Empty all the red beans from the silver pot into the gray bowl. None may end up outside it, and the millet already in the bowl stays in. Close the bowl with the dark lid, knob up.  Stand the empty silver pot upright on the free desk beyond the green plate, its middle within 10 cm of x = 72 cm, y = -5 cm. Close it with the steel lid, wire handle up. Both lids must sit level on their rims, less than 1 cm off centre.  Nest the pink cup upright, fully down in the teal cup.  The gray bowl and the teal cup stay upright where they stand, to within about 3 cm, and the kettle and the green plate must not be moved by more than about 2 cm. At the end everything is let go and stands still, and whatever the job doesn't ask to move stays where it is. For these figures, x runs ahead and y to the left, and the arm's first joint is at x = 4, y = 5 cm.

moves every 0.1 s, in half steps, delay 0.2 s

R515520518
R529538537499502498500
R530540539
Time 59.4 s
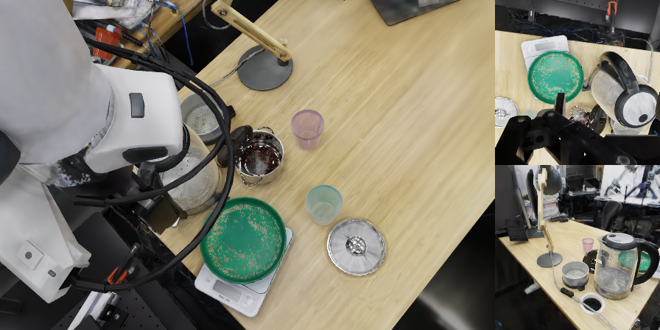C565 R450610288483598505421483559088e371547208

R535552549497502499500
R538556557499502496500
R543562566
R530548551
R528548554499504498500
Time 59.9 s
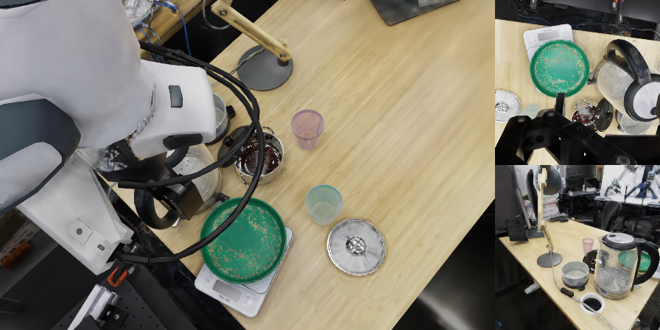C565 R457617295485599505421486560088e376543213

R532550559
R539554567499506498500
R528542554
R532544557499506498500
R538544563499506498500
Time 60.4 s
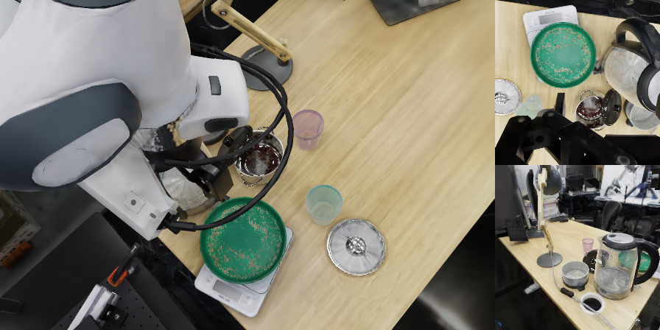C565 R463627303487599504422488561088e384540221

R542550570501506497500
R534538558
R537542560499504498500
R540544565
R545550572499506498500
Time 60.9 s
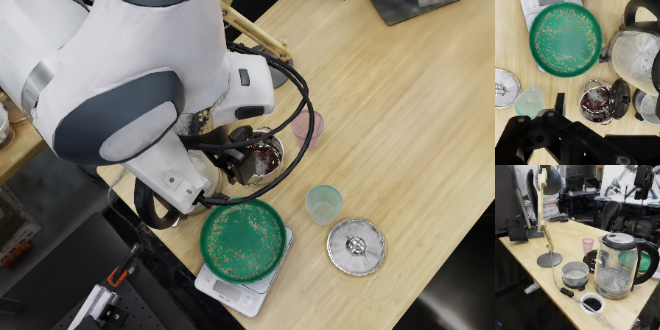C565 R469637311489599503422490562088e392537231

R534540558
R535544562499506498500
R540548565499506498500
R545552572501506497500
R535540560
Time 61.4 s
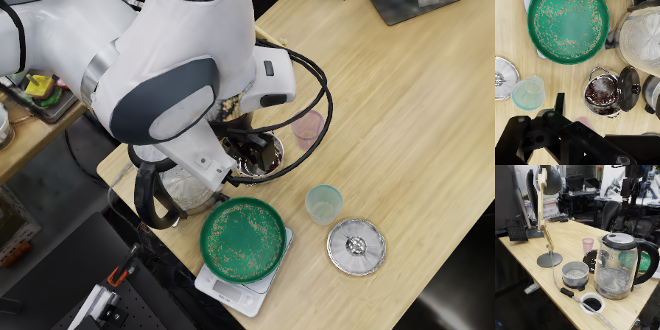C565 R476645320491600502423492563088e400537241

R537546561500506500500
R540548565499506498500
R547554571501506497500
R535542560
R537548561499506498500
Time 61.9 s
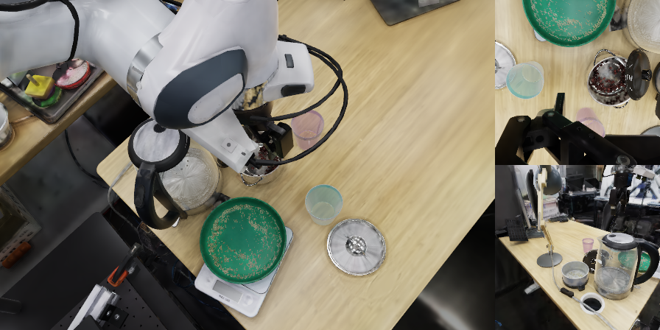C565 R483654328493600502424494565088e409539251

R540550565499506498500
R547554571501506497500
R537544560
R539548561499504498500
R542550564499506498500
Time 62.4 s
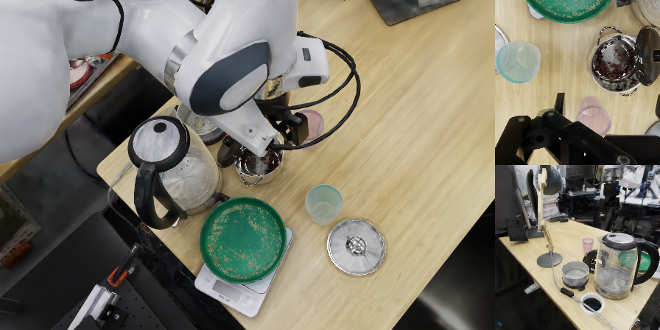C565 R490663337495600501425495566088e417544261

R547556571499506496500
R538544559
R541550560
R543550560499504496500
R545548559501504496500
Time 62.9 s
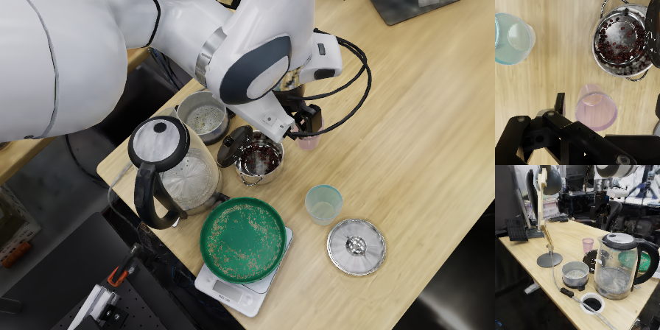C565 R496672346496600501426497567088e424550271

R542546556501504496500
R535540549499504496500
R529534543
R525526538
R523520532
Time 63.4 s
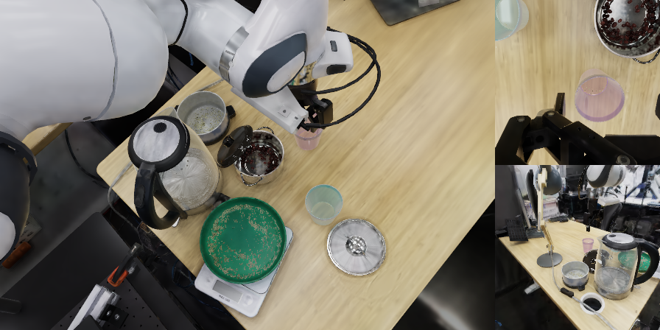C565 R502681354498600501427498568088e430557279

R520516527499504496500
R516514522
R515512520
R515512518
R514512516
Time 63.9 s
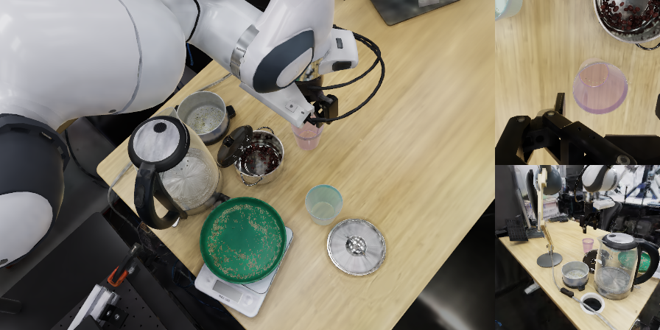C565 R505684358498600501427498569088e433562282

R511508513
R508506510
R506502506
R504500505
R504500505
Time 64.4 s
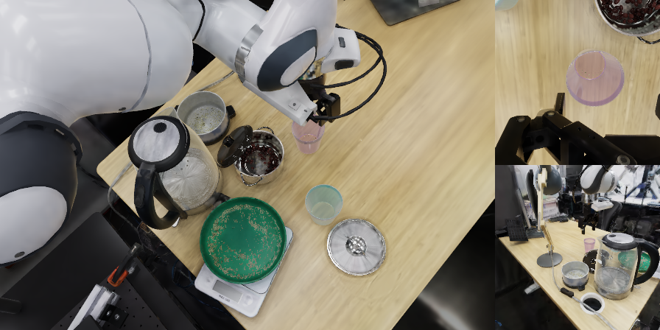C565 R507686360499600501428499569088e434564284

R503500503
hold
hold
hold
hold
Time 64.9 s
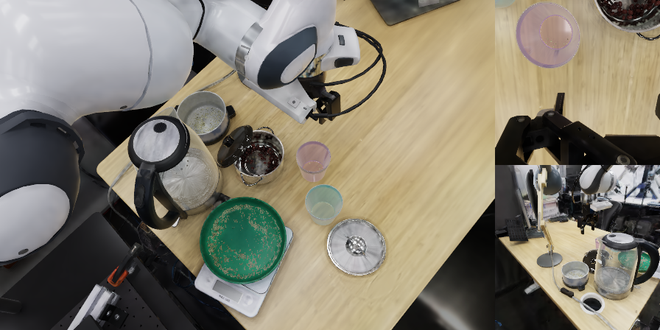C565 R507686361500600501428499570088e434564284

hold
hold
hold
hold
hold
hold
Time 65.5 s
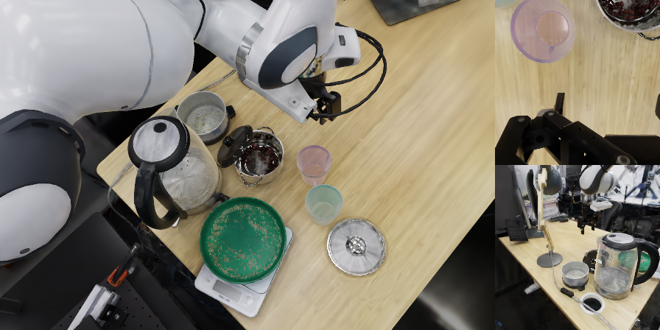C565 R507686361500600500428500570088e434564284

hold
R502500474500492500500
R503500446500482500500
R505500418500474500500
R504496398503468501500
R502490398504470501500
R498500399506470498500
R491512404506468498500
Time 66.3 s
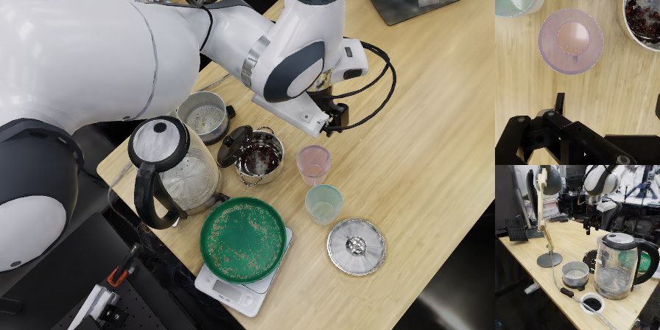C565 R510688351499600498421501562088e435563282

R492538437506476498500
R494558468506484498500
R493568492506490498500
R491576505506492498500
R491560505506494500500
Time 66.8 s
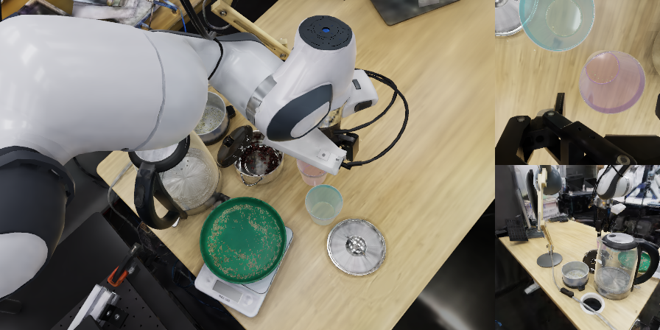C565 R512693338499600497414501551088e436561278

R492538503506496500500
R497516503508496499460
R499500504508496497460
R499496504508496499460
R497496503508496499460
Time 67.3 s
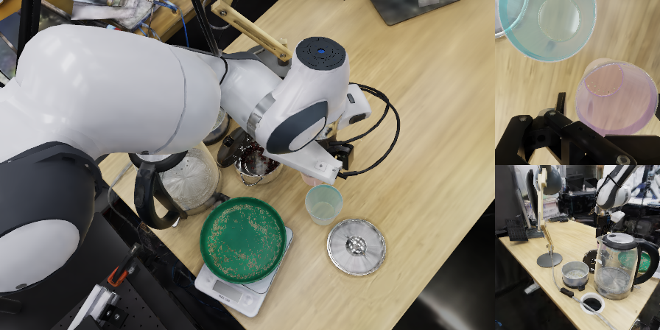C565 R510702338499600497413501550082e439564280

R497498503508498499460
R496498501506498500460
R493498498504500501460
R491498499
R491498499
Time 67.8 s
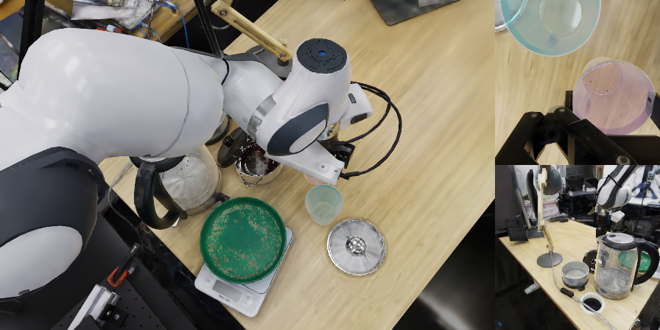C565 R511702339500600499413500549074e440564279

R491498499
R494498500
R492466496
R492432494
R492388494498508501490
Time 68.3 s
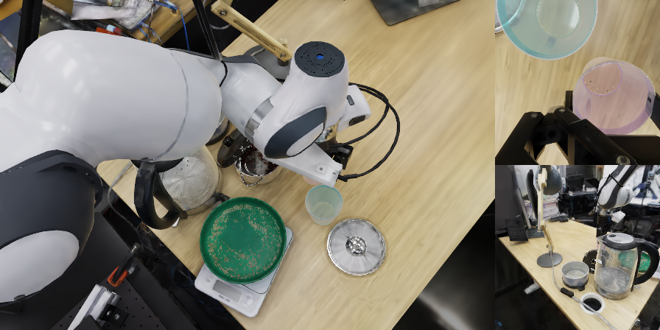C565 R510701338500600500413500549074e439563278

R492356494498514501490
R496344474498524501490
R499346454496530501490
R503396425496530501490
R505446412496528501490
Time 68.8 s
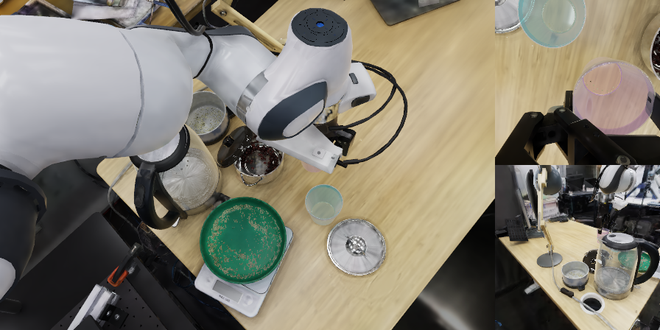C565 R510683338500600502416499554074e433555272

R504486410496524501490
R503506421496520501490
R507510439496516501490
R511506456497514499490
R513502468499512498490
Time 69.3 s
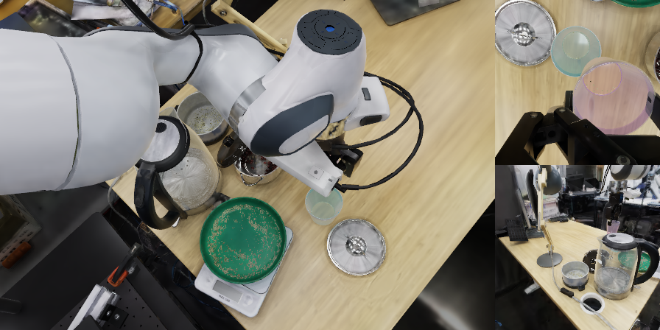C565 R511674324499600501423499564074e427548264

R513498475499510496490
R511496477499510496490
R512494479499508496490
R513494481501508497490
R515494480501508497490
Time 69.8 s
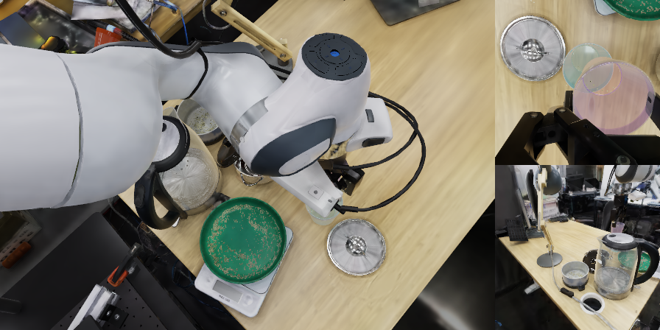C565 R511676318498600500426499567074e427548263

R515494482499508498490
R513492487499506496490
R513492494
R512490498
R512490498
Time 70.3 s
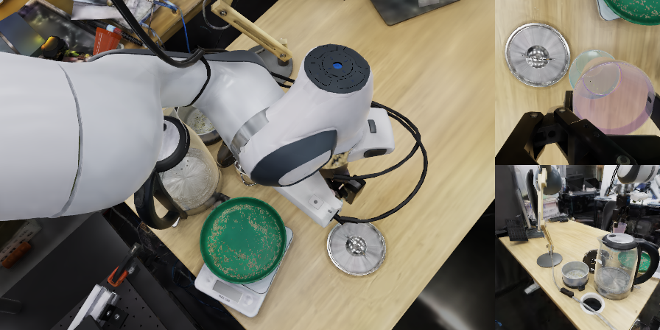C565 R511677315498600500427499568074e427547262

R512490498
R512490498
R510492499
R508494499
R505496503
R505498503
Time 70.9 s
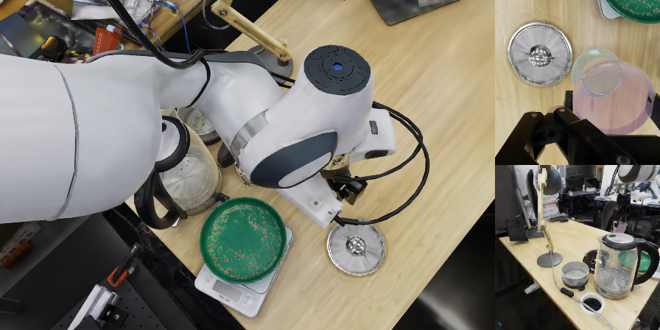C565 R512676314499600501428499570074e427547261

R504500501
R504500501
R504500501
R504500501
hold
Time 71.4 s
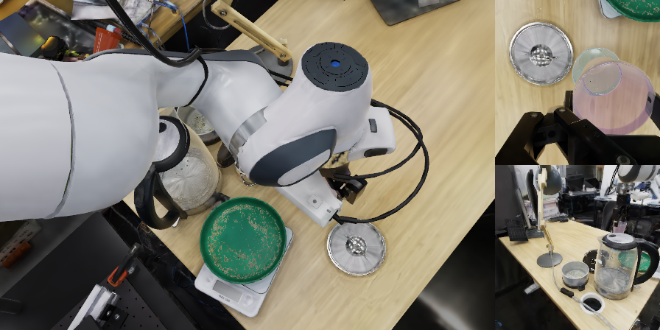C565 R512675315500600500428500570074e426547262

hold
hold
hold
hold
hold
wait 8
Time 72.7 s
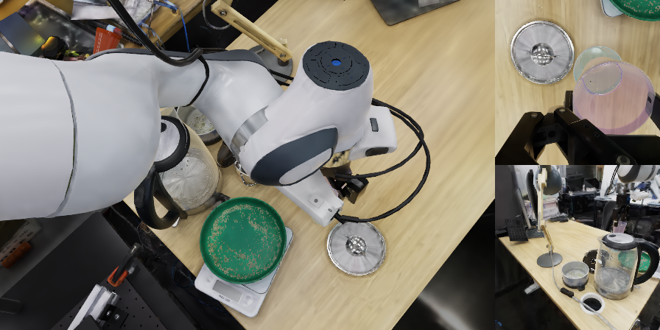C565 R513676315500600500428500570074e427547262

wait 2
R505528503
R508554506
R513582508
R519600513
R518580515
R516576516
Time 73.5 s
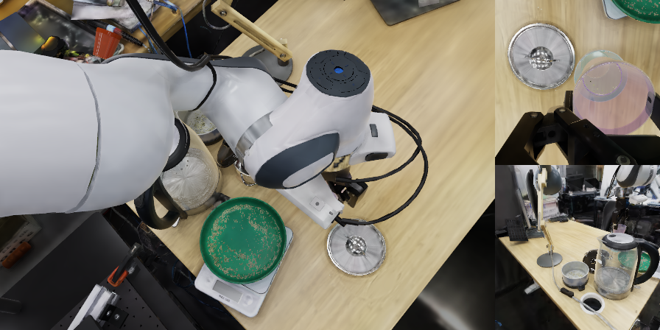C565 R513682314499600498428501570074e429549264

R512572517506500500490
R505560515508500499490
R500552513508500499490
R499536511508500499490
R501522510508500499490
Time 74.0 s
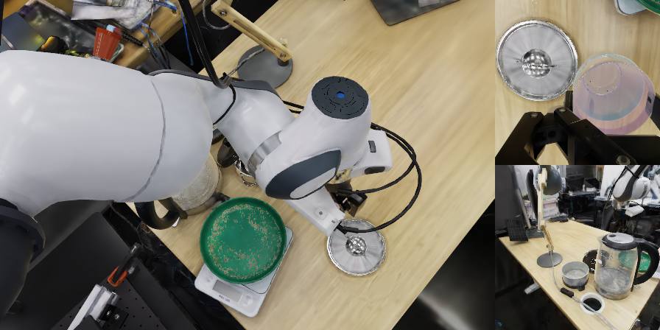C565 R514696314499600496429502570074e436556270

R499518509508498499515
R499518509508498499515
R499518509508498499515
R499516509508500499509
R499510509508500499500
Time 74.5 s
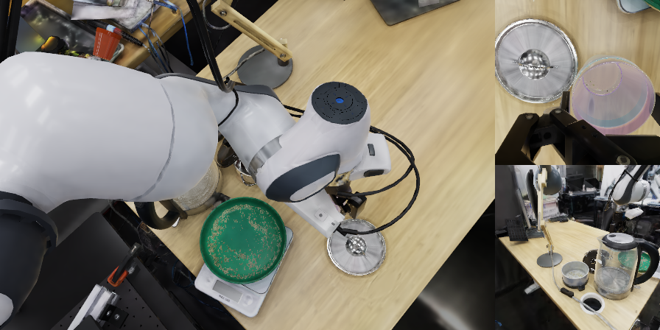C565 R515698314500600497428502570084e437557271

R499506509508500499500
R500502506506500500500
R498502501
hold
R496500499
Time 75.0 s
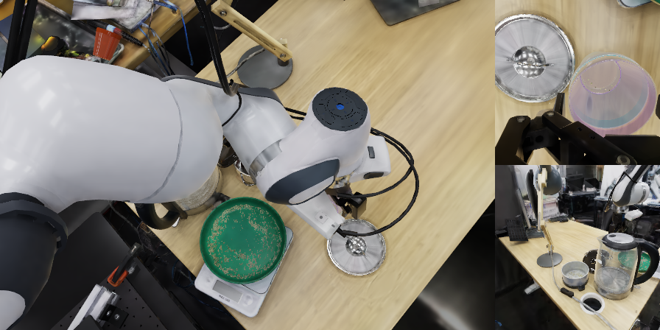C565 R515699316500600500429500570089e438558271

R496500499
R492468496
R490436495
R475412506497508503500
R455396517492516507500
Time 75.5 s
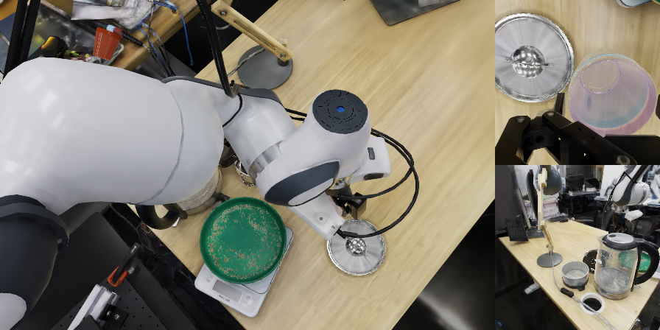C565 R515699316500600501428499570089e438557271

R433416533487526511493
R420444543481534513493
R434472535480530509495
R439490533478532509496
R444496533476536510500
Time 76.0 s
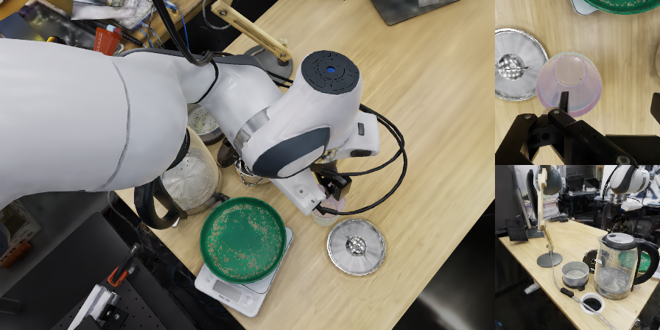C565 R506687323494600499437497578082e431552269

R458496526477530508500
R459498535478532509500
R452500541476536510500
R463500535480532509500
R456502544480534509492
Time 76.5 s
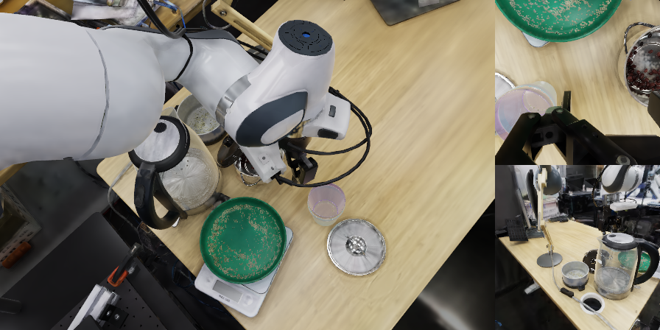C565 R493687331486599493452500588077e428553272

R447502551478538511492
R456502544480532511493
R449502550480534511500
R444502554478536511500
R454502547480532511500
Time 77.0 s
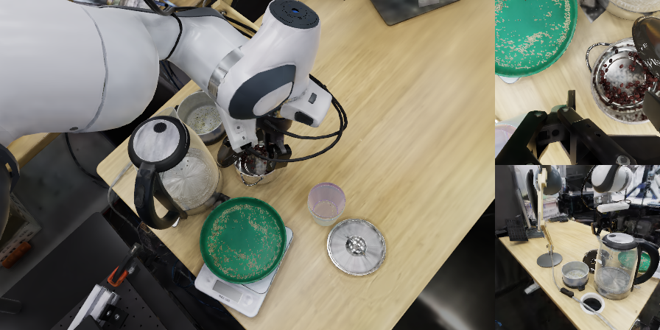C565 R483688339478597487469505595069e428555278

R450502552478534511492
R445502556478538511492
R454500547480532511493
R454502547480530511500
R457500542480530509500
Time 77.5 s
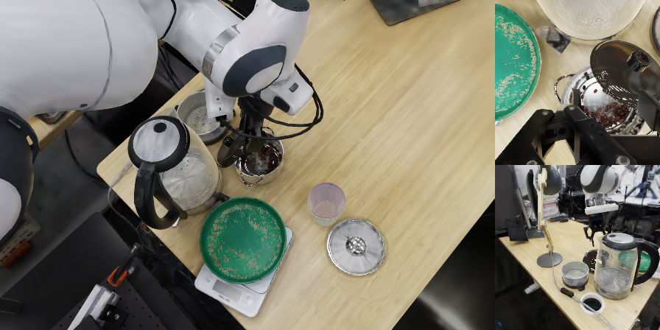C565 R472689348468594485488512599061e428559283

R460500538482528508500
R465500535484524508500
R478498524485518505500
R483498518487516504493
R484496516487514504493
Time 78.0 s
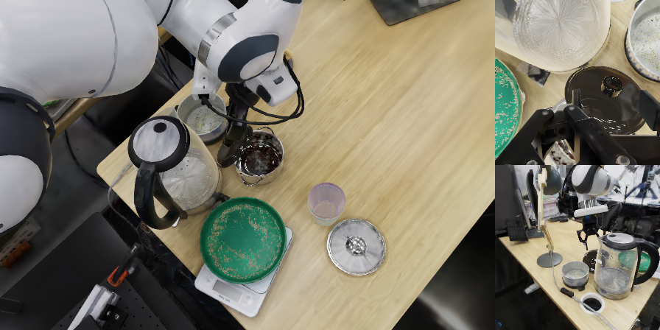C565 R464689355460591485502518598060e428562287

R484496516487514504494
R482496516487512504500
R484496516488512502500
R484498514488512502500
R484496514488512502500
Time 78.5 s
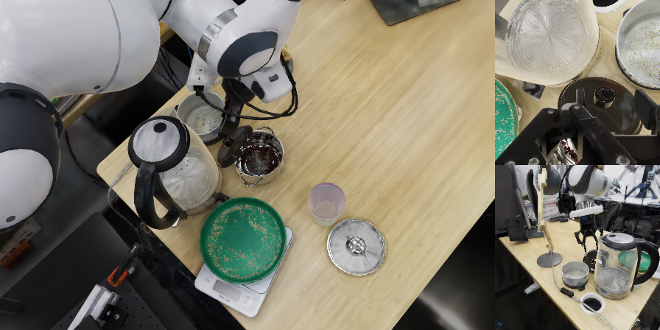C565 R461690358457589485508520598053e428564288

R489496510488508502500
R494496506490506501500
R497496503490504501500
R498496501490504501500
R498494501490504501500
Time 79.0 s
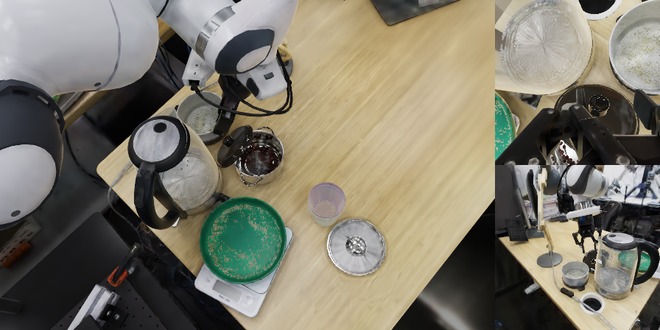C565 R459690360456588485511522597053e428565289

R498494501492504501500
R501496502494504500500
hold
R503500497
R503502497
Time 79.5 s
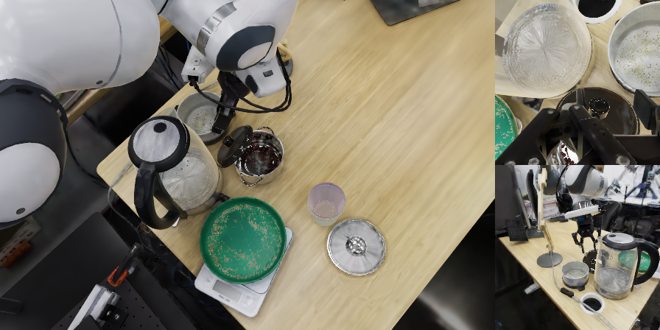C565 R458689360455588484513525596053e428566290

R503502495
hold
hold
hold
hold
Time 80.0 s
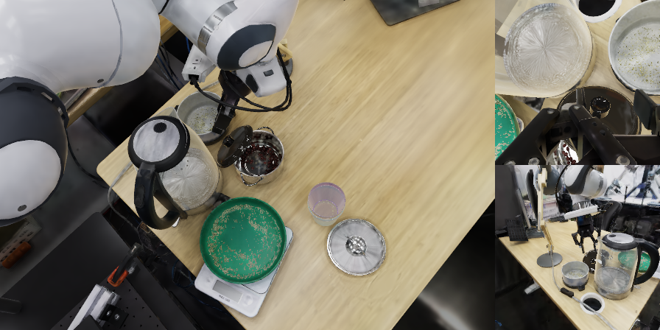C565 R459690360455587483513526596053e428566291

hold
R502518499
R506536498
R506554492
R507566489500500500500
R506570487
R506570485
R504554488
R501538489
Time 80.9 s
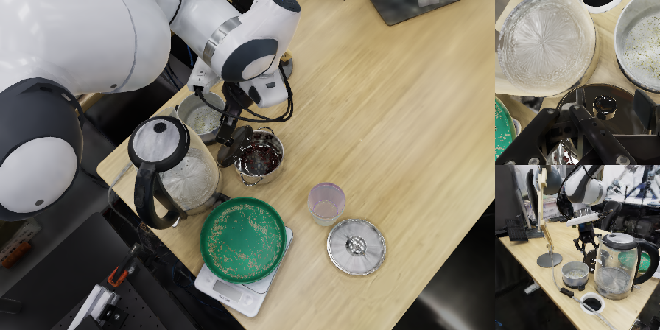C565 R459698358454587480514529595053e430570293

R500520494
R499508498
R501502502506500500460
R501502502506500500460
R500500500504500501460
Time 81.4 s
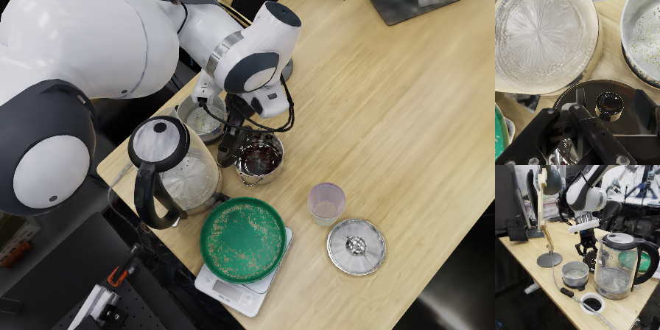C565 R459704356455587480513529595052e431572295

R497498497503500501460
R497496497503500501468
R497496499502500499473
R497496499500500500473
R497496499500500500473
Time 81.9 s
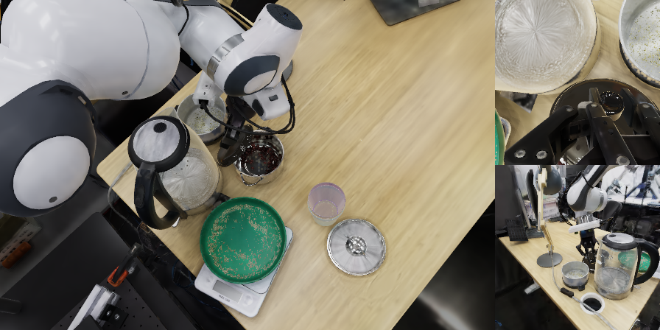C565 R459704356455587482513527595027e431572295

R497496499
R498496501
hold
hold
R499476498
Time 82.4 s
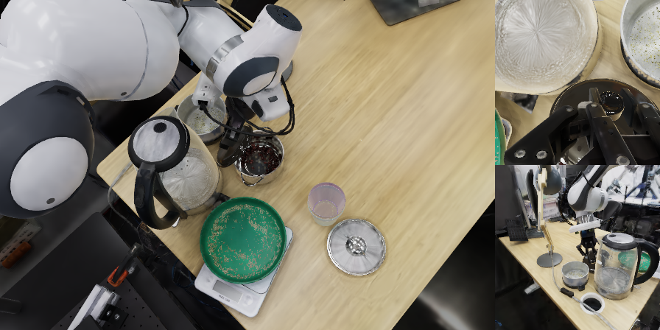C565 R459704356455587482513527595027e431571294

R498456494
R509428497
R521406499
R529406499
R535414499
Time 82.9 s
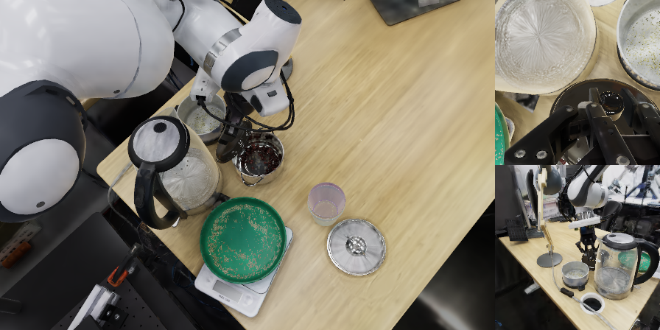C565 R459699357455588484513525596027e430569292

R529444499493500498490
R520472498491500499490
R513494496491500499490
R509502495489500499490
R509504495491500499490
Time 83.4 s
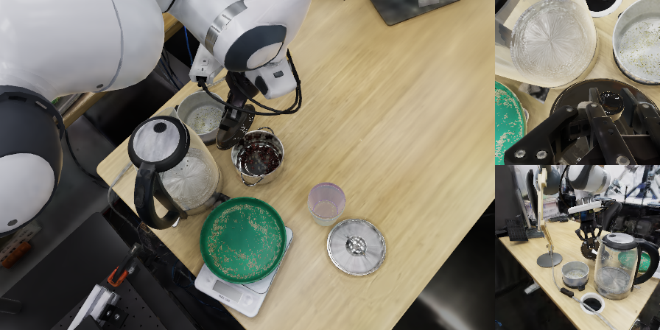C565 R463686358454588485513523596027e429564288

R509504497491500499490
R510504499493500498490
R509506503
R506506504
R502506506
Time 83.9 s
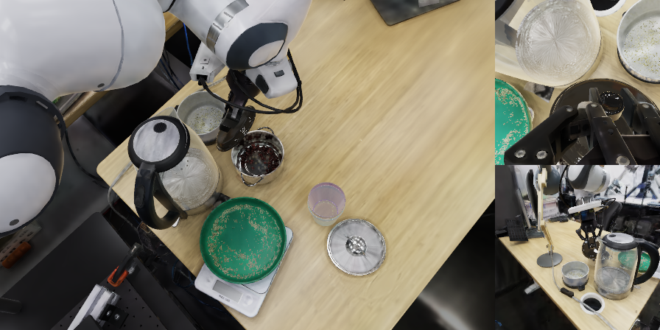C565 R463685357454587483513526596027e429564288

R499504504
hold
hold
hold
R501498497
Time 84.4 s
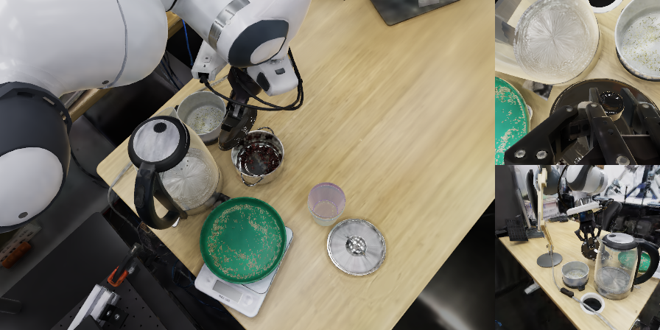C565 R464686358455587482513527595027e430566290

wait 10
R516498505506508506490
R536500513512516511490
R563500525520528516490
R583504536528536522490
R568508534523528518490
R569512538523528520490
R569514549526530521490
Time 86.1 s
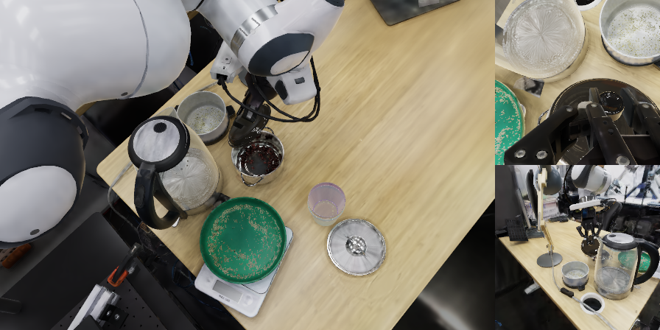C565 R472685359449586495524521595027e434567288

R548512549523522518490
R561512549525526519490
R569512551528530520490
R580514556531536523490
R589518553534538527490
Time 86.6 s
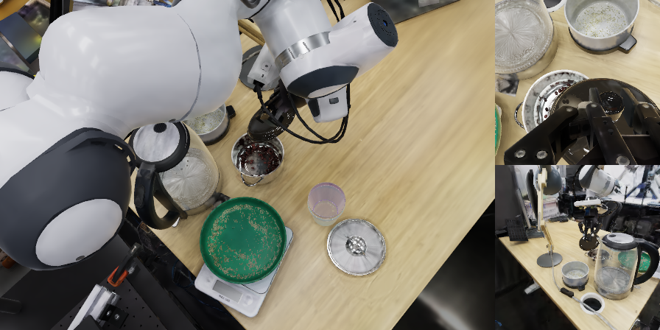C565 R484686363442580515539512591027e443573285

R588524549534540527490
R585530548534540527490
R572542546536540526490
R561550545536540526490
R548570543535540524490
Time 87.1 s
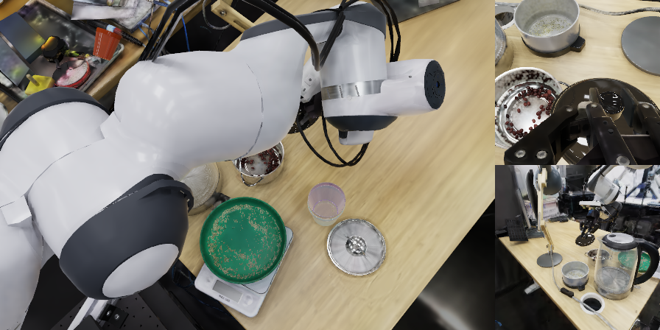C565 R499688368439566543559503580027e454583282

R539588542532540521490
R530578534524532515490
R522582529518526511490
R519582525515520508490
R518570523509516503490
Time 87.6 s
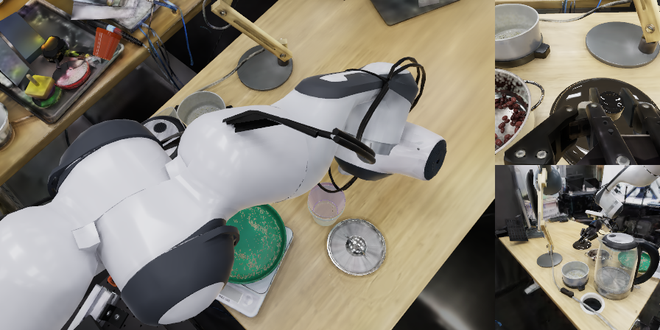C565 R504700372441548565574500567027e462595278

R519560519507512502490
R520544516506510500490
R520530516506508498490
R520520516504508499518
R520514515504508499518
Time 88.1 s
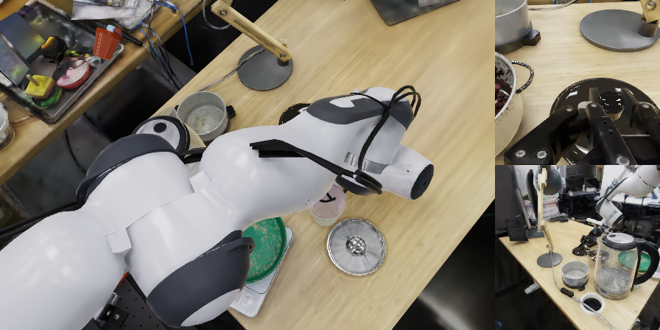C565 R504710373443544569577500563027e465603278

R517512513504508499518
R516512511504508499512
R514514510502508499500
R511514509503506501500
R508510506
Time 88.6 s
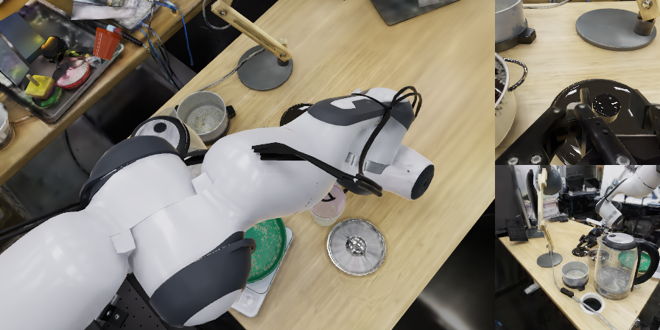C565 R505711374444544570578499563045e465604278

R506506504
R504506501
R499506498
R499506496
R497506497
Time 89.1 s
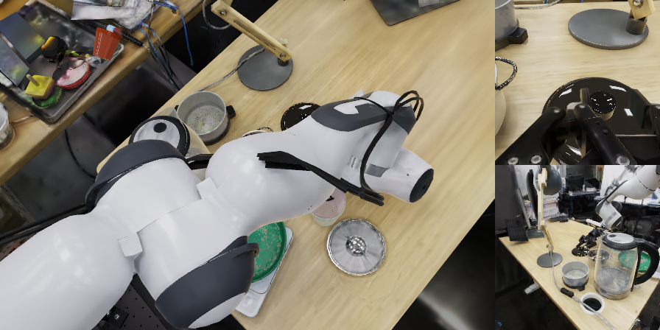C565 R507711376446542572580498561045e465605278

R493472492
R489438487
R489396487496510499500
R489358487491522499500
R487336485485536501500
R477330480480544502500
R463342472478548503500
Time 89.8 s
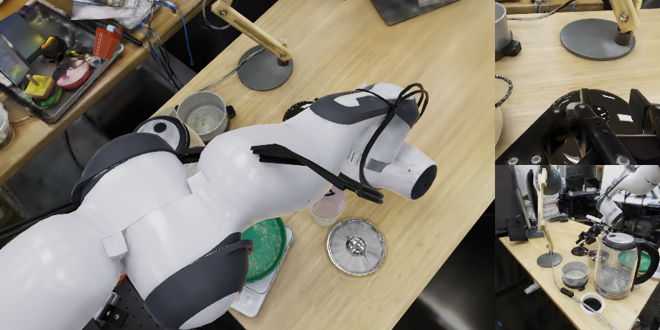C565 R509703377451543576583497556045e463598277

R455358464476548504500
R446390451476550504500
R443414441476550504500
R438446428476552504500
R436468420478552503500
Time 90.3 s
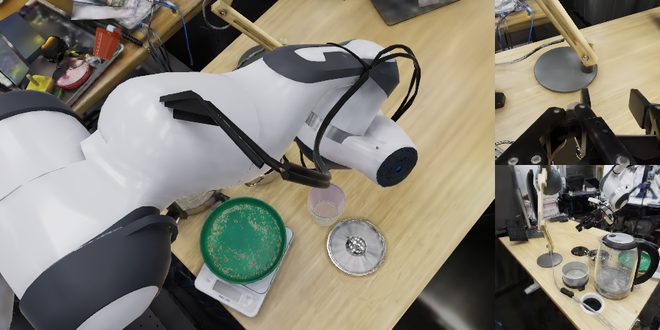C565 R511679377475551582596501528045e451571273

R433492411478550503500
R431510405480550502500
R432524402482546502500
R434532404484542501500
R444526420487532500500
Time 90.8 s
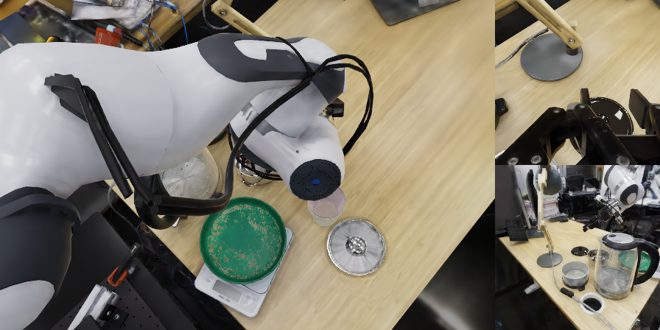C565 R505679366502561579600504494045e438558271

R448522427489528497496
R455516435491526497500
R460512442492524496500
R466504448492520496500
R472498454495518497500
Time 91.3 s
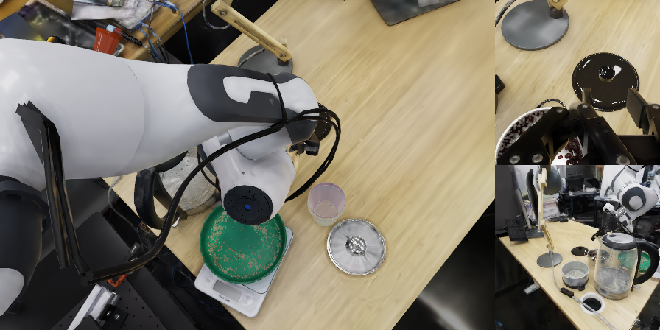C565 R498690354519568571596503472040e434555271

R479492461495514497500
R480486466497512497500
R482484472496510495500
R483482474498508494500
R484482476499508496500
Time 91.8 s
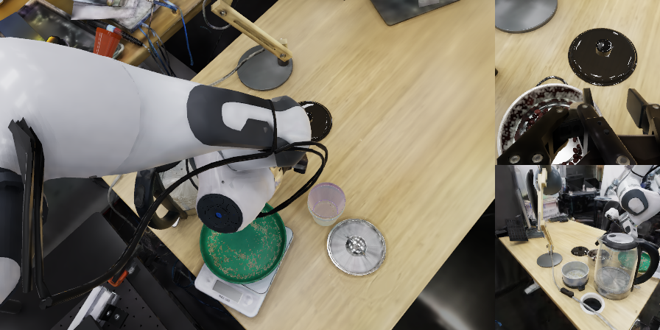C565 R495695348526571566592502461040e433555272

R483482474499508496500
R486480477499506496500
R487478481
R489474485
R492472488
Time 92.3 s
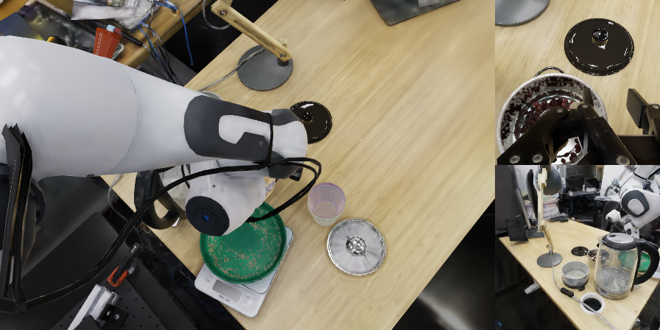C565 R494697345529571563590502457040e433555273

R492470488
R492470490
R491472490
R492476494
R494484496
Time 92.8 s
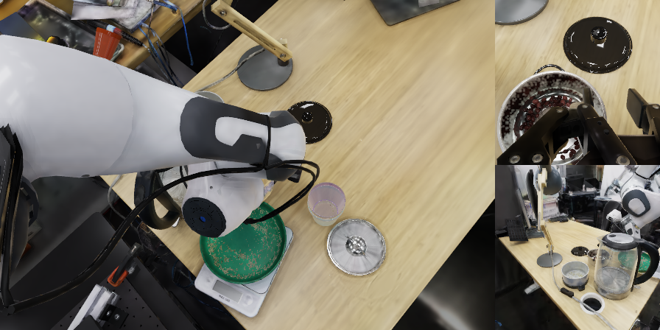C565 R493696344530571563590501456040e431554272

R497494499
hold
R503508501
R503508501
R503508503
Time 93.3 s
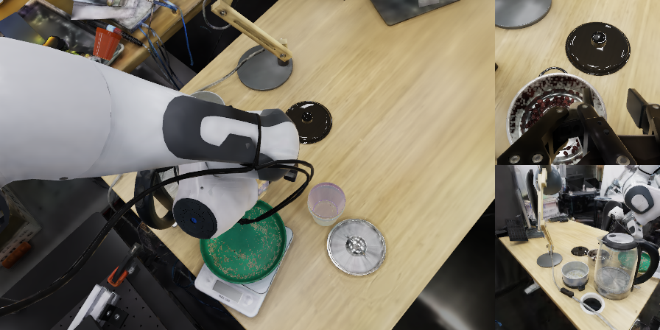C565 R492693344531571563590500456040e429552271

R503508503
R503508503
R503508503
R503508503
R503506503
R506504504
R506500504
R506500504
R503498503
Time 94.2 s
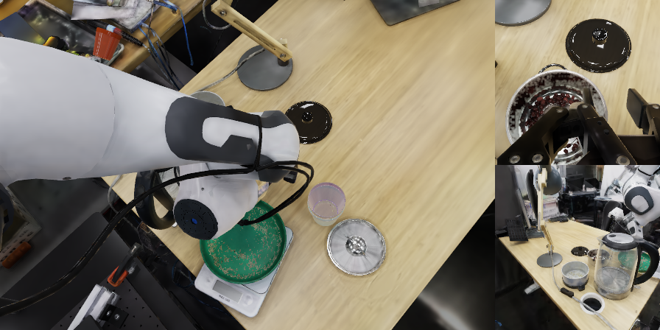C565 R492694343531571563590500456040e429552271

R503500501
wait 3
R506526506
R510552511
R510576511
R507586508
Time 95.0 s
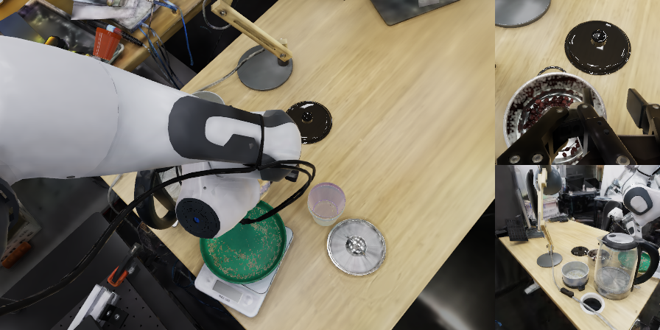C565 R493695344531571563590500456040e430553272

R504572507
R499546504
R497520505
R497502505500500500460
R497494505500500500460
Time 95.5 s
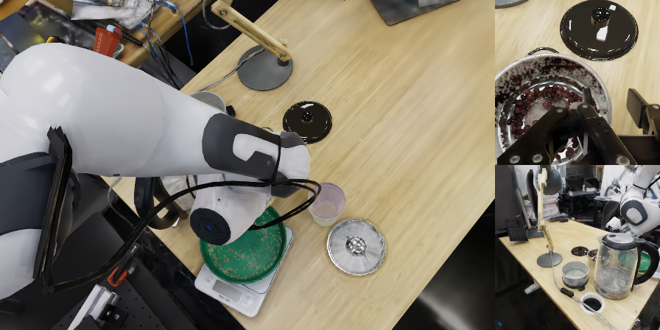C565 R494707344531571563590500456040e436560277

R497492503500500500462
R495494504500500500471
R494494502500500500481
R496494501500500500491
R496494499500502500491
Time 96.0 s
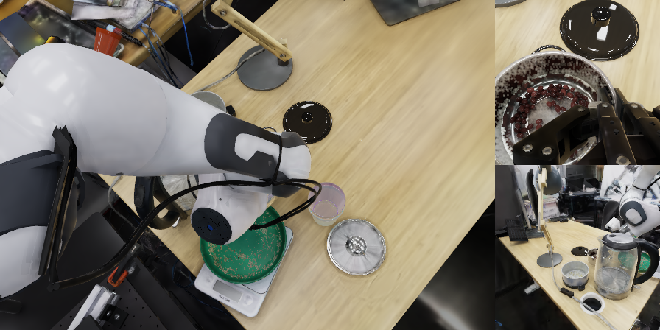C565 R494707345531571563590500456009e436561278

R496496499500502500491
R496496499
R497496499
R499496496
R501496496
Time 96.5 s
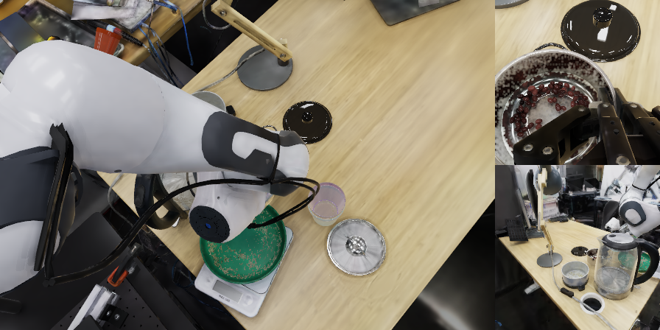C565 R493707345531571563590500456009e436561278

R497476492
R492458490
R493442492
R492430494
R491444497
R487462500
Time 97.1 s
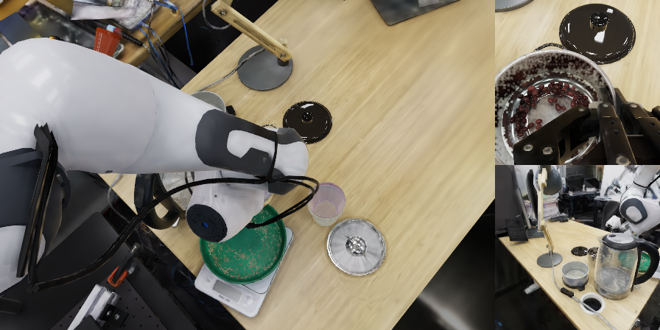C565 R494704344532571563589499455009e434559277

R485482501
R485494501499496504491
R490500501
hold
hold
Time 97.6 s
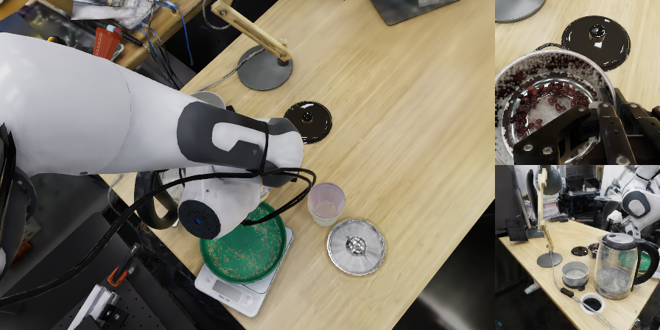C565 R493698344532571563590499456009e431555274

R506498498
R506498498
R506498498
hold
hold
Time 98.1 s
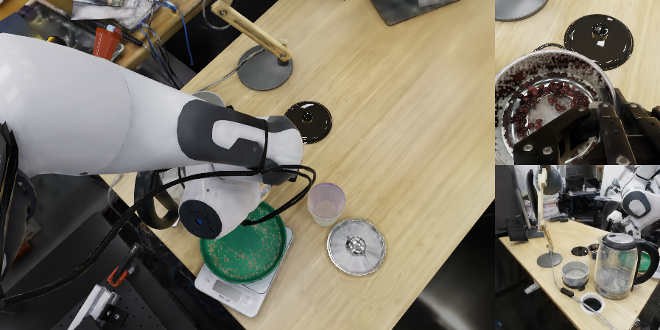C565 R493698344531571563590500456009e431555274

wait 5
R496494508496492499491
R494488513491482497491
R490478522484472495491
R490470528479464494491
R488466533475460494491
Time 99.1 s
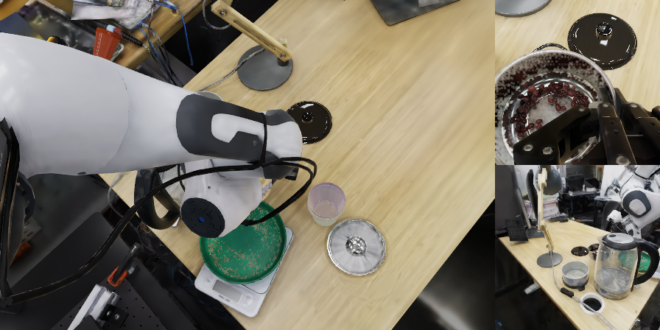C565 R492697344528573562592498462009e431554273

R489466535475460494491
R487470536475460494491
R484474535475460494491
R483478531475458494491
R477482527473458496491
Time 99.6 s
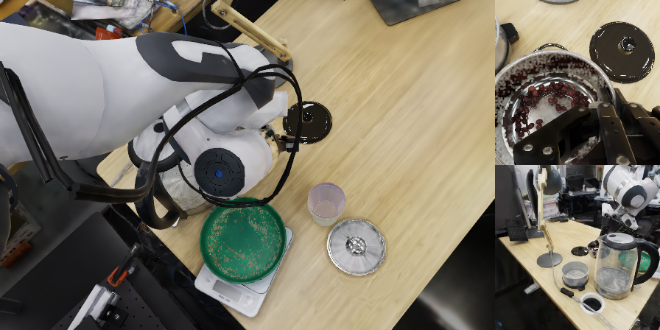C565 R490690350515582555599488490009e428552272

R469488521472458497491
R461490517472458499491
R457494516470458499491
R460496513470458499491
R465500514468458500491
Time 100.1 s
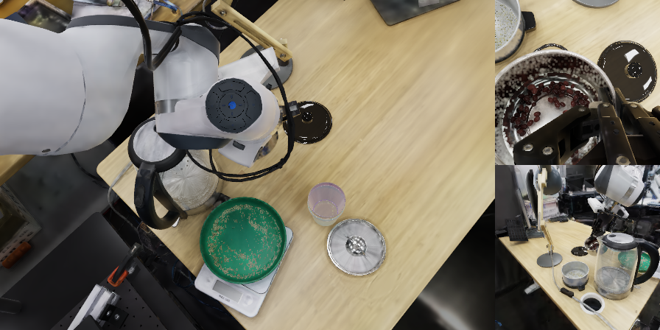C565 R488685358507590544596482521009e425551272

R468504519468458500491
R474510523468458500491
R477514527468456500491
R480524530468456498491
R483532533466456499491
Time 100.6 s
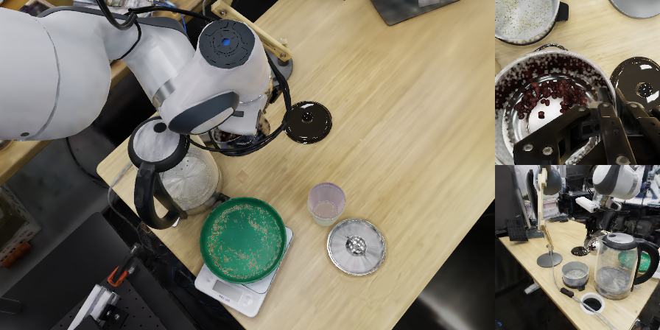C565 R482682362501596529585484550009e421551275

R486540534465456497491
R487544536463456495491
R485542539463458489491
R482538542461462485491
R475528544463468477491
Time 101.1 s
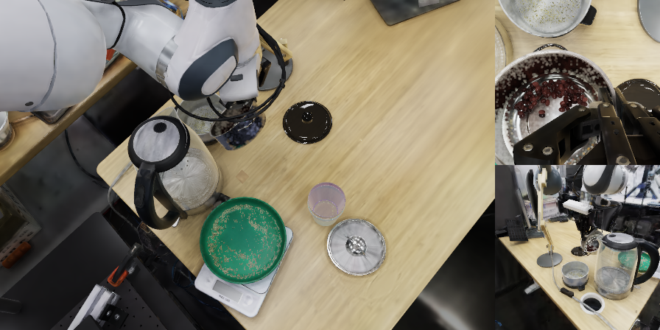C565 R477682369500599512566491574009e419554280

R469520546463474470491
R466516543463478464491
R465514539463480459491
R469516533467482456491
R472516530468482454491
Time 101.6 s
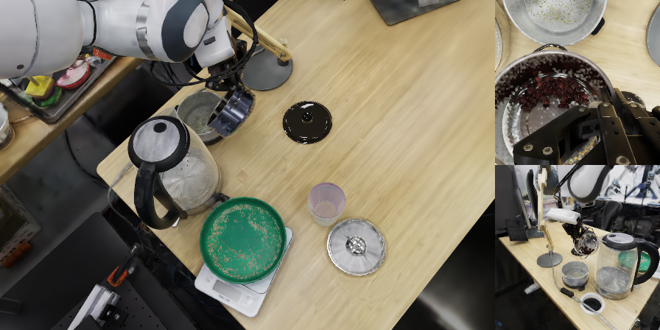C565 R470683378517598495549496587009e413558289

R477518525469482451491
R478518522469482451491
R481520519470484449491
R483518518472484448491
R487518517474484447491
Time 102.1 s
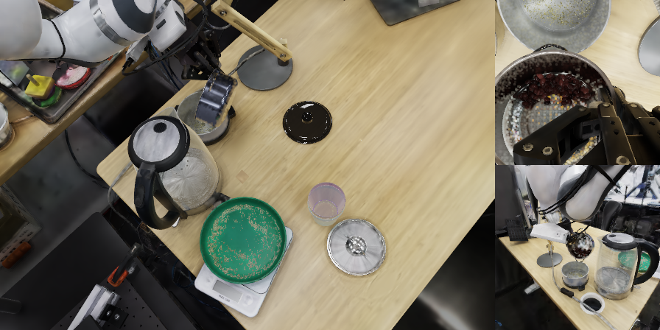C565 R461682385545588486537496593009e401563296

R488518515476484447491
R489516512479484448491
R491516511479484448491
R490514509481484449491
R492510509481486449491
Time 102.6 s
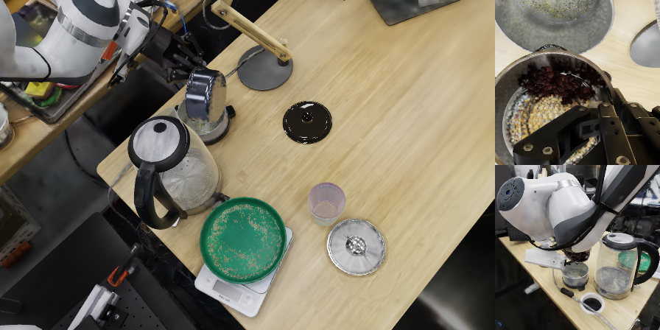C565 R455684388569571485525497597009e389569302

R494508508484486451491
R494508508486488452491
R496506508487488454491
R496506506487488456491
R502502506490492463491
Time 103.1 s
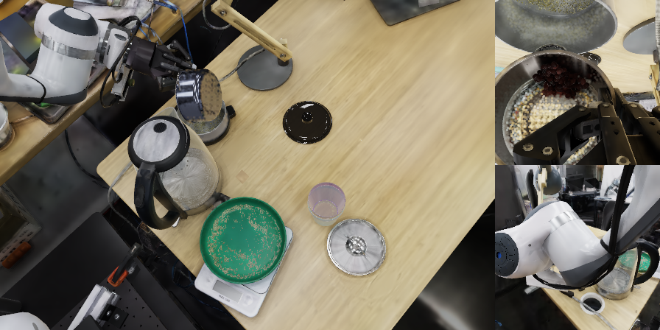C565 R450687389586550488515497599009e379577305

R501500504491492465491
R502496506491492465491
R501494504491492467491
R497496505491492467491
R495498504491492465491
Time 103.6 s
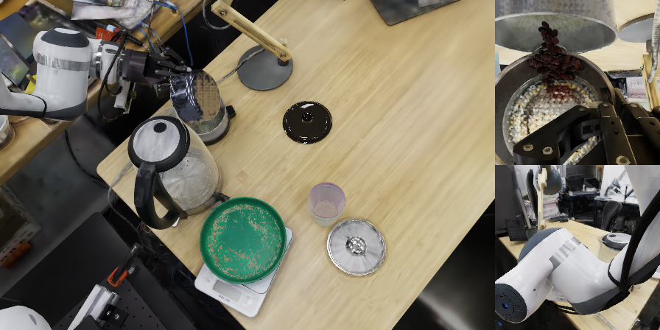C565 R448688390593536493509497600009e372584307

R499498503492494469491
R503496503492496475491
R508494504492498482491
R509492503493500485491
R511490503493500485491
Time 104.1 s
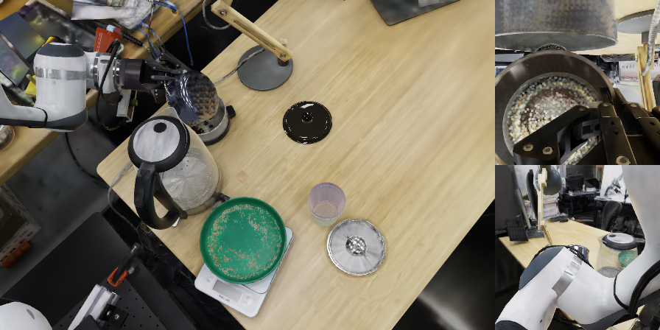C565 R445689390597525497504497600009e367589308

R509490501494500487491
R506496500492500490491
R502500499493500492491
R500500500494500496491
hold
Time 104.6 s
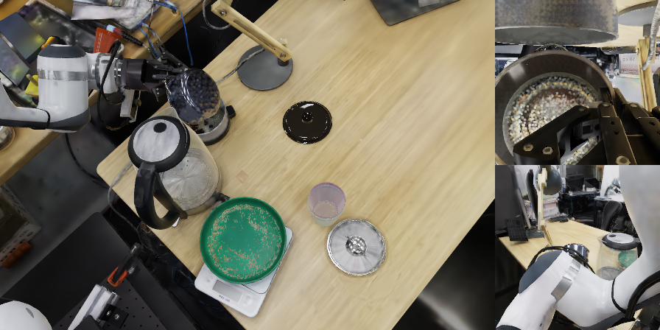C565 R447688391598520496504498600009e366591308

hold
hold
hold
R499502496
R498502494
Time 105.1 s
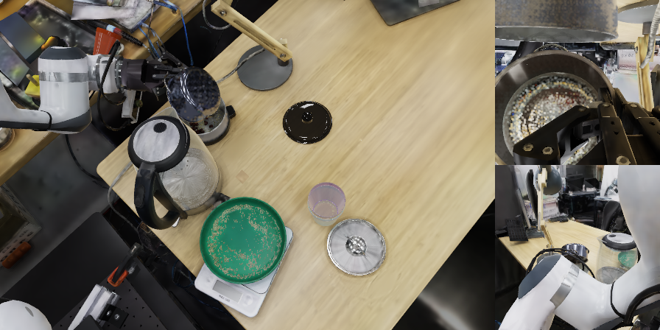C565 R447688391598517497503500600009e365593309

R498502494
R506498494502506512491
R513494494503508522491
R525488494504514537491
R536482494506516549491
R543480490508518556491
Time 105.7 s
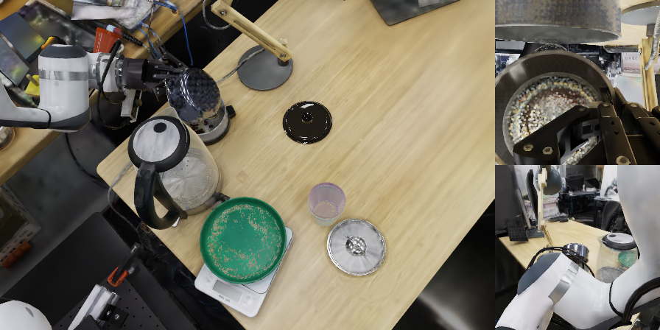C565 R447688391598521494506500600009e367591308

R541480484511518559491
R536486475511518559491
R532490470513518559491
R529492467515518558491
R527494466517518558491
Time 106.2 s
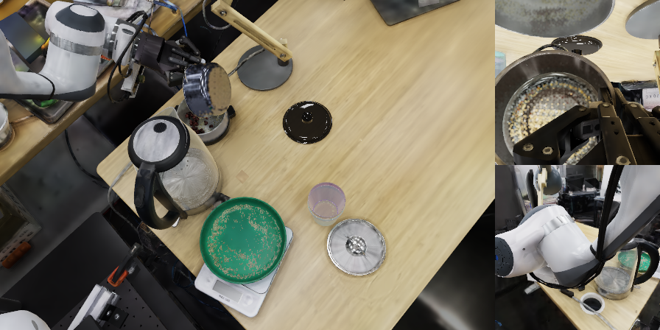C565 R457684390586549484519499598009e380580307

R529492465517518558491
R529492465519518557491
R536490463520518554491
R542490463523518551491
R552492460528518547491
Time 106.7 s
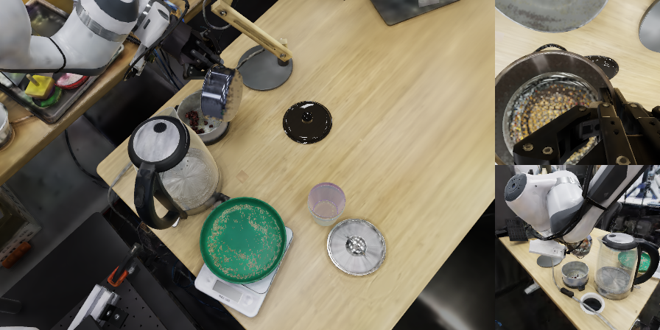C565 R466682385562575479533500594009e394570302

R560496457531518542491
R542498463527514531491
R544500462527516529491
R545504464528518529491
R536504469525516525491
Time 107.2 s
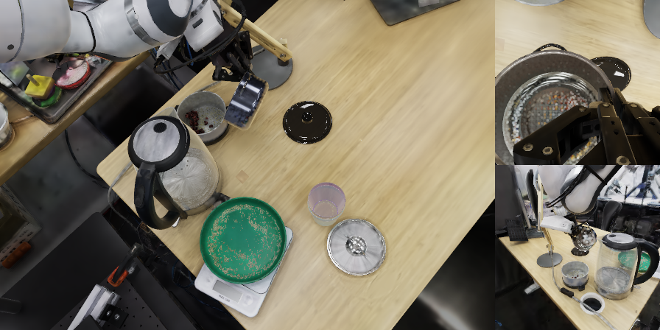C565 R480681379539591485544496590009e408563296

R550506467527516525491
R556508465530518526491
R546508468527516523491
R554508465528518522491
R556510467529518524491
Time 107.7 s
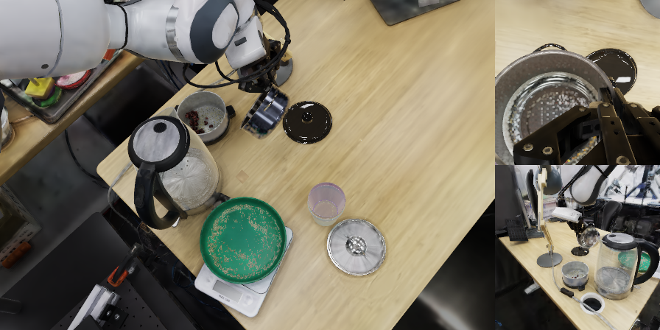C565 R491683374522597496555491583009e417562291

R546508472527516523491
R555512469528518522491
R561516469529520524491
R553516476526518521491
R563522475526520521491
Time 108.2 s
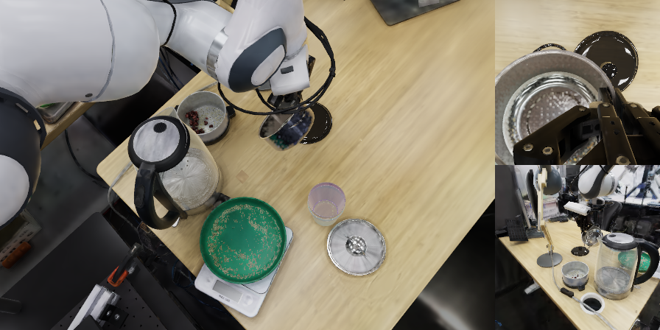C565 R503685367508599509564488576009e428562286

R573526480527522523491
R566526489523520520491
R575530486524520522491
R577530483527522525491
R566526489525520523491
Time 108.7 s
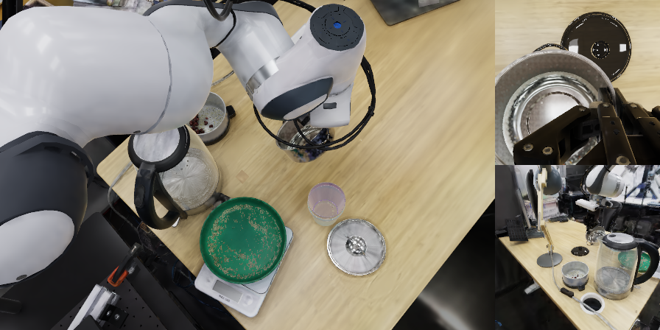C565 R515688360496597524574486566009e438564281

R575526484525520525491
R578528482527522529491
R570524487523518526491
R577526485526520527491
R581528484528522527491
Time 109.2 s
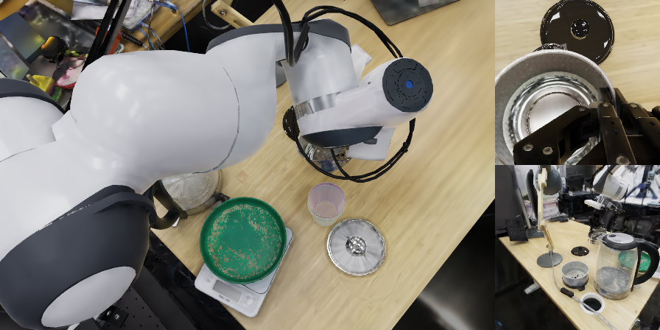C565 R527692355486591539582488556009e450571275

R572526489525520525491
R580528488525520525491
R587530490526522527491
R585528495523520526491
R576546494521520525492
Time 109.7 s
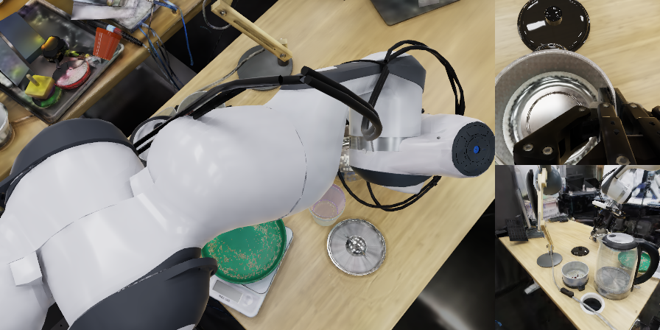C565 R539695350479581554589493546009e461582269

R566562495518518522491
R545564502512514517491
R530558507508512512491
R518540511505510509492
R512524511503508508491
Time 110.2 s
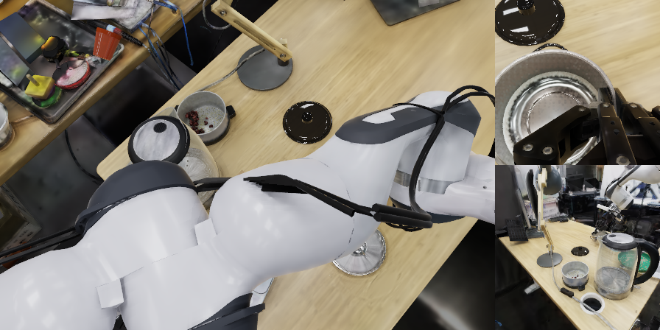C565 R550703347475573564592498539008e469596265

R511512507502506506527
R509508501500508506527
R506508498500506506527
R503510497500506506517
R503512497498508507508
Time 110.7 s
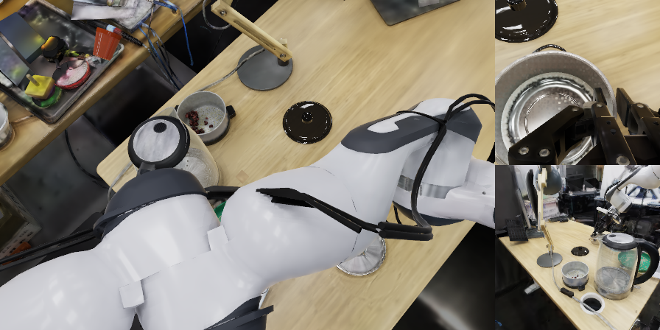C565 R551706349475571565592497538023e470602265

R503512497498508507500
R503512497498506507500
R503508497500506506500
R503504497
hold
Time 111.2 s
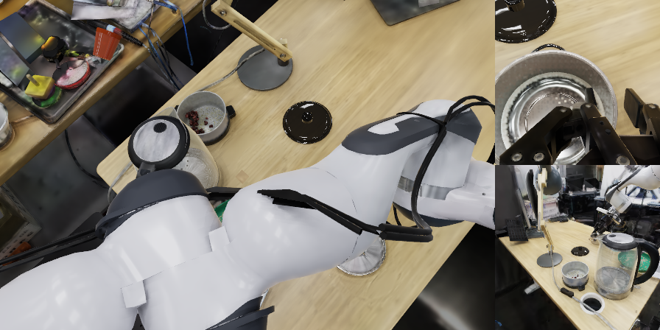C565 R551707349475571565593499536035e471603265

hold
R499496503
R493464498
R487434494
R489418466492494494500
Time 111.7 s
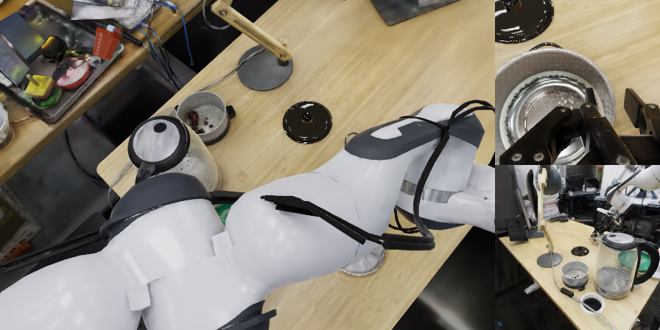C565 R552707348475571566594501535035e471603265

R487410437482490489500
R479438406470486485500
R469468382460484482500
R463492394463486485500
R451506396463484483500
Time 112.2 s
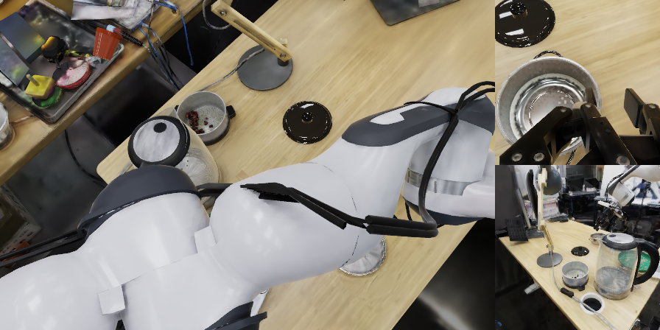C565 R554696344477575562592497538035e469595264

R445512396461482479500
R448510408463484478500
R441506406463484477500
R437500399462482475500
R439496406467482477500
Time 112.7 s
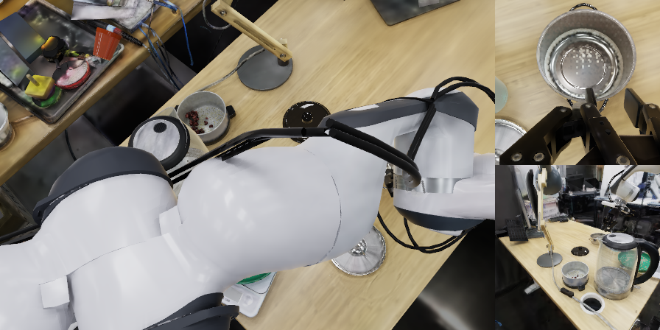C565 R550698329479587545589498545035e464584264

R432494402465482478500
R428494397465480476500
R435494406468482479500
R432492409470482478500
R436488414472482480500
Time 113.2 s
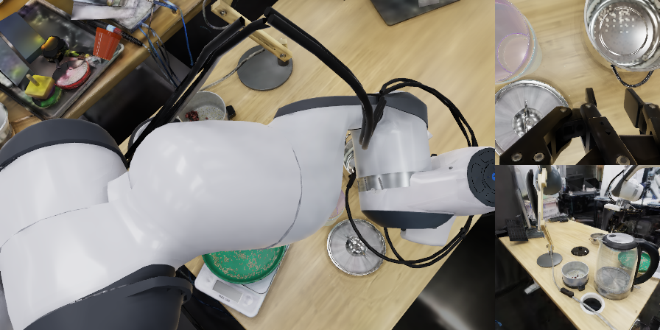C565 R542700316486595526585498552035e457573267

R441488418473484482500
R446486427475486483500
R459482446483490487500
R464482455485492488500
R467482458488492489500
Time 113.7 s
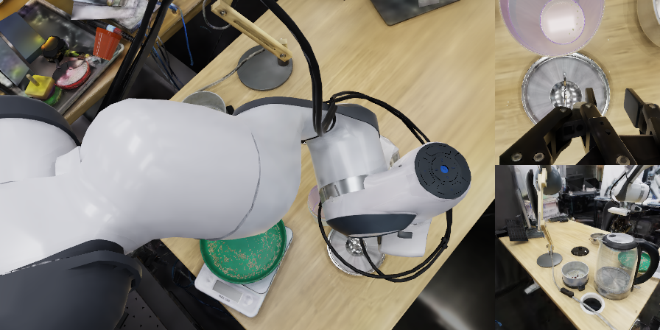C565 R535702305492599511581500559035e450566268

R472484459488492489500
R472484461488492489500
R474484465488492489500
R474482466488492489500
R474482466490492489500
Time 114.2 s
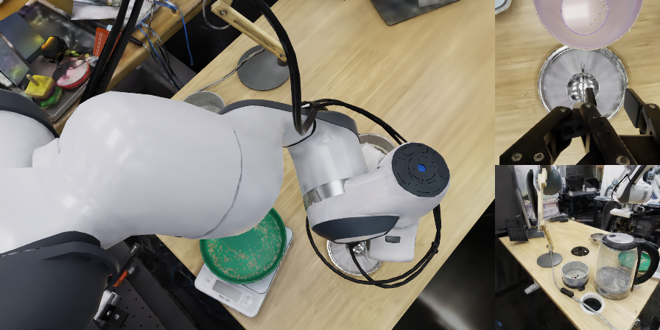C565 R532702300495600505579501561035e447563269

R475482470491494490500
R479480475493494492500
R483480480496494493500
R486480484496494493500
R488480483496496495500
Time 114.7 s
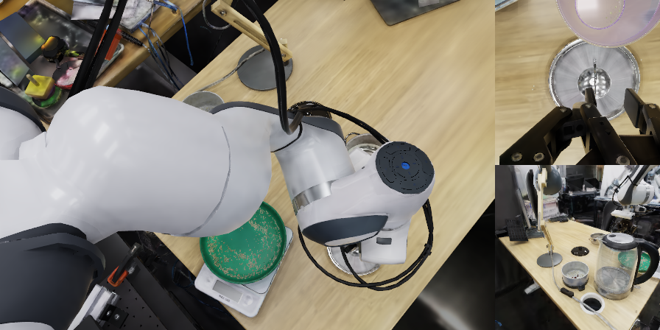C565 R530702297497600501578501562035e445562270

R488482483496496495500
R487484487499496496500
R487488492
R490494495
R494500496
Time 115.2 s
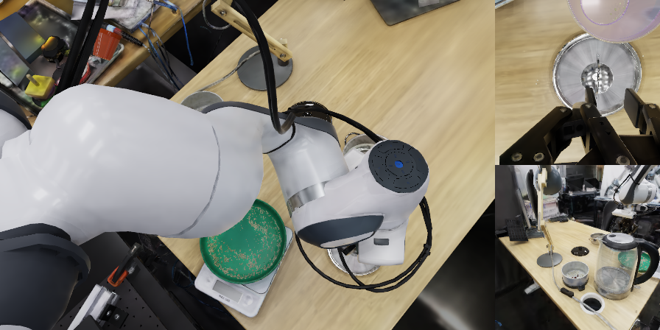C565 R529700296500600500577500564035e443560269

hold
R504504499
R504504501
R507504502
R507504502
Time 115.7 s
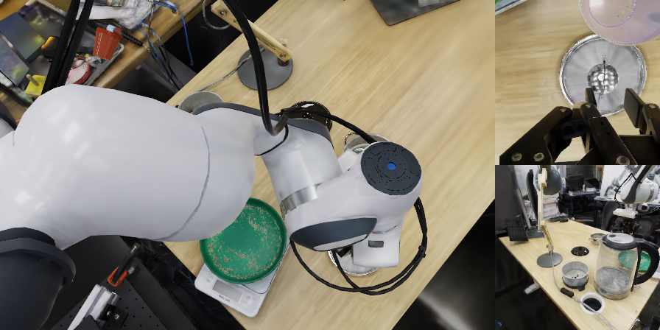C565 R527700295500600500577500564035e442559268

R507504502
R507504502
R505504503
R507504502
R507504502
R505504503
R504504501
R503504501
hold
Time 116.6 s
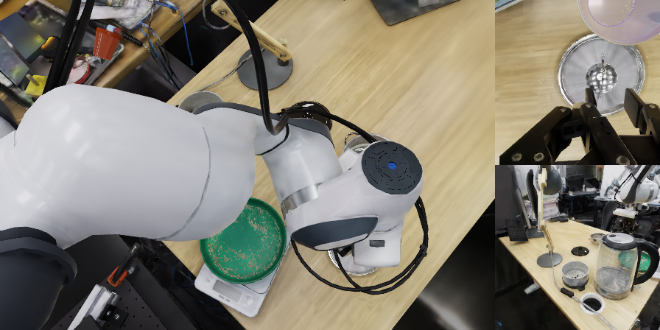C565 R528700295500600500577500564035e442559268

hold
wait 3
R505528503500504500500
R512556504
R510582505500506500500
R508598506500508500500
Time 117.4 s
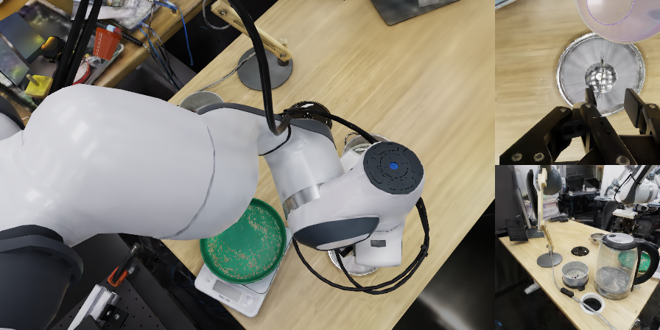C565 R528701295500600500577500564035e443560269

R504582507502506499500
R501556508
R502526512
R502506512
R500502513504502499464
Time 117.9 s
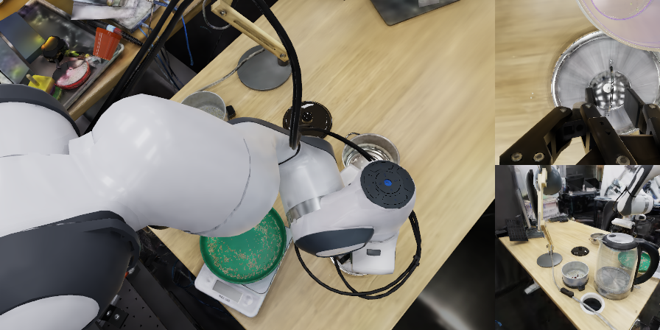C565 R529715294500600498579501562035e448568273

R499502511504502499464
R499504509504502499467
R497504509504502501477
R496504508503500501486
R497502505
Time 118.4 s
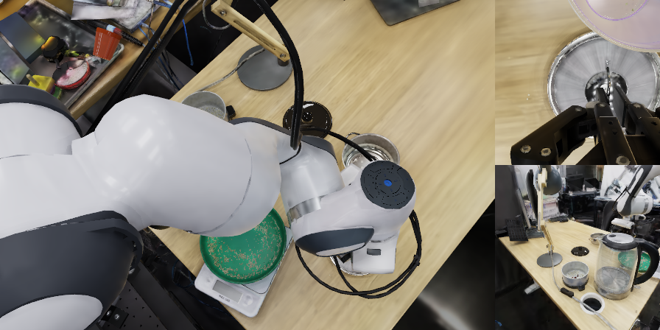C565 R529715295500600499579500561009e449568273

R497502505
R497502503
hold
hold
hold
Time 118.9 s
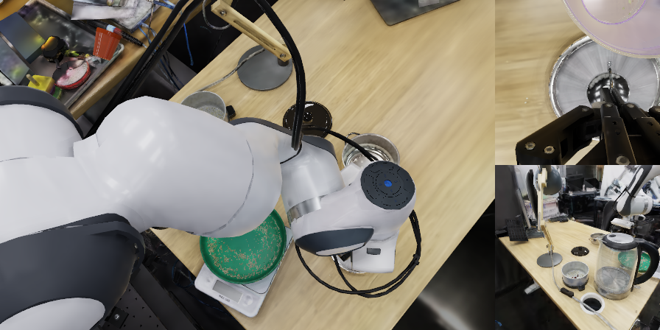C565 R529715296500600500579500561004e449568273

hold
R503472491
R506444481
R530414488500486500496
R549386496499472498496
R566376510497460499496
R571378518495454497496
R563400532493450498496
R554422543493450498496
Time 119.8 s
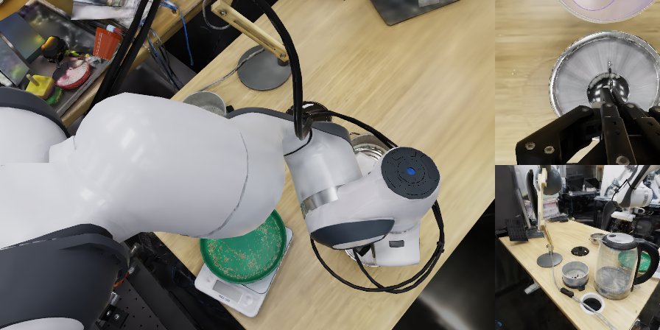C565 R537703298502600502570497571004e448565270

R540446558493448498496
R531466570491448499496
R523486577491450499496
R518500580491452497496
R518504559491464497496
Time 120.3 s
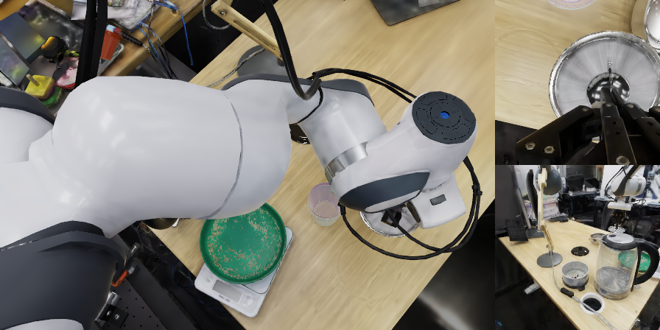C565 R545691310503600503544496590004e448565271

R513508559491466497496
R511508564491464497496
R509504558491466497496
R506506561491466497496
R506506557491470497496
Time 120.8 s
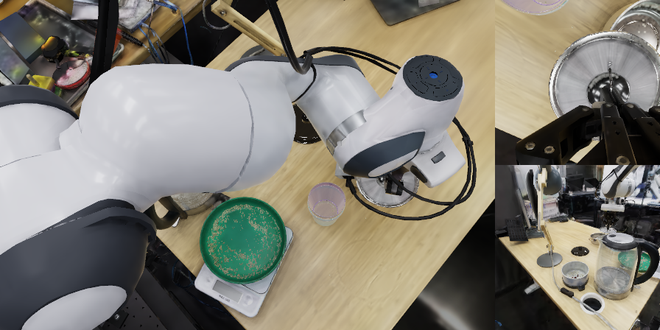C565 R545693325504600504521496598004e450571275

R506504551490472495496
R508502542490476495496
R509498522491482497496
R509496516491486497496
R512496511491488497496
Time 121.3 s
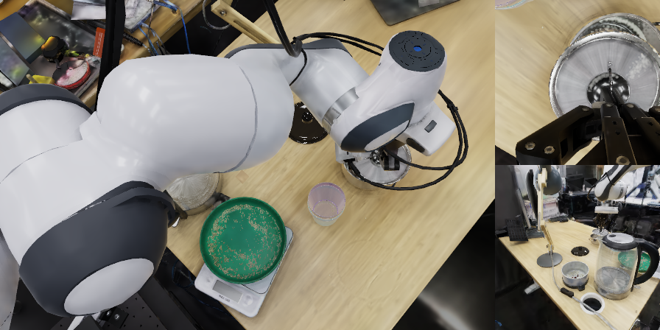C565 R544696337504600504503496600004e451576279

R510494511491488497496
R508496512491488497496
R508496512491488497496
R508496510491490497496
R507494508491490497496
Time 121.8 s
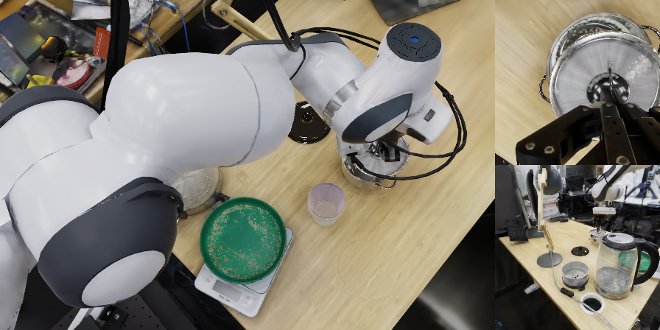C565 R544697342504600504496496600004e452579280

R508494504491492497496
R508492499491494497496
R507492496491496497496
R508490491491498497496
R507490489491498497496
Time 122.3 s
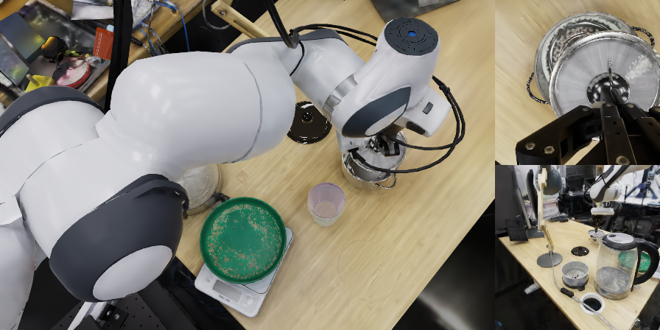C565 R544698345504600504492496600004e453580281

R507490489491498497496
R507490489491498497496
R506490492492498496496
R504494492495500497496
R502496493
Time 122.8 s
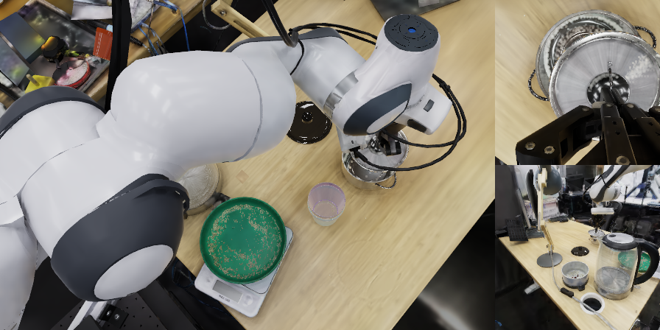C565 R545697345505600503490498599004e453581282

R503498495
R501498496
hold
hold
hold
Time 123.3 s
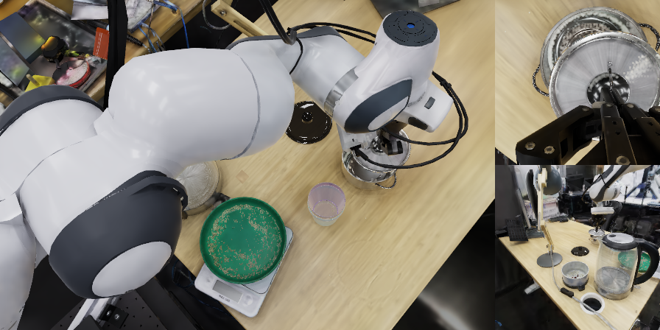C565 R545697344506600501490500600004e452581282

hold
R497510499
R495520497
R492526496
R490532495
R484526490
R482518489
R479510486
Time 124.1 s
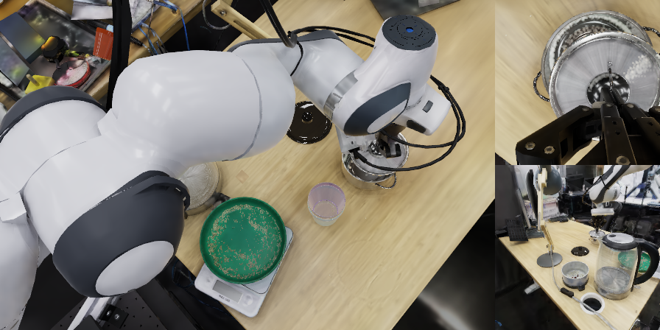C565 R544699343505600500490501600004e452581282

R476502485
R470502480
R465502476
R468504479499502503496
R473506482496502506496
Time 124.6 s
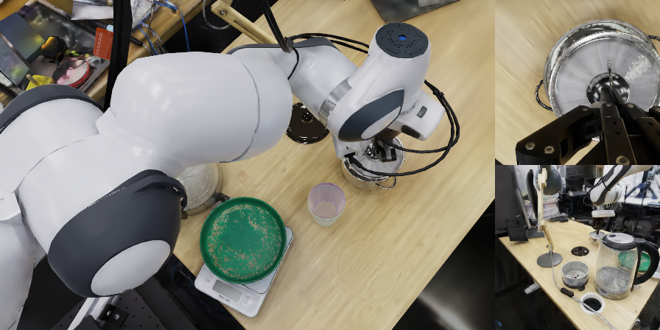C565 R543701342505600500490500600004e452580282

R480508485492502509496
R484508489492500513496
R489506493493500511496
R500504500497500505496
R503506503499500503528
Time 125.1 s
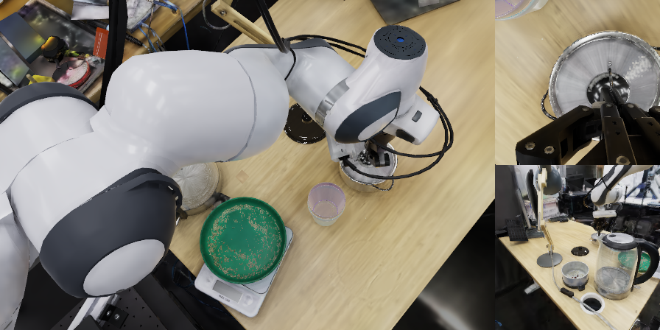C565 R539701339501600496491504600004e451579282

R503508503500500500528
R503508503500500500526
R503506503500500500517
R503504503500500500508
hold
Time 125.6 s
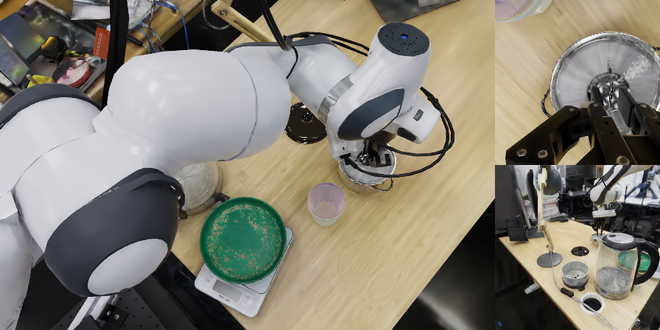C565 R539702339499600495491505599027e452580282

hold
hold
hold
hold
hold
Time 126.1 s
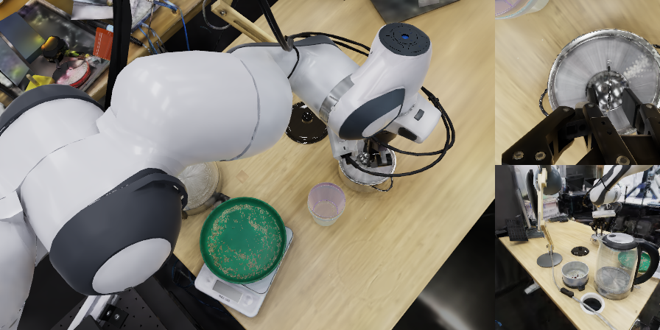C565 R539702339499600495491505599031e452581283

hold
R499470498
R499442498
R481430519502502499500
R459426537502504499500
R455442536
R439468545503506501510
R432494548503508501510
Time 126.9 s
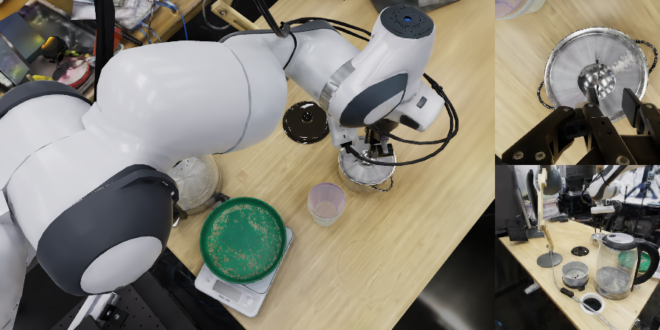C565 R538695343500600496492504600031e450579283

R428508549503510501508
R423514555504510501506
R423514561506510500506
R428514562506510500505
R428516564508512499506
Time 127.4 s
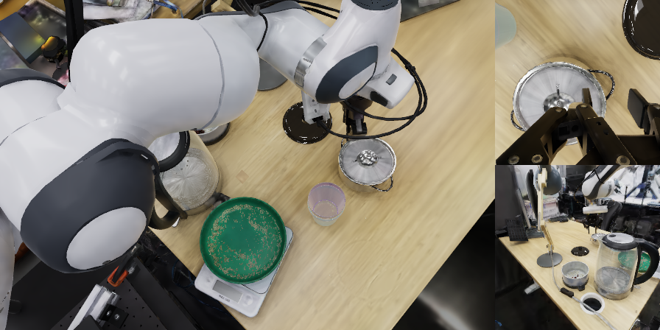C565 R528694354499600495497505600045e446577287

R436516561508510499506
R443518557508510499506
R451518548508508499500
R466514532508506499500
R473512526509506501500
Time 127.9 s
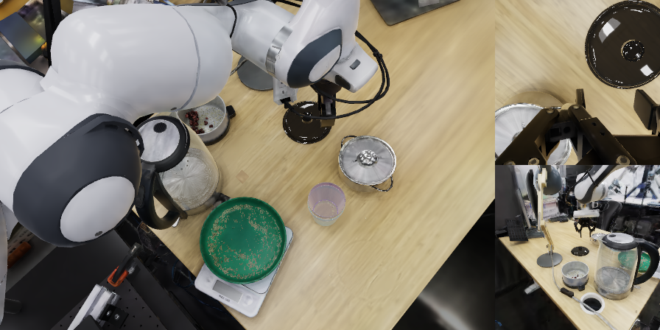C565 R516696365500600496502504600054e441577291

R478510522509506501500
R478508522509506501500
R477508525509506501500
R475508525509504501500
R477508525509504501500
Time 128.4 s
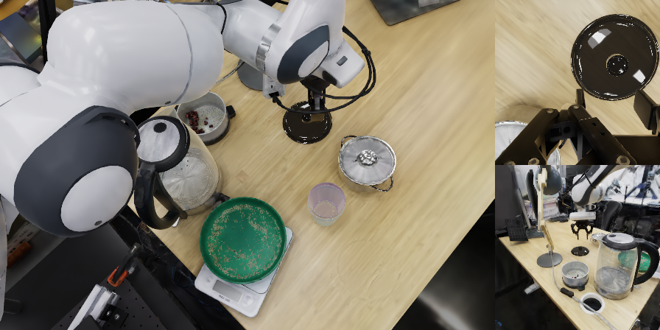C565 R512698369500600496505504600054e440578293

R478508522507504502500
R478508522507504502500
R483508518507504502500
R487506517507502502500
R492504513509502501500
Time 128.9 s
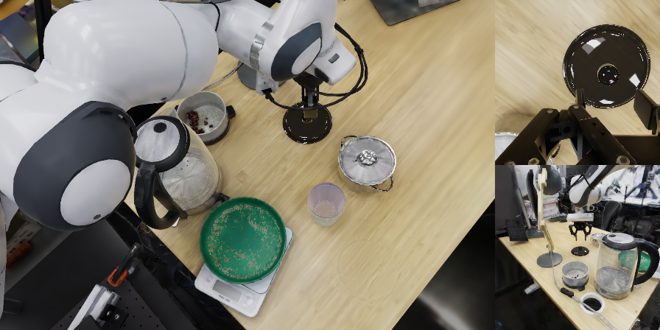C565 R509699371500600497506503600054e439579294

R494504513509502501500
R495502510509502501500
R494504508507502502500
R494504506
R492502503
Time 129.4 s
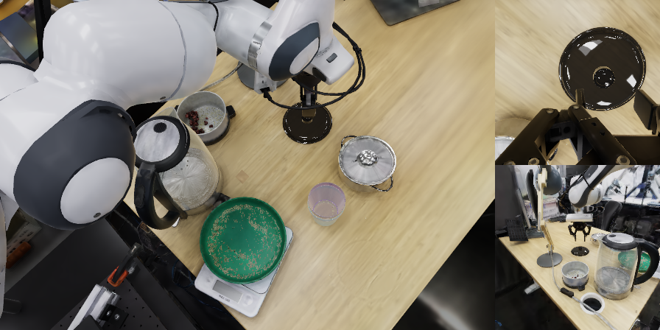C565 R509699373500600498507502600054e438579294

R494502500
R496500499
R499498498
R499496498
R501494497
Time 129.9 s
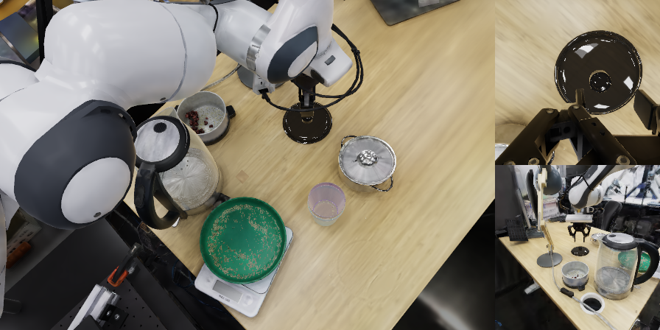C565 R508700374500600500508500600054e438579294

R501494497
R499494498
R499494498
R497494499
R497496499
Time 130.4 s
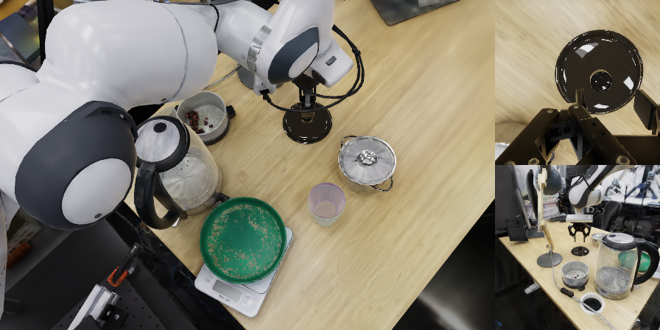C565 R508700373500600500507500600054e438579294

R497496499
hold
R497500497
R497500497
R497500497
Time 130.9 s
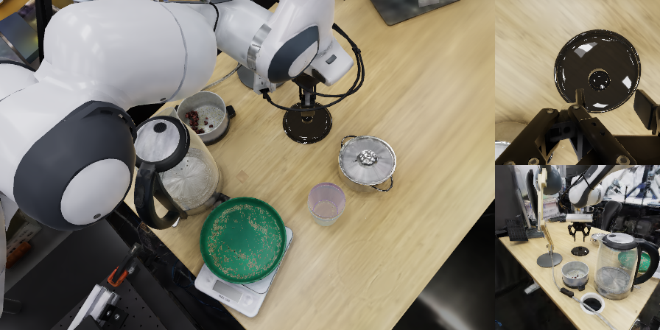C565 R508699374500600500507500600054e438579294

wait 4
R506528506
R513554513
R512578511
R513596513
R516584516
R516564518
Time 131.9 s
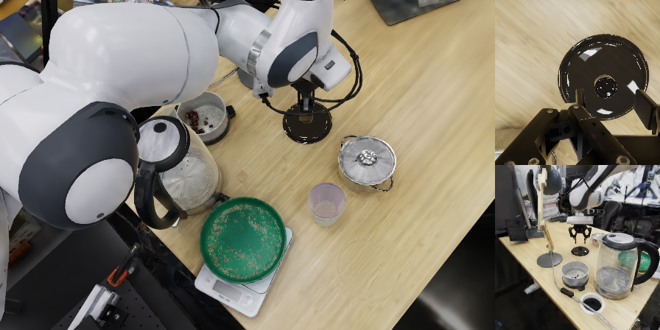C565 R507704372499600499507501600054e439580295

R517538520
R518520522
R518512523505500496460
R518512522505500496460
R517512520503500497460
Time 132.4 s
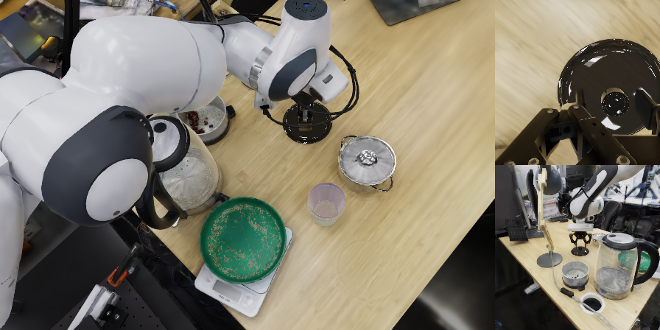C565 R507712372498600498508502600053e440584297

R516514516501500497460
R512514511501500497468
R508512506500500500474
R504512501500500500474
R501512497500500500474
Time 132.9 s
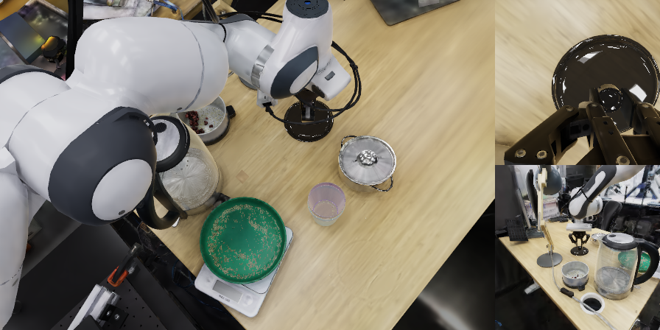C565 R509712374500600500507500600026e441586297

R499512496
R499512496
R499512496
R499512496
R491482490
R483452487
R448430490498494501490
R413408493498488501490
R387404491498486501490
R375408485496486501490
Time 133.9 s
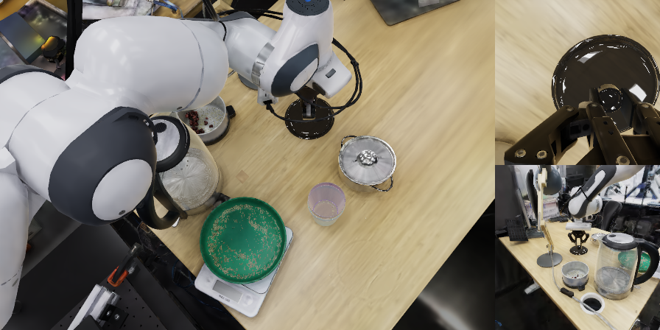C565 R508710376500600501507499600026e440585297

R382420476496486499490
R389430469496488499490
R393436468495488497490
R400442470497488497490
R398446473496488495490
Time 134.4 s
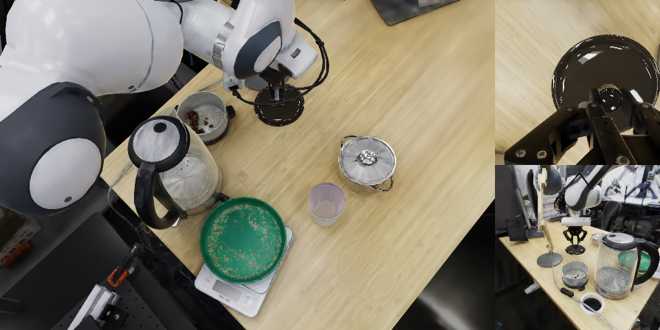C565 R490699379498600501498498600026e431573295

R396448473496488495490
R400450472498490494490
R400454472498490494490
R406458472498490494490
R417462471498492494490
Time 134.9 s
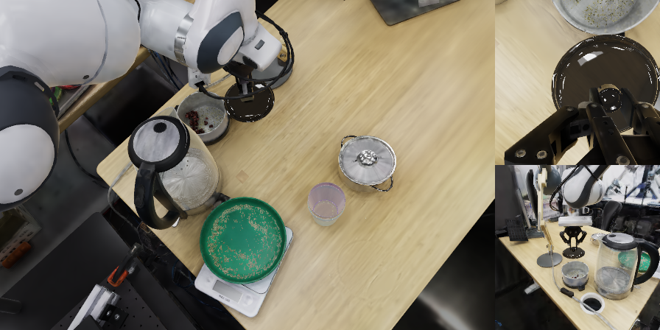C565 R473694381497600501489499599026e424566292

R429464471497494492490
R452468470497498492490
R461470471497498492490
R465472471498498494490
R468472473498498494490
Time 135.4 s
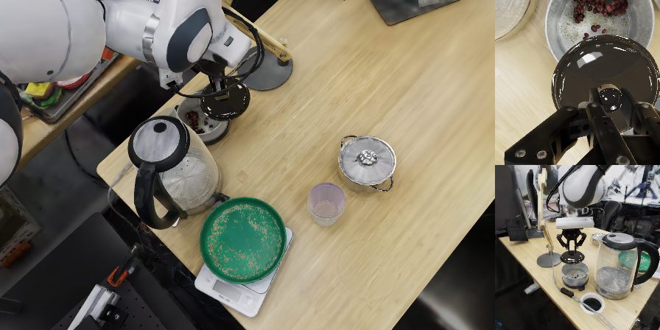C565 R460692381497600501484499599026e419561291

R468472475498498494490
R471472476498498494490
R471472476498500494490
R473472475498500494490
R473474475497500492490
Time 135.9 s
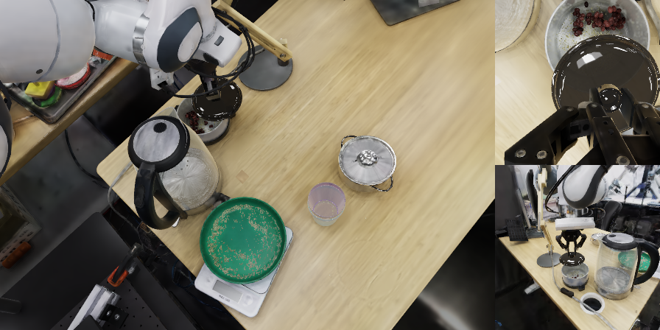C565 R455691381497600501482499598026e417560290

R479474473499500492490
R485474473500500494490
R489474474500500494490
R493474473498502494490
R493476473498502494490
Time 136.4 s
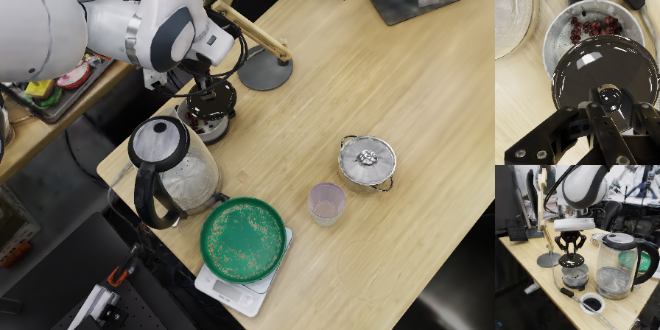C565 R452691381497600501481499598026e416559290

R493476473498502494490
R492478475
R494482481
R496490487
R500496494
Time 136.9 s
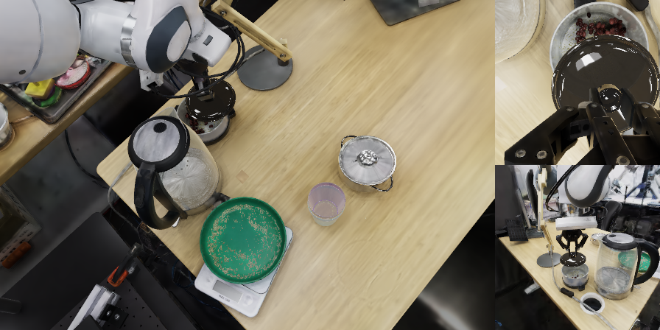C565 R452688379499600500481500598026e415558288

R502504499
R505506503
R506506504
R504504507
R504504507
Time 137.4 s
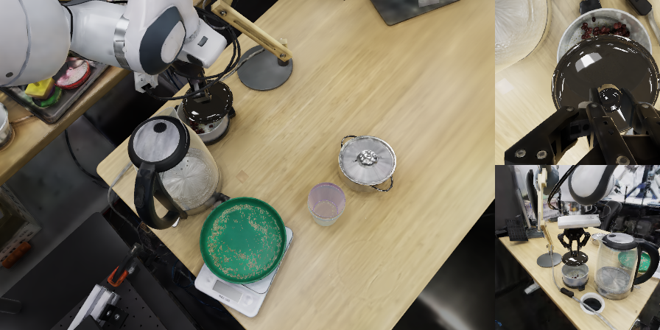C565 R451687377500600500482500598026e414556286

R503504508
R503504508
R503504508
R503504508
R503504508
R502504506
R501502504
hold
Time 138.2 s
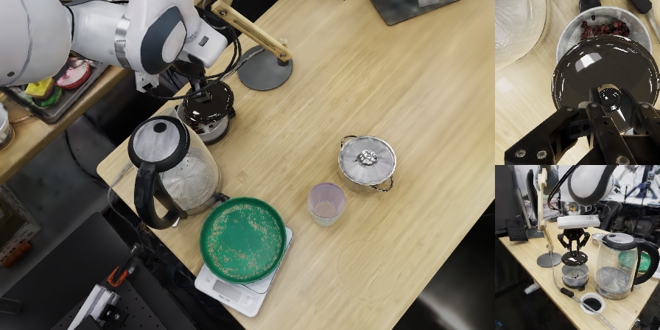C565 R451687378500600500482500598026e414556286

hold
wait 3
R484510495
R470518493
R463524491
R460528488
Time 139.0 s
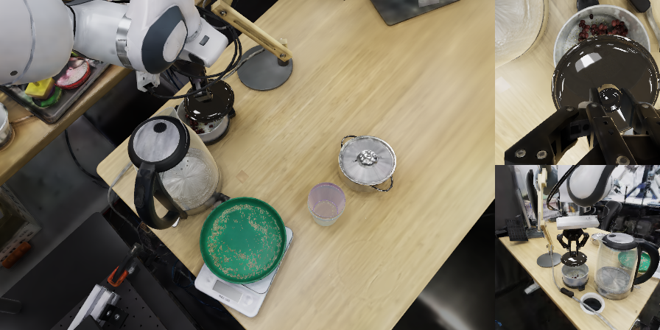C565 R451688378500600500481500598026e414557287

R471522489
R479520488
R486518490
R491518490
R491520490
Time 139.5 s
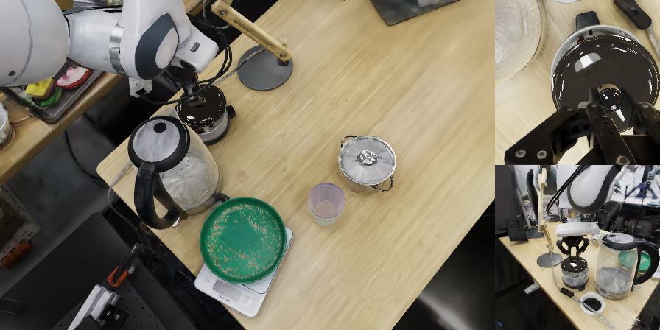C565 R446692378500600499480501598026e413557288

R489522491
R489522491
R489516493
R492510494
R494504494
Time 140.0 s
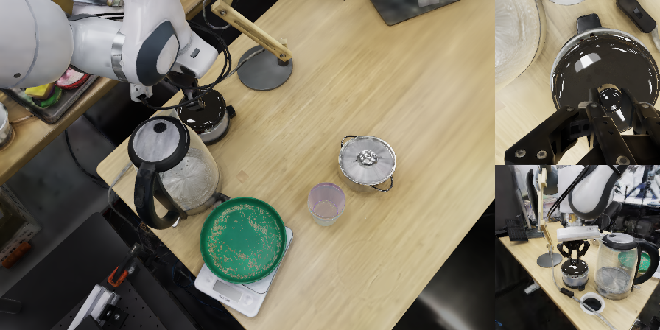C565 R445695377500600499480501598026e413558289

R494502494
R494500494
R494500494
R494500494
R496498493
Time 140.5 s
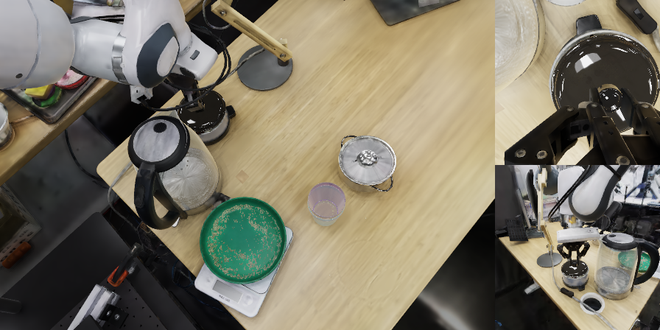C565 R445696377500600500481500598026e413559290

R496496495
R497494497
R497494497
R497494497
R499494498
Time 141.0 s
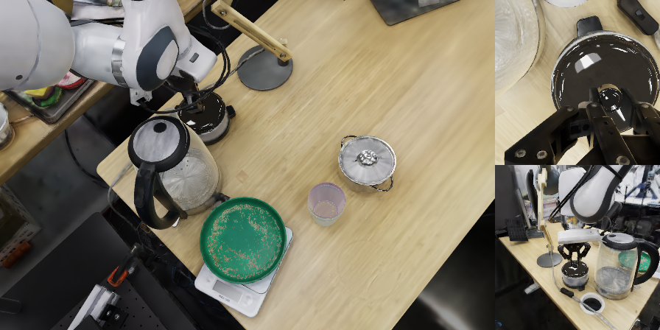C565 R444697377500600500482500598026e413559290

R501496497
hold
hold
hold
hold
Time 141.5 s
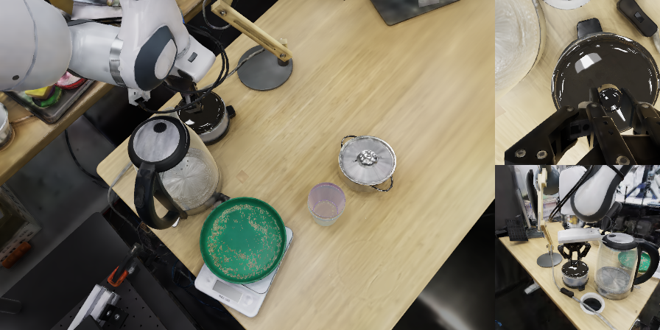C565 R444696377500600500481500598026e413558289

R502500499500500500523
R501500502500500500523
R501500502500500500523
R499500503500500500516
R501500502500500500507
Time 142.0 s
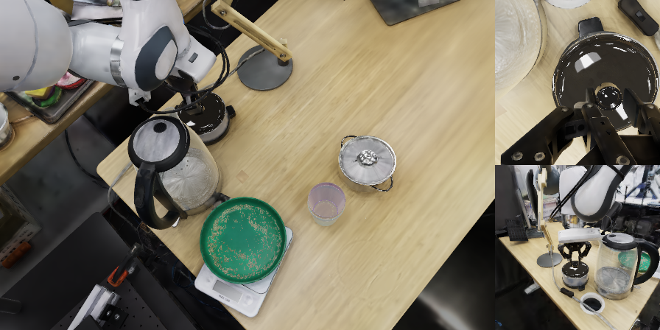C565 R444696376500600500482500598038e413558289

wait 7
R501478502
R499454503
R509426510
R518404515
R527408525
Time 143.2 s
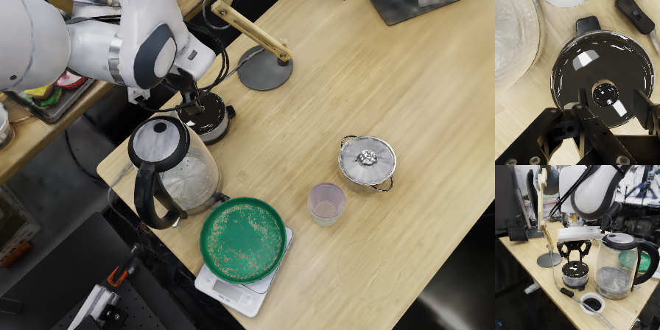C565 R444693377500600501481499598049e413557288

R533420529
R524454522
R515482512
R505502503494496502500
R502508499494496502500
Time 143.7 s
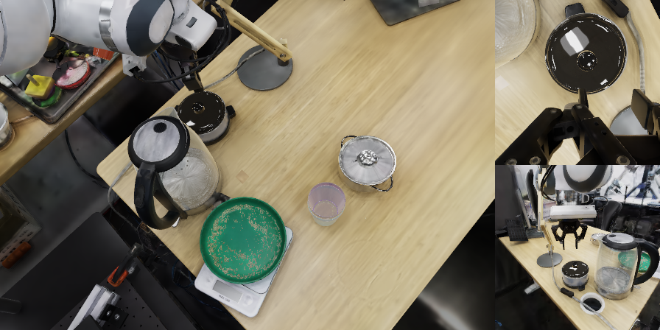C565 R449678382501600502483498599049e412554284

R500508500496496501500
R501508504
R502508506
R502506506
R501504504
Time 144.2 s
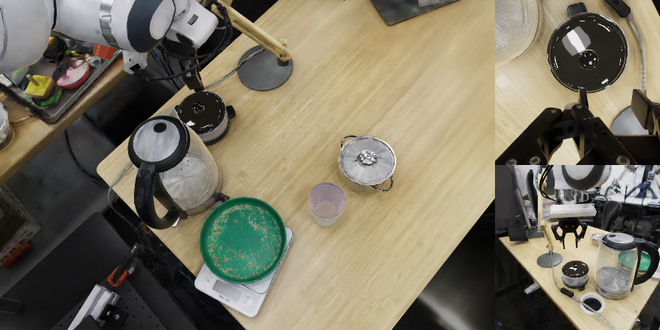C565 R449678382500600501482500598049e412554284

hold
hold
hold
hold
hold
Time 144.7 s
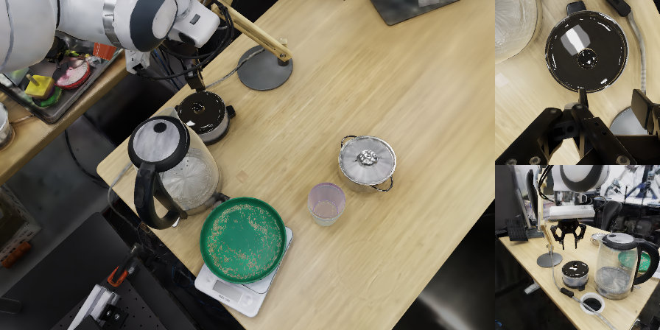C565 R449679382500600500481500598049e413555285

hold
hold
hold
hold
hold
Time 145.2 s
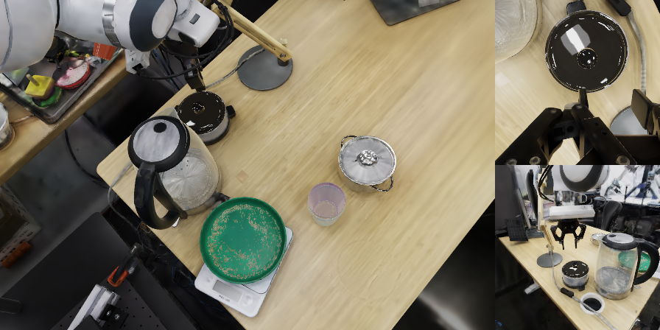C565 R449679382501600500481500598049e412555285

hold
hold
hold
hold
hold
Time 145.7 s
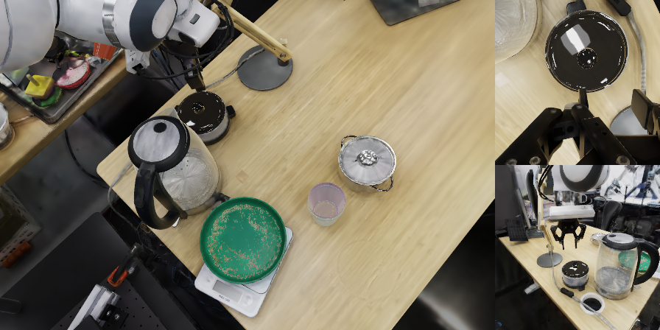C565 R449679382501600500481500598049e412555285

hold
hold
hold
hold
hold
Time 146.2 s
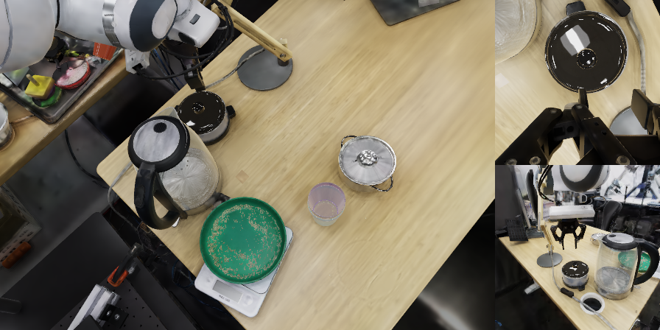C565 R449679382500600500481500598049e412555285

done
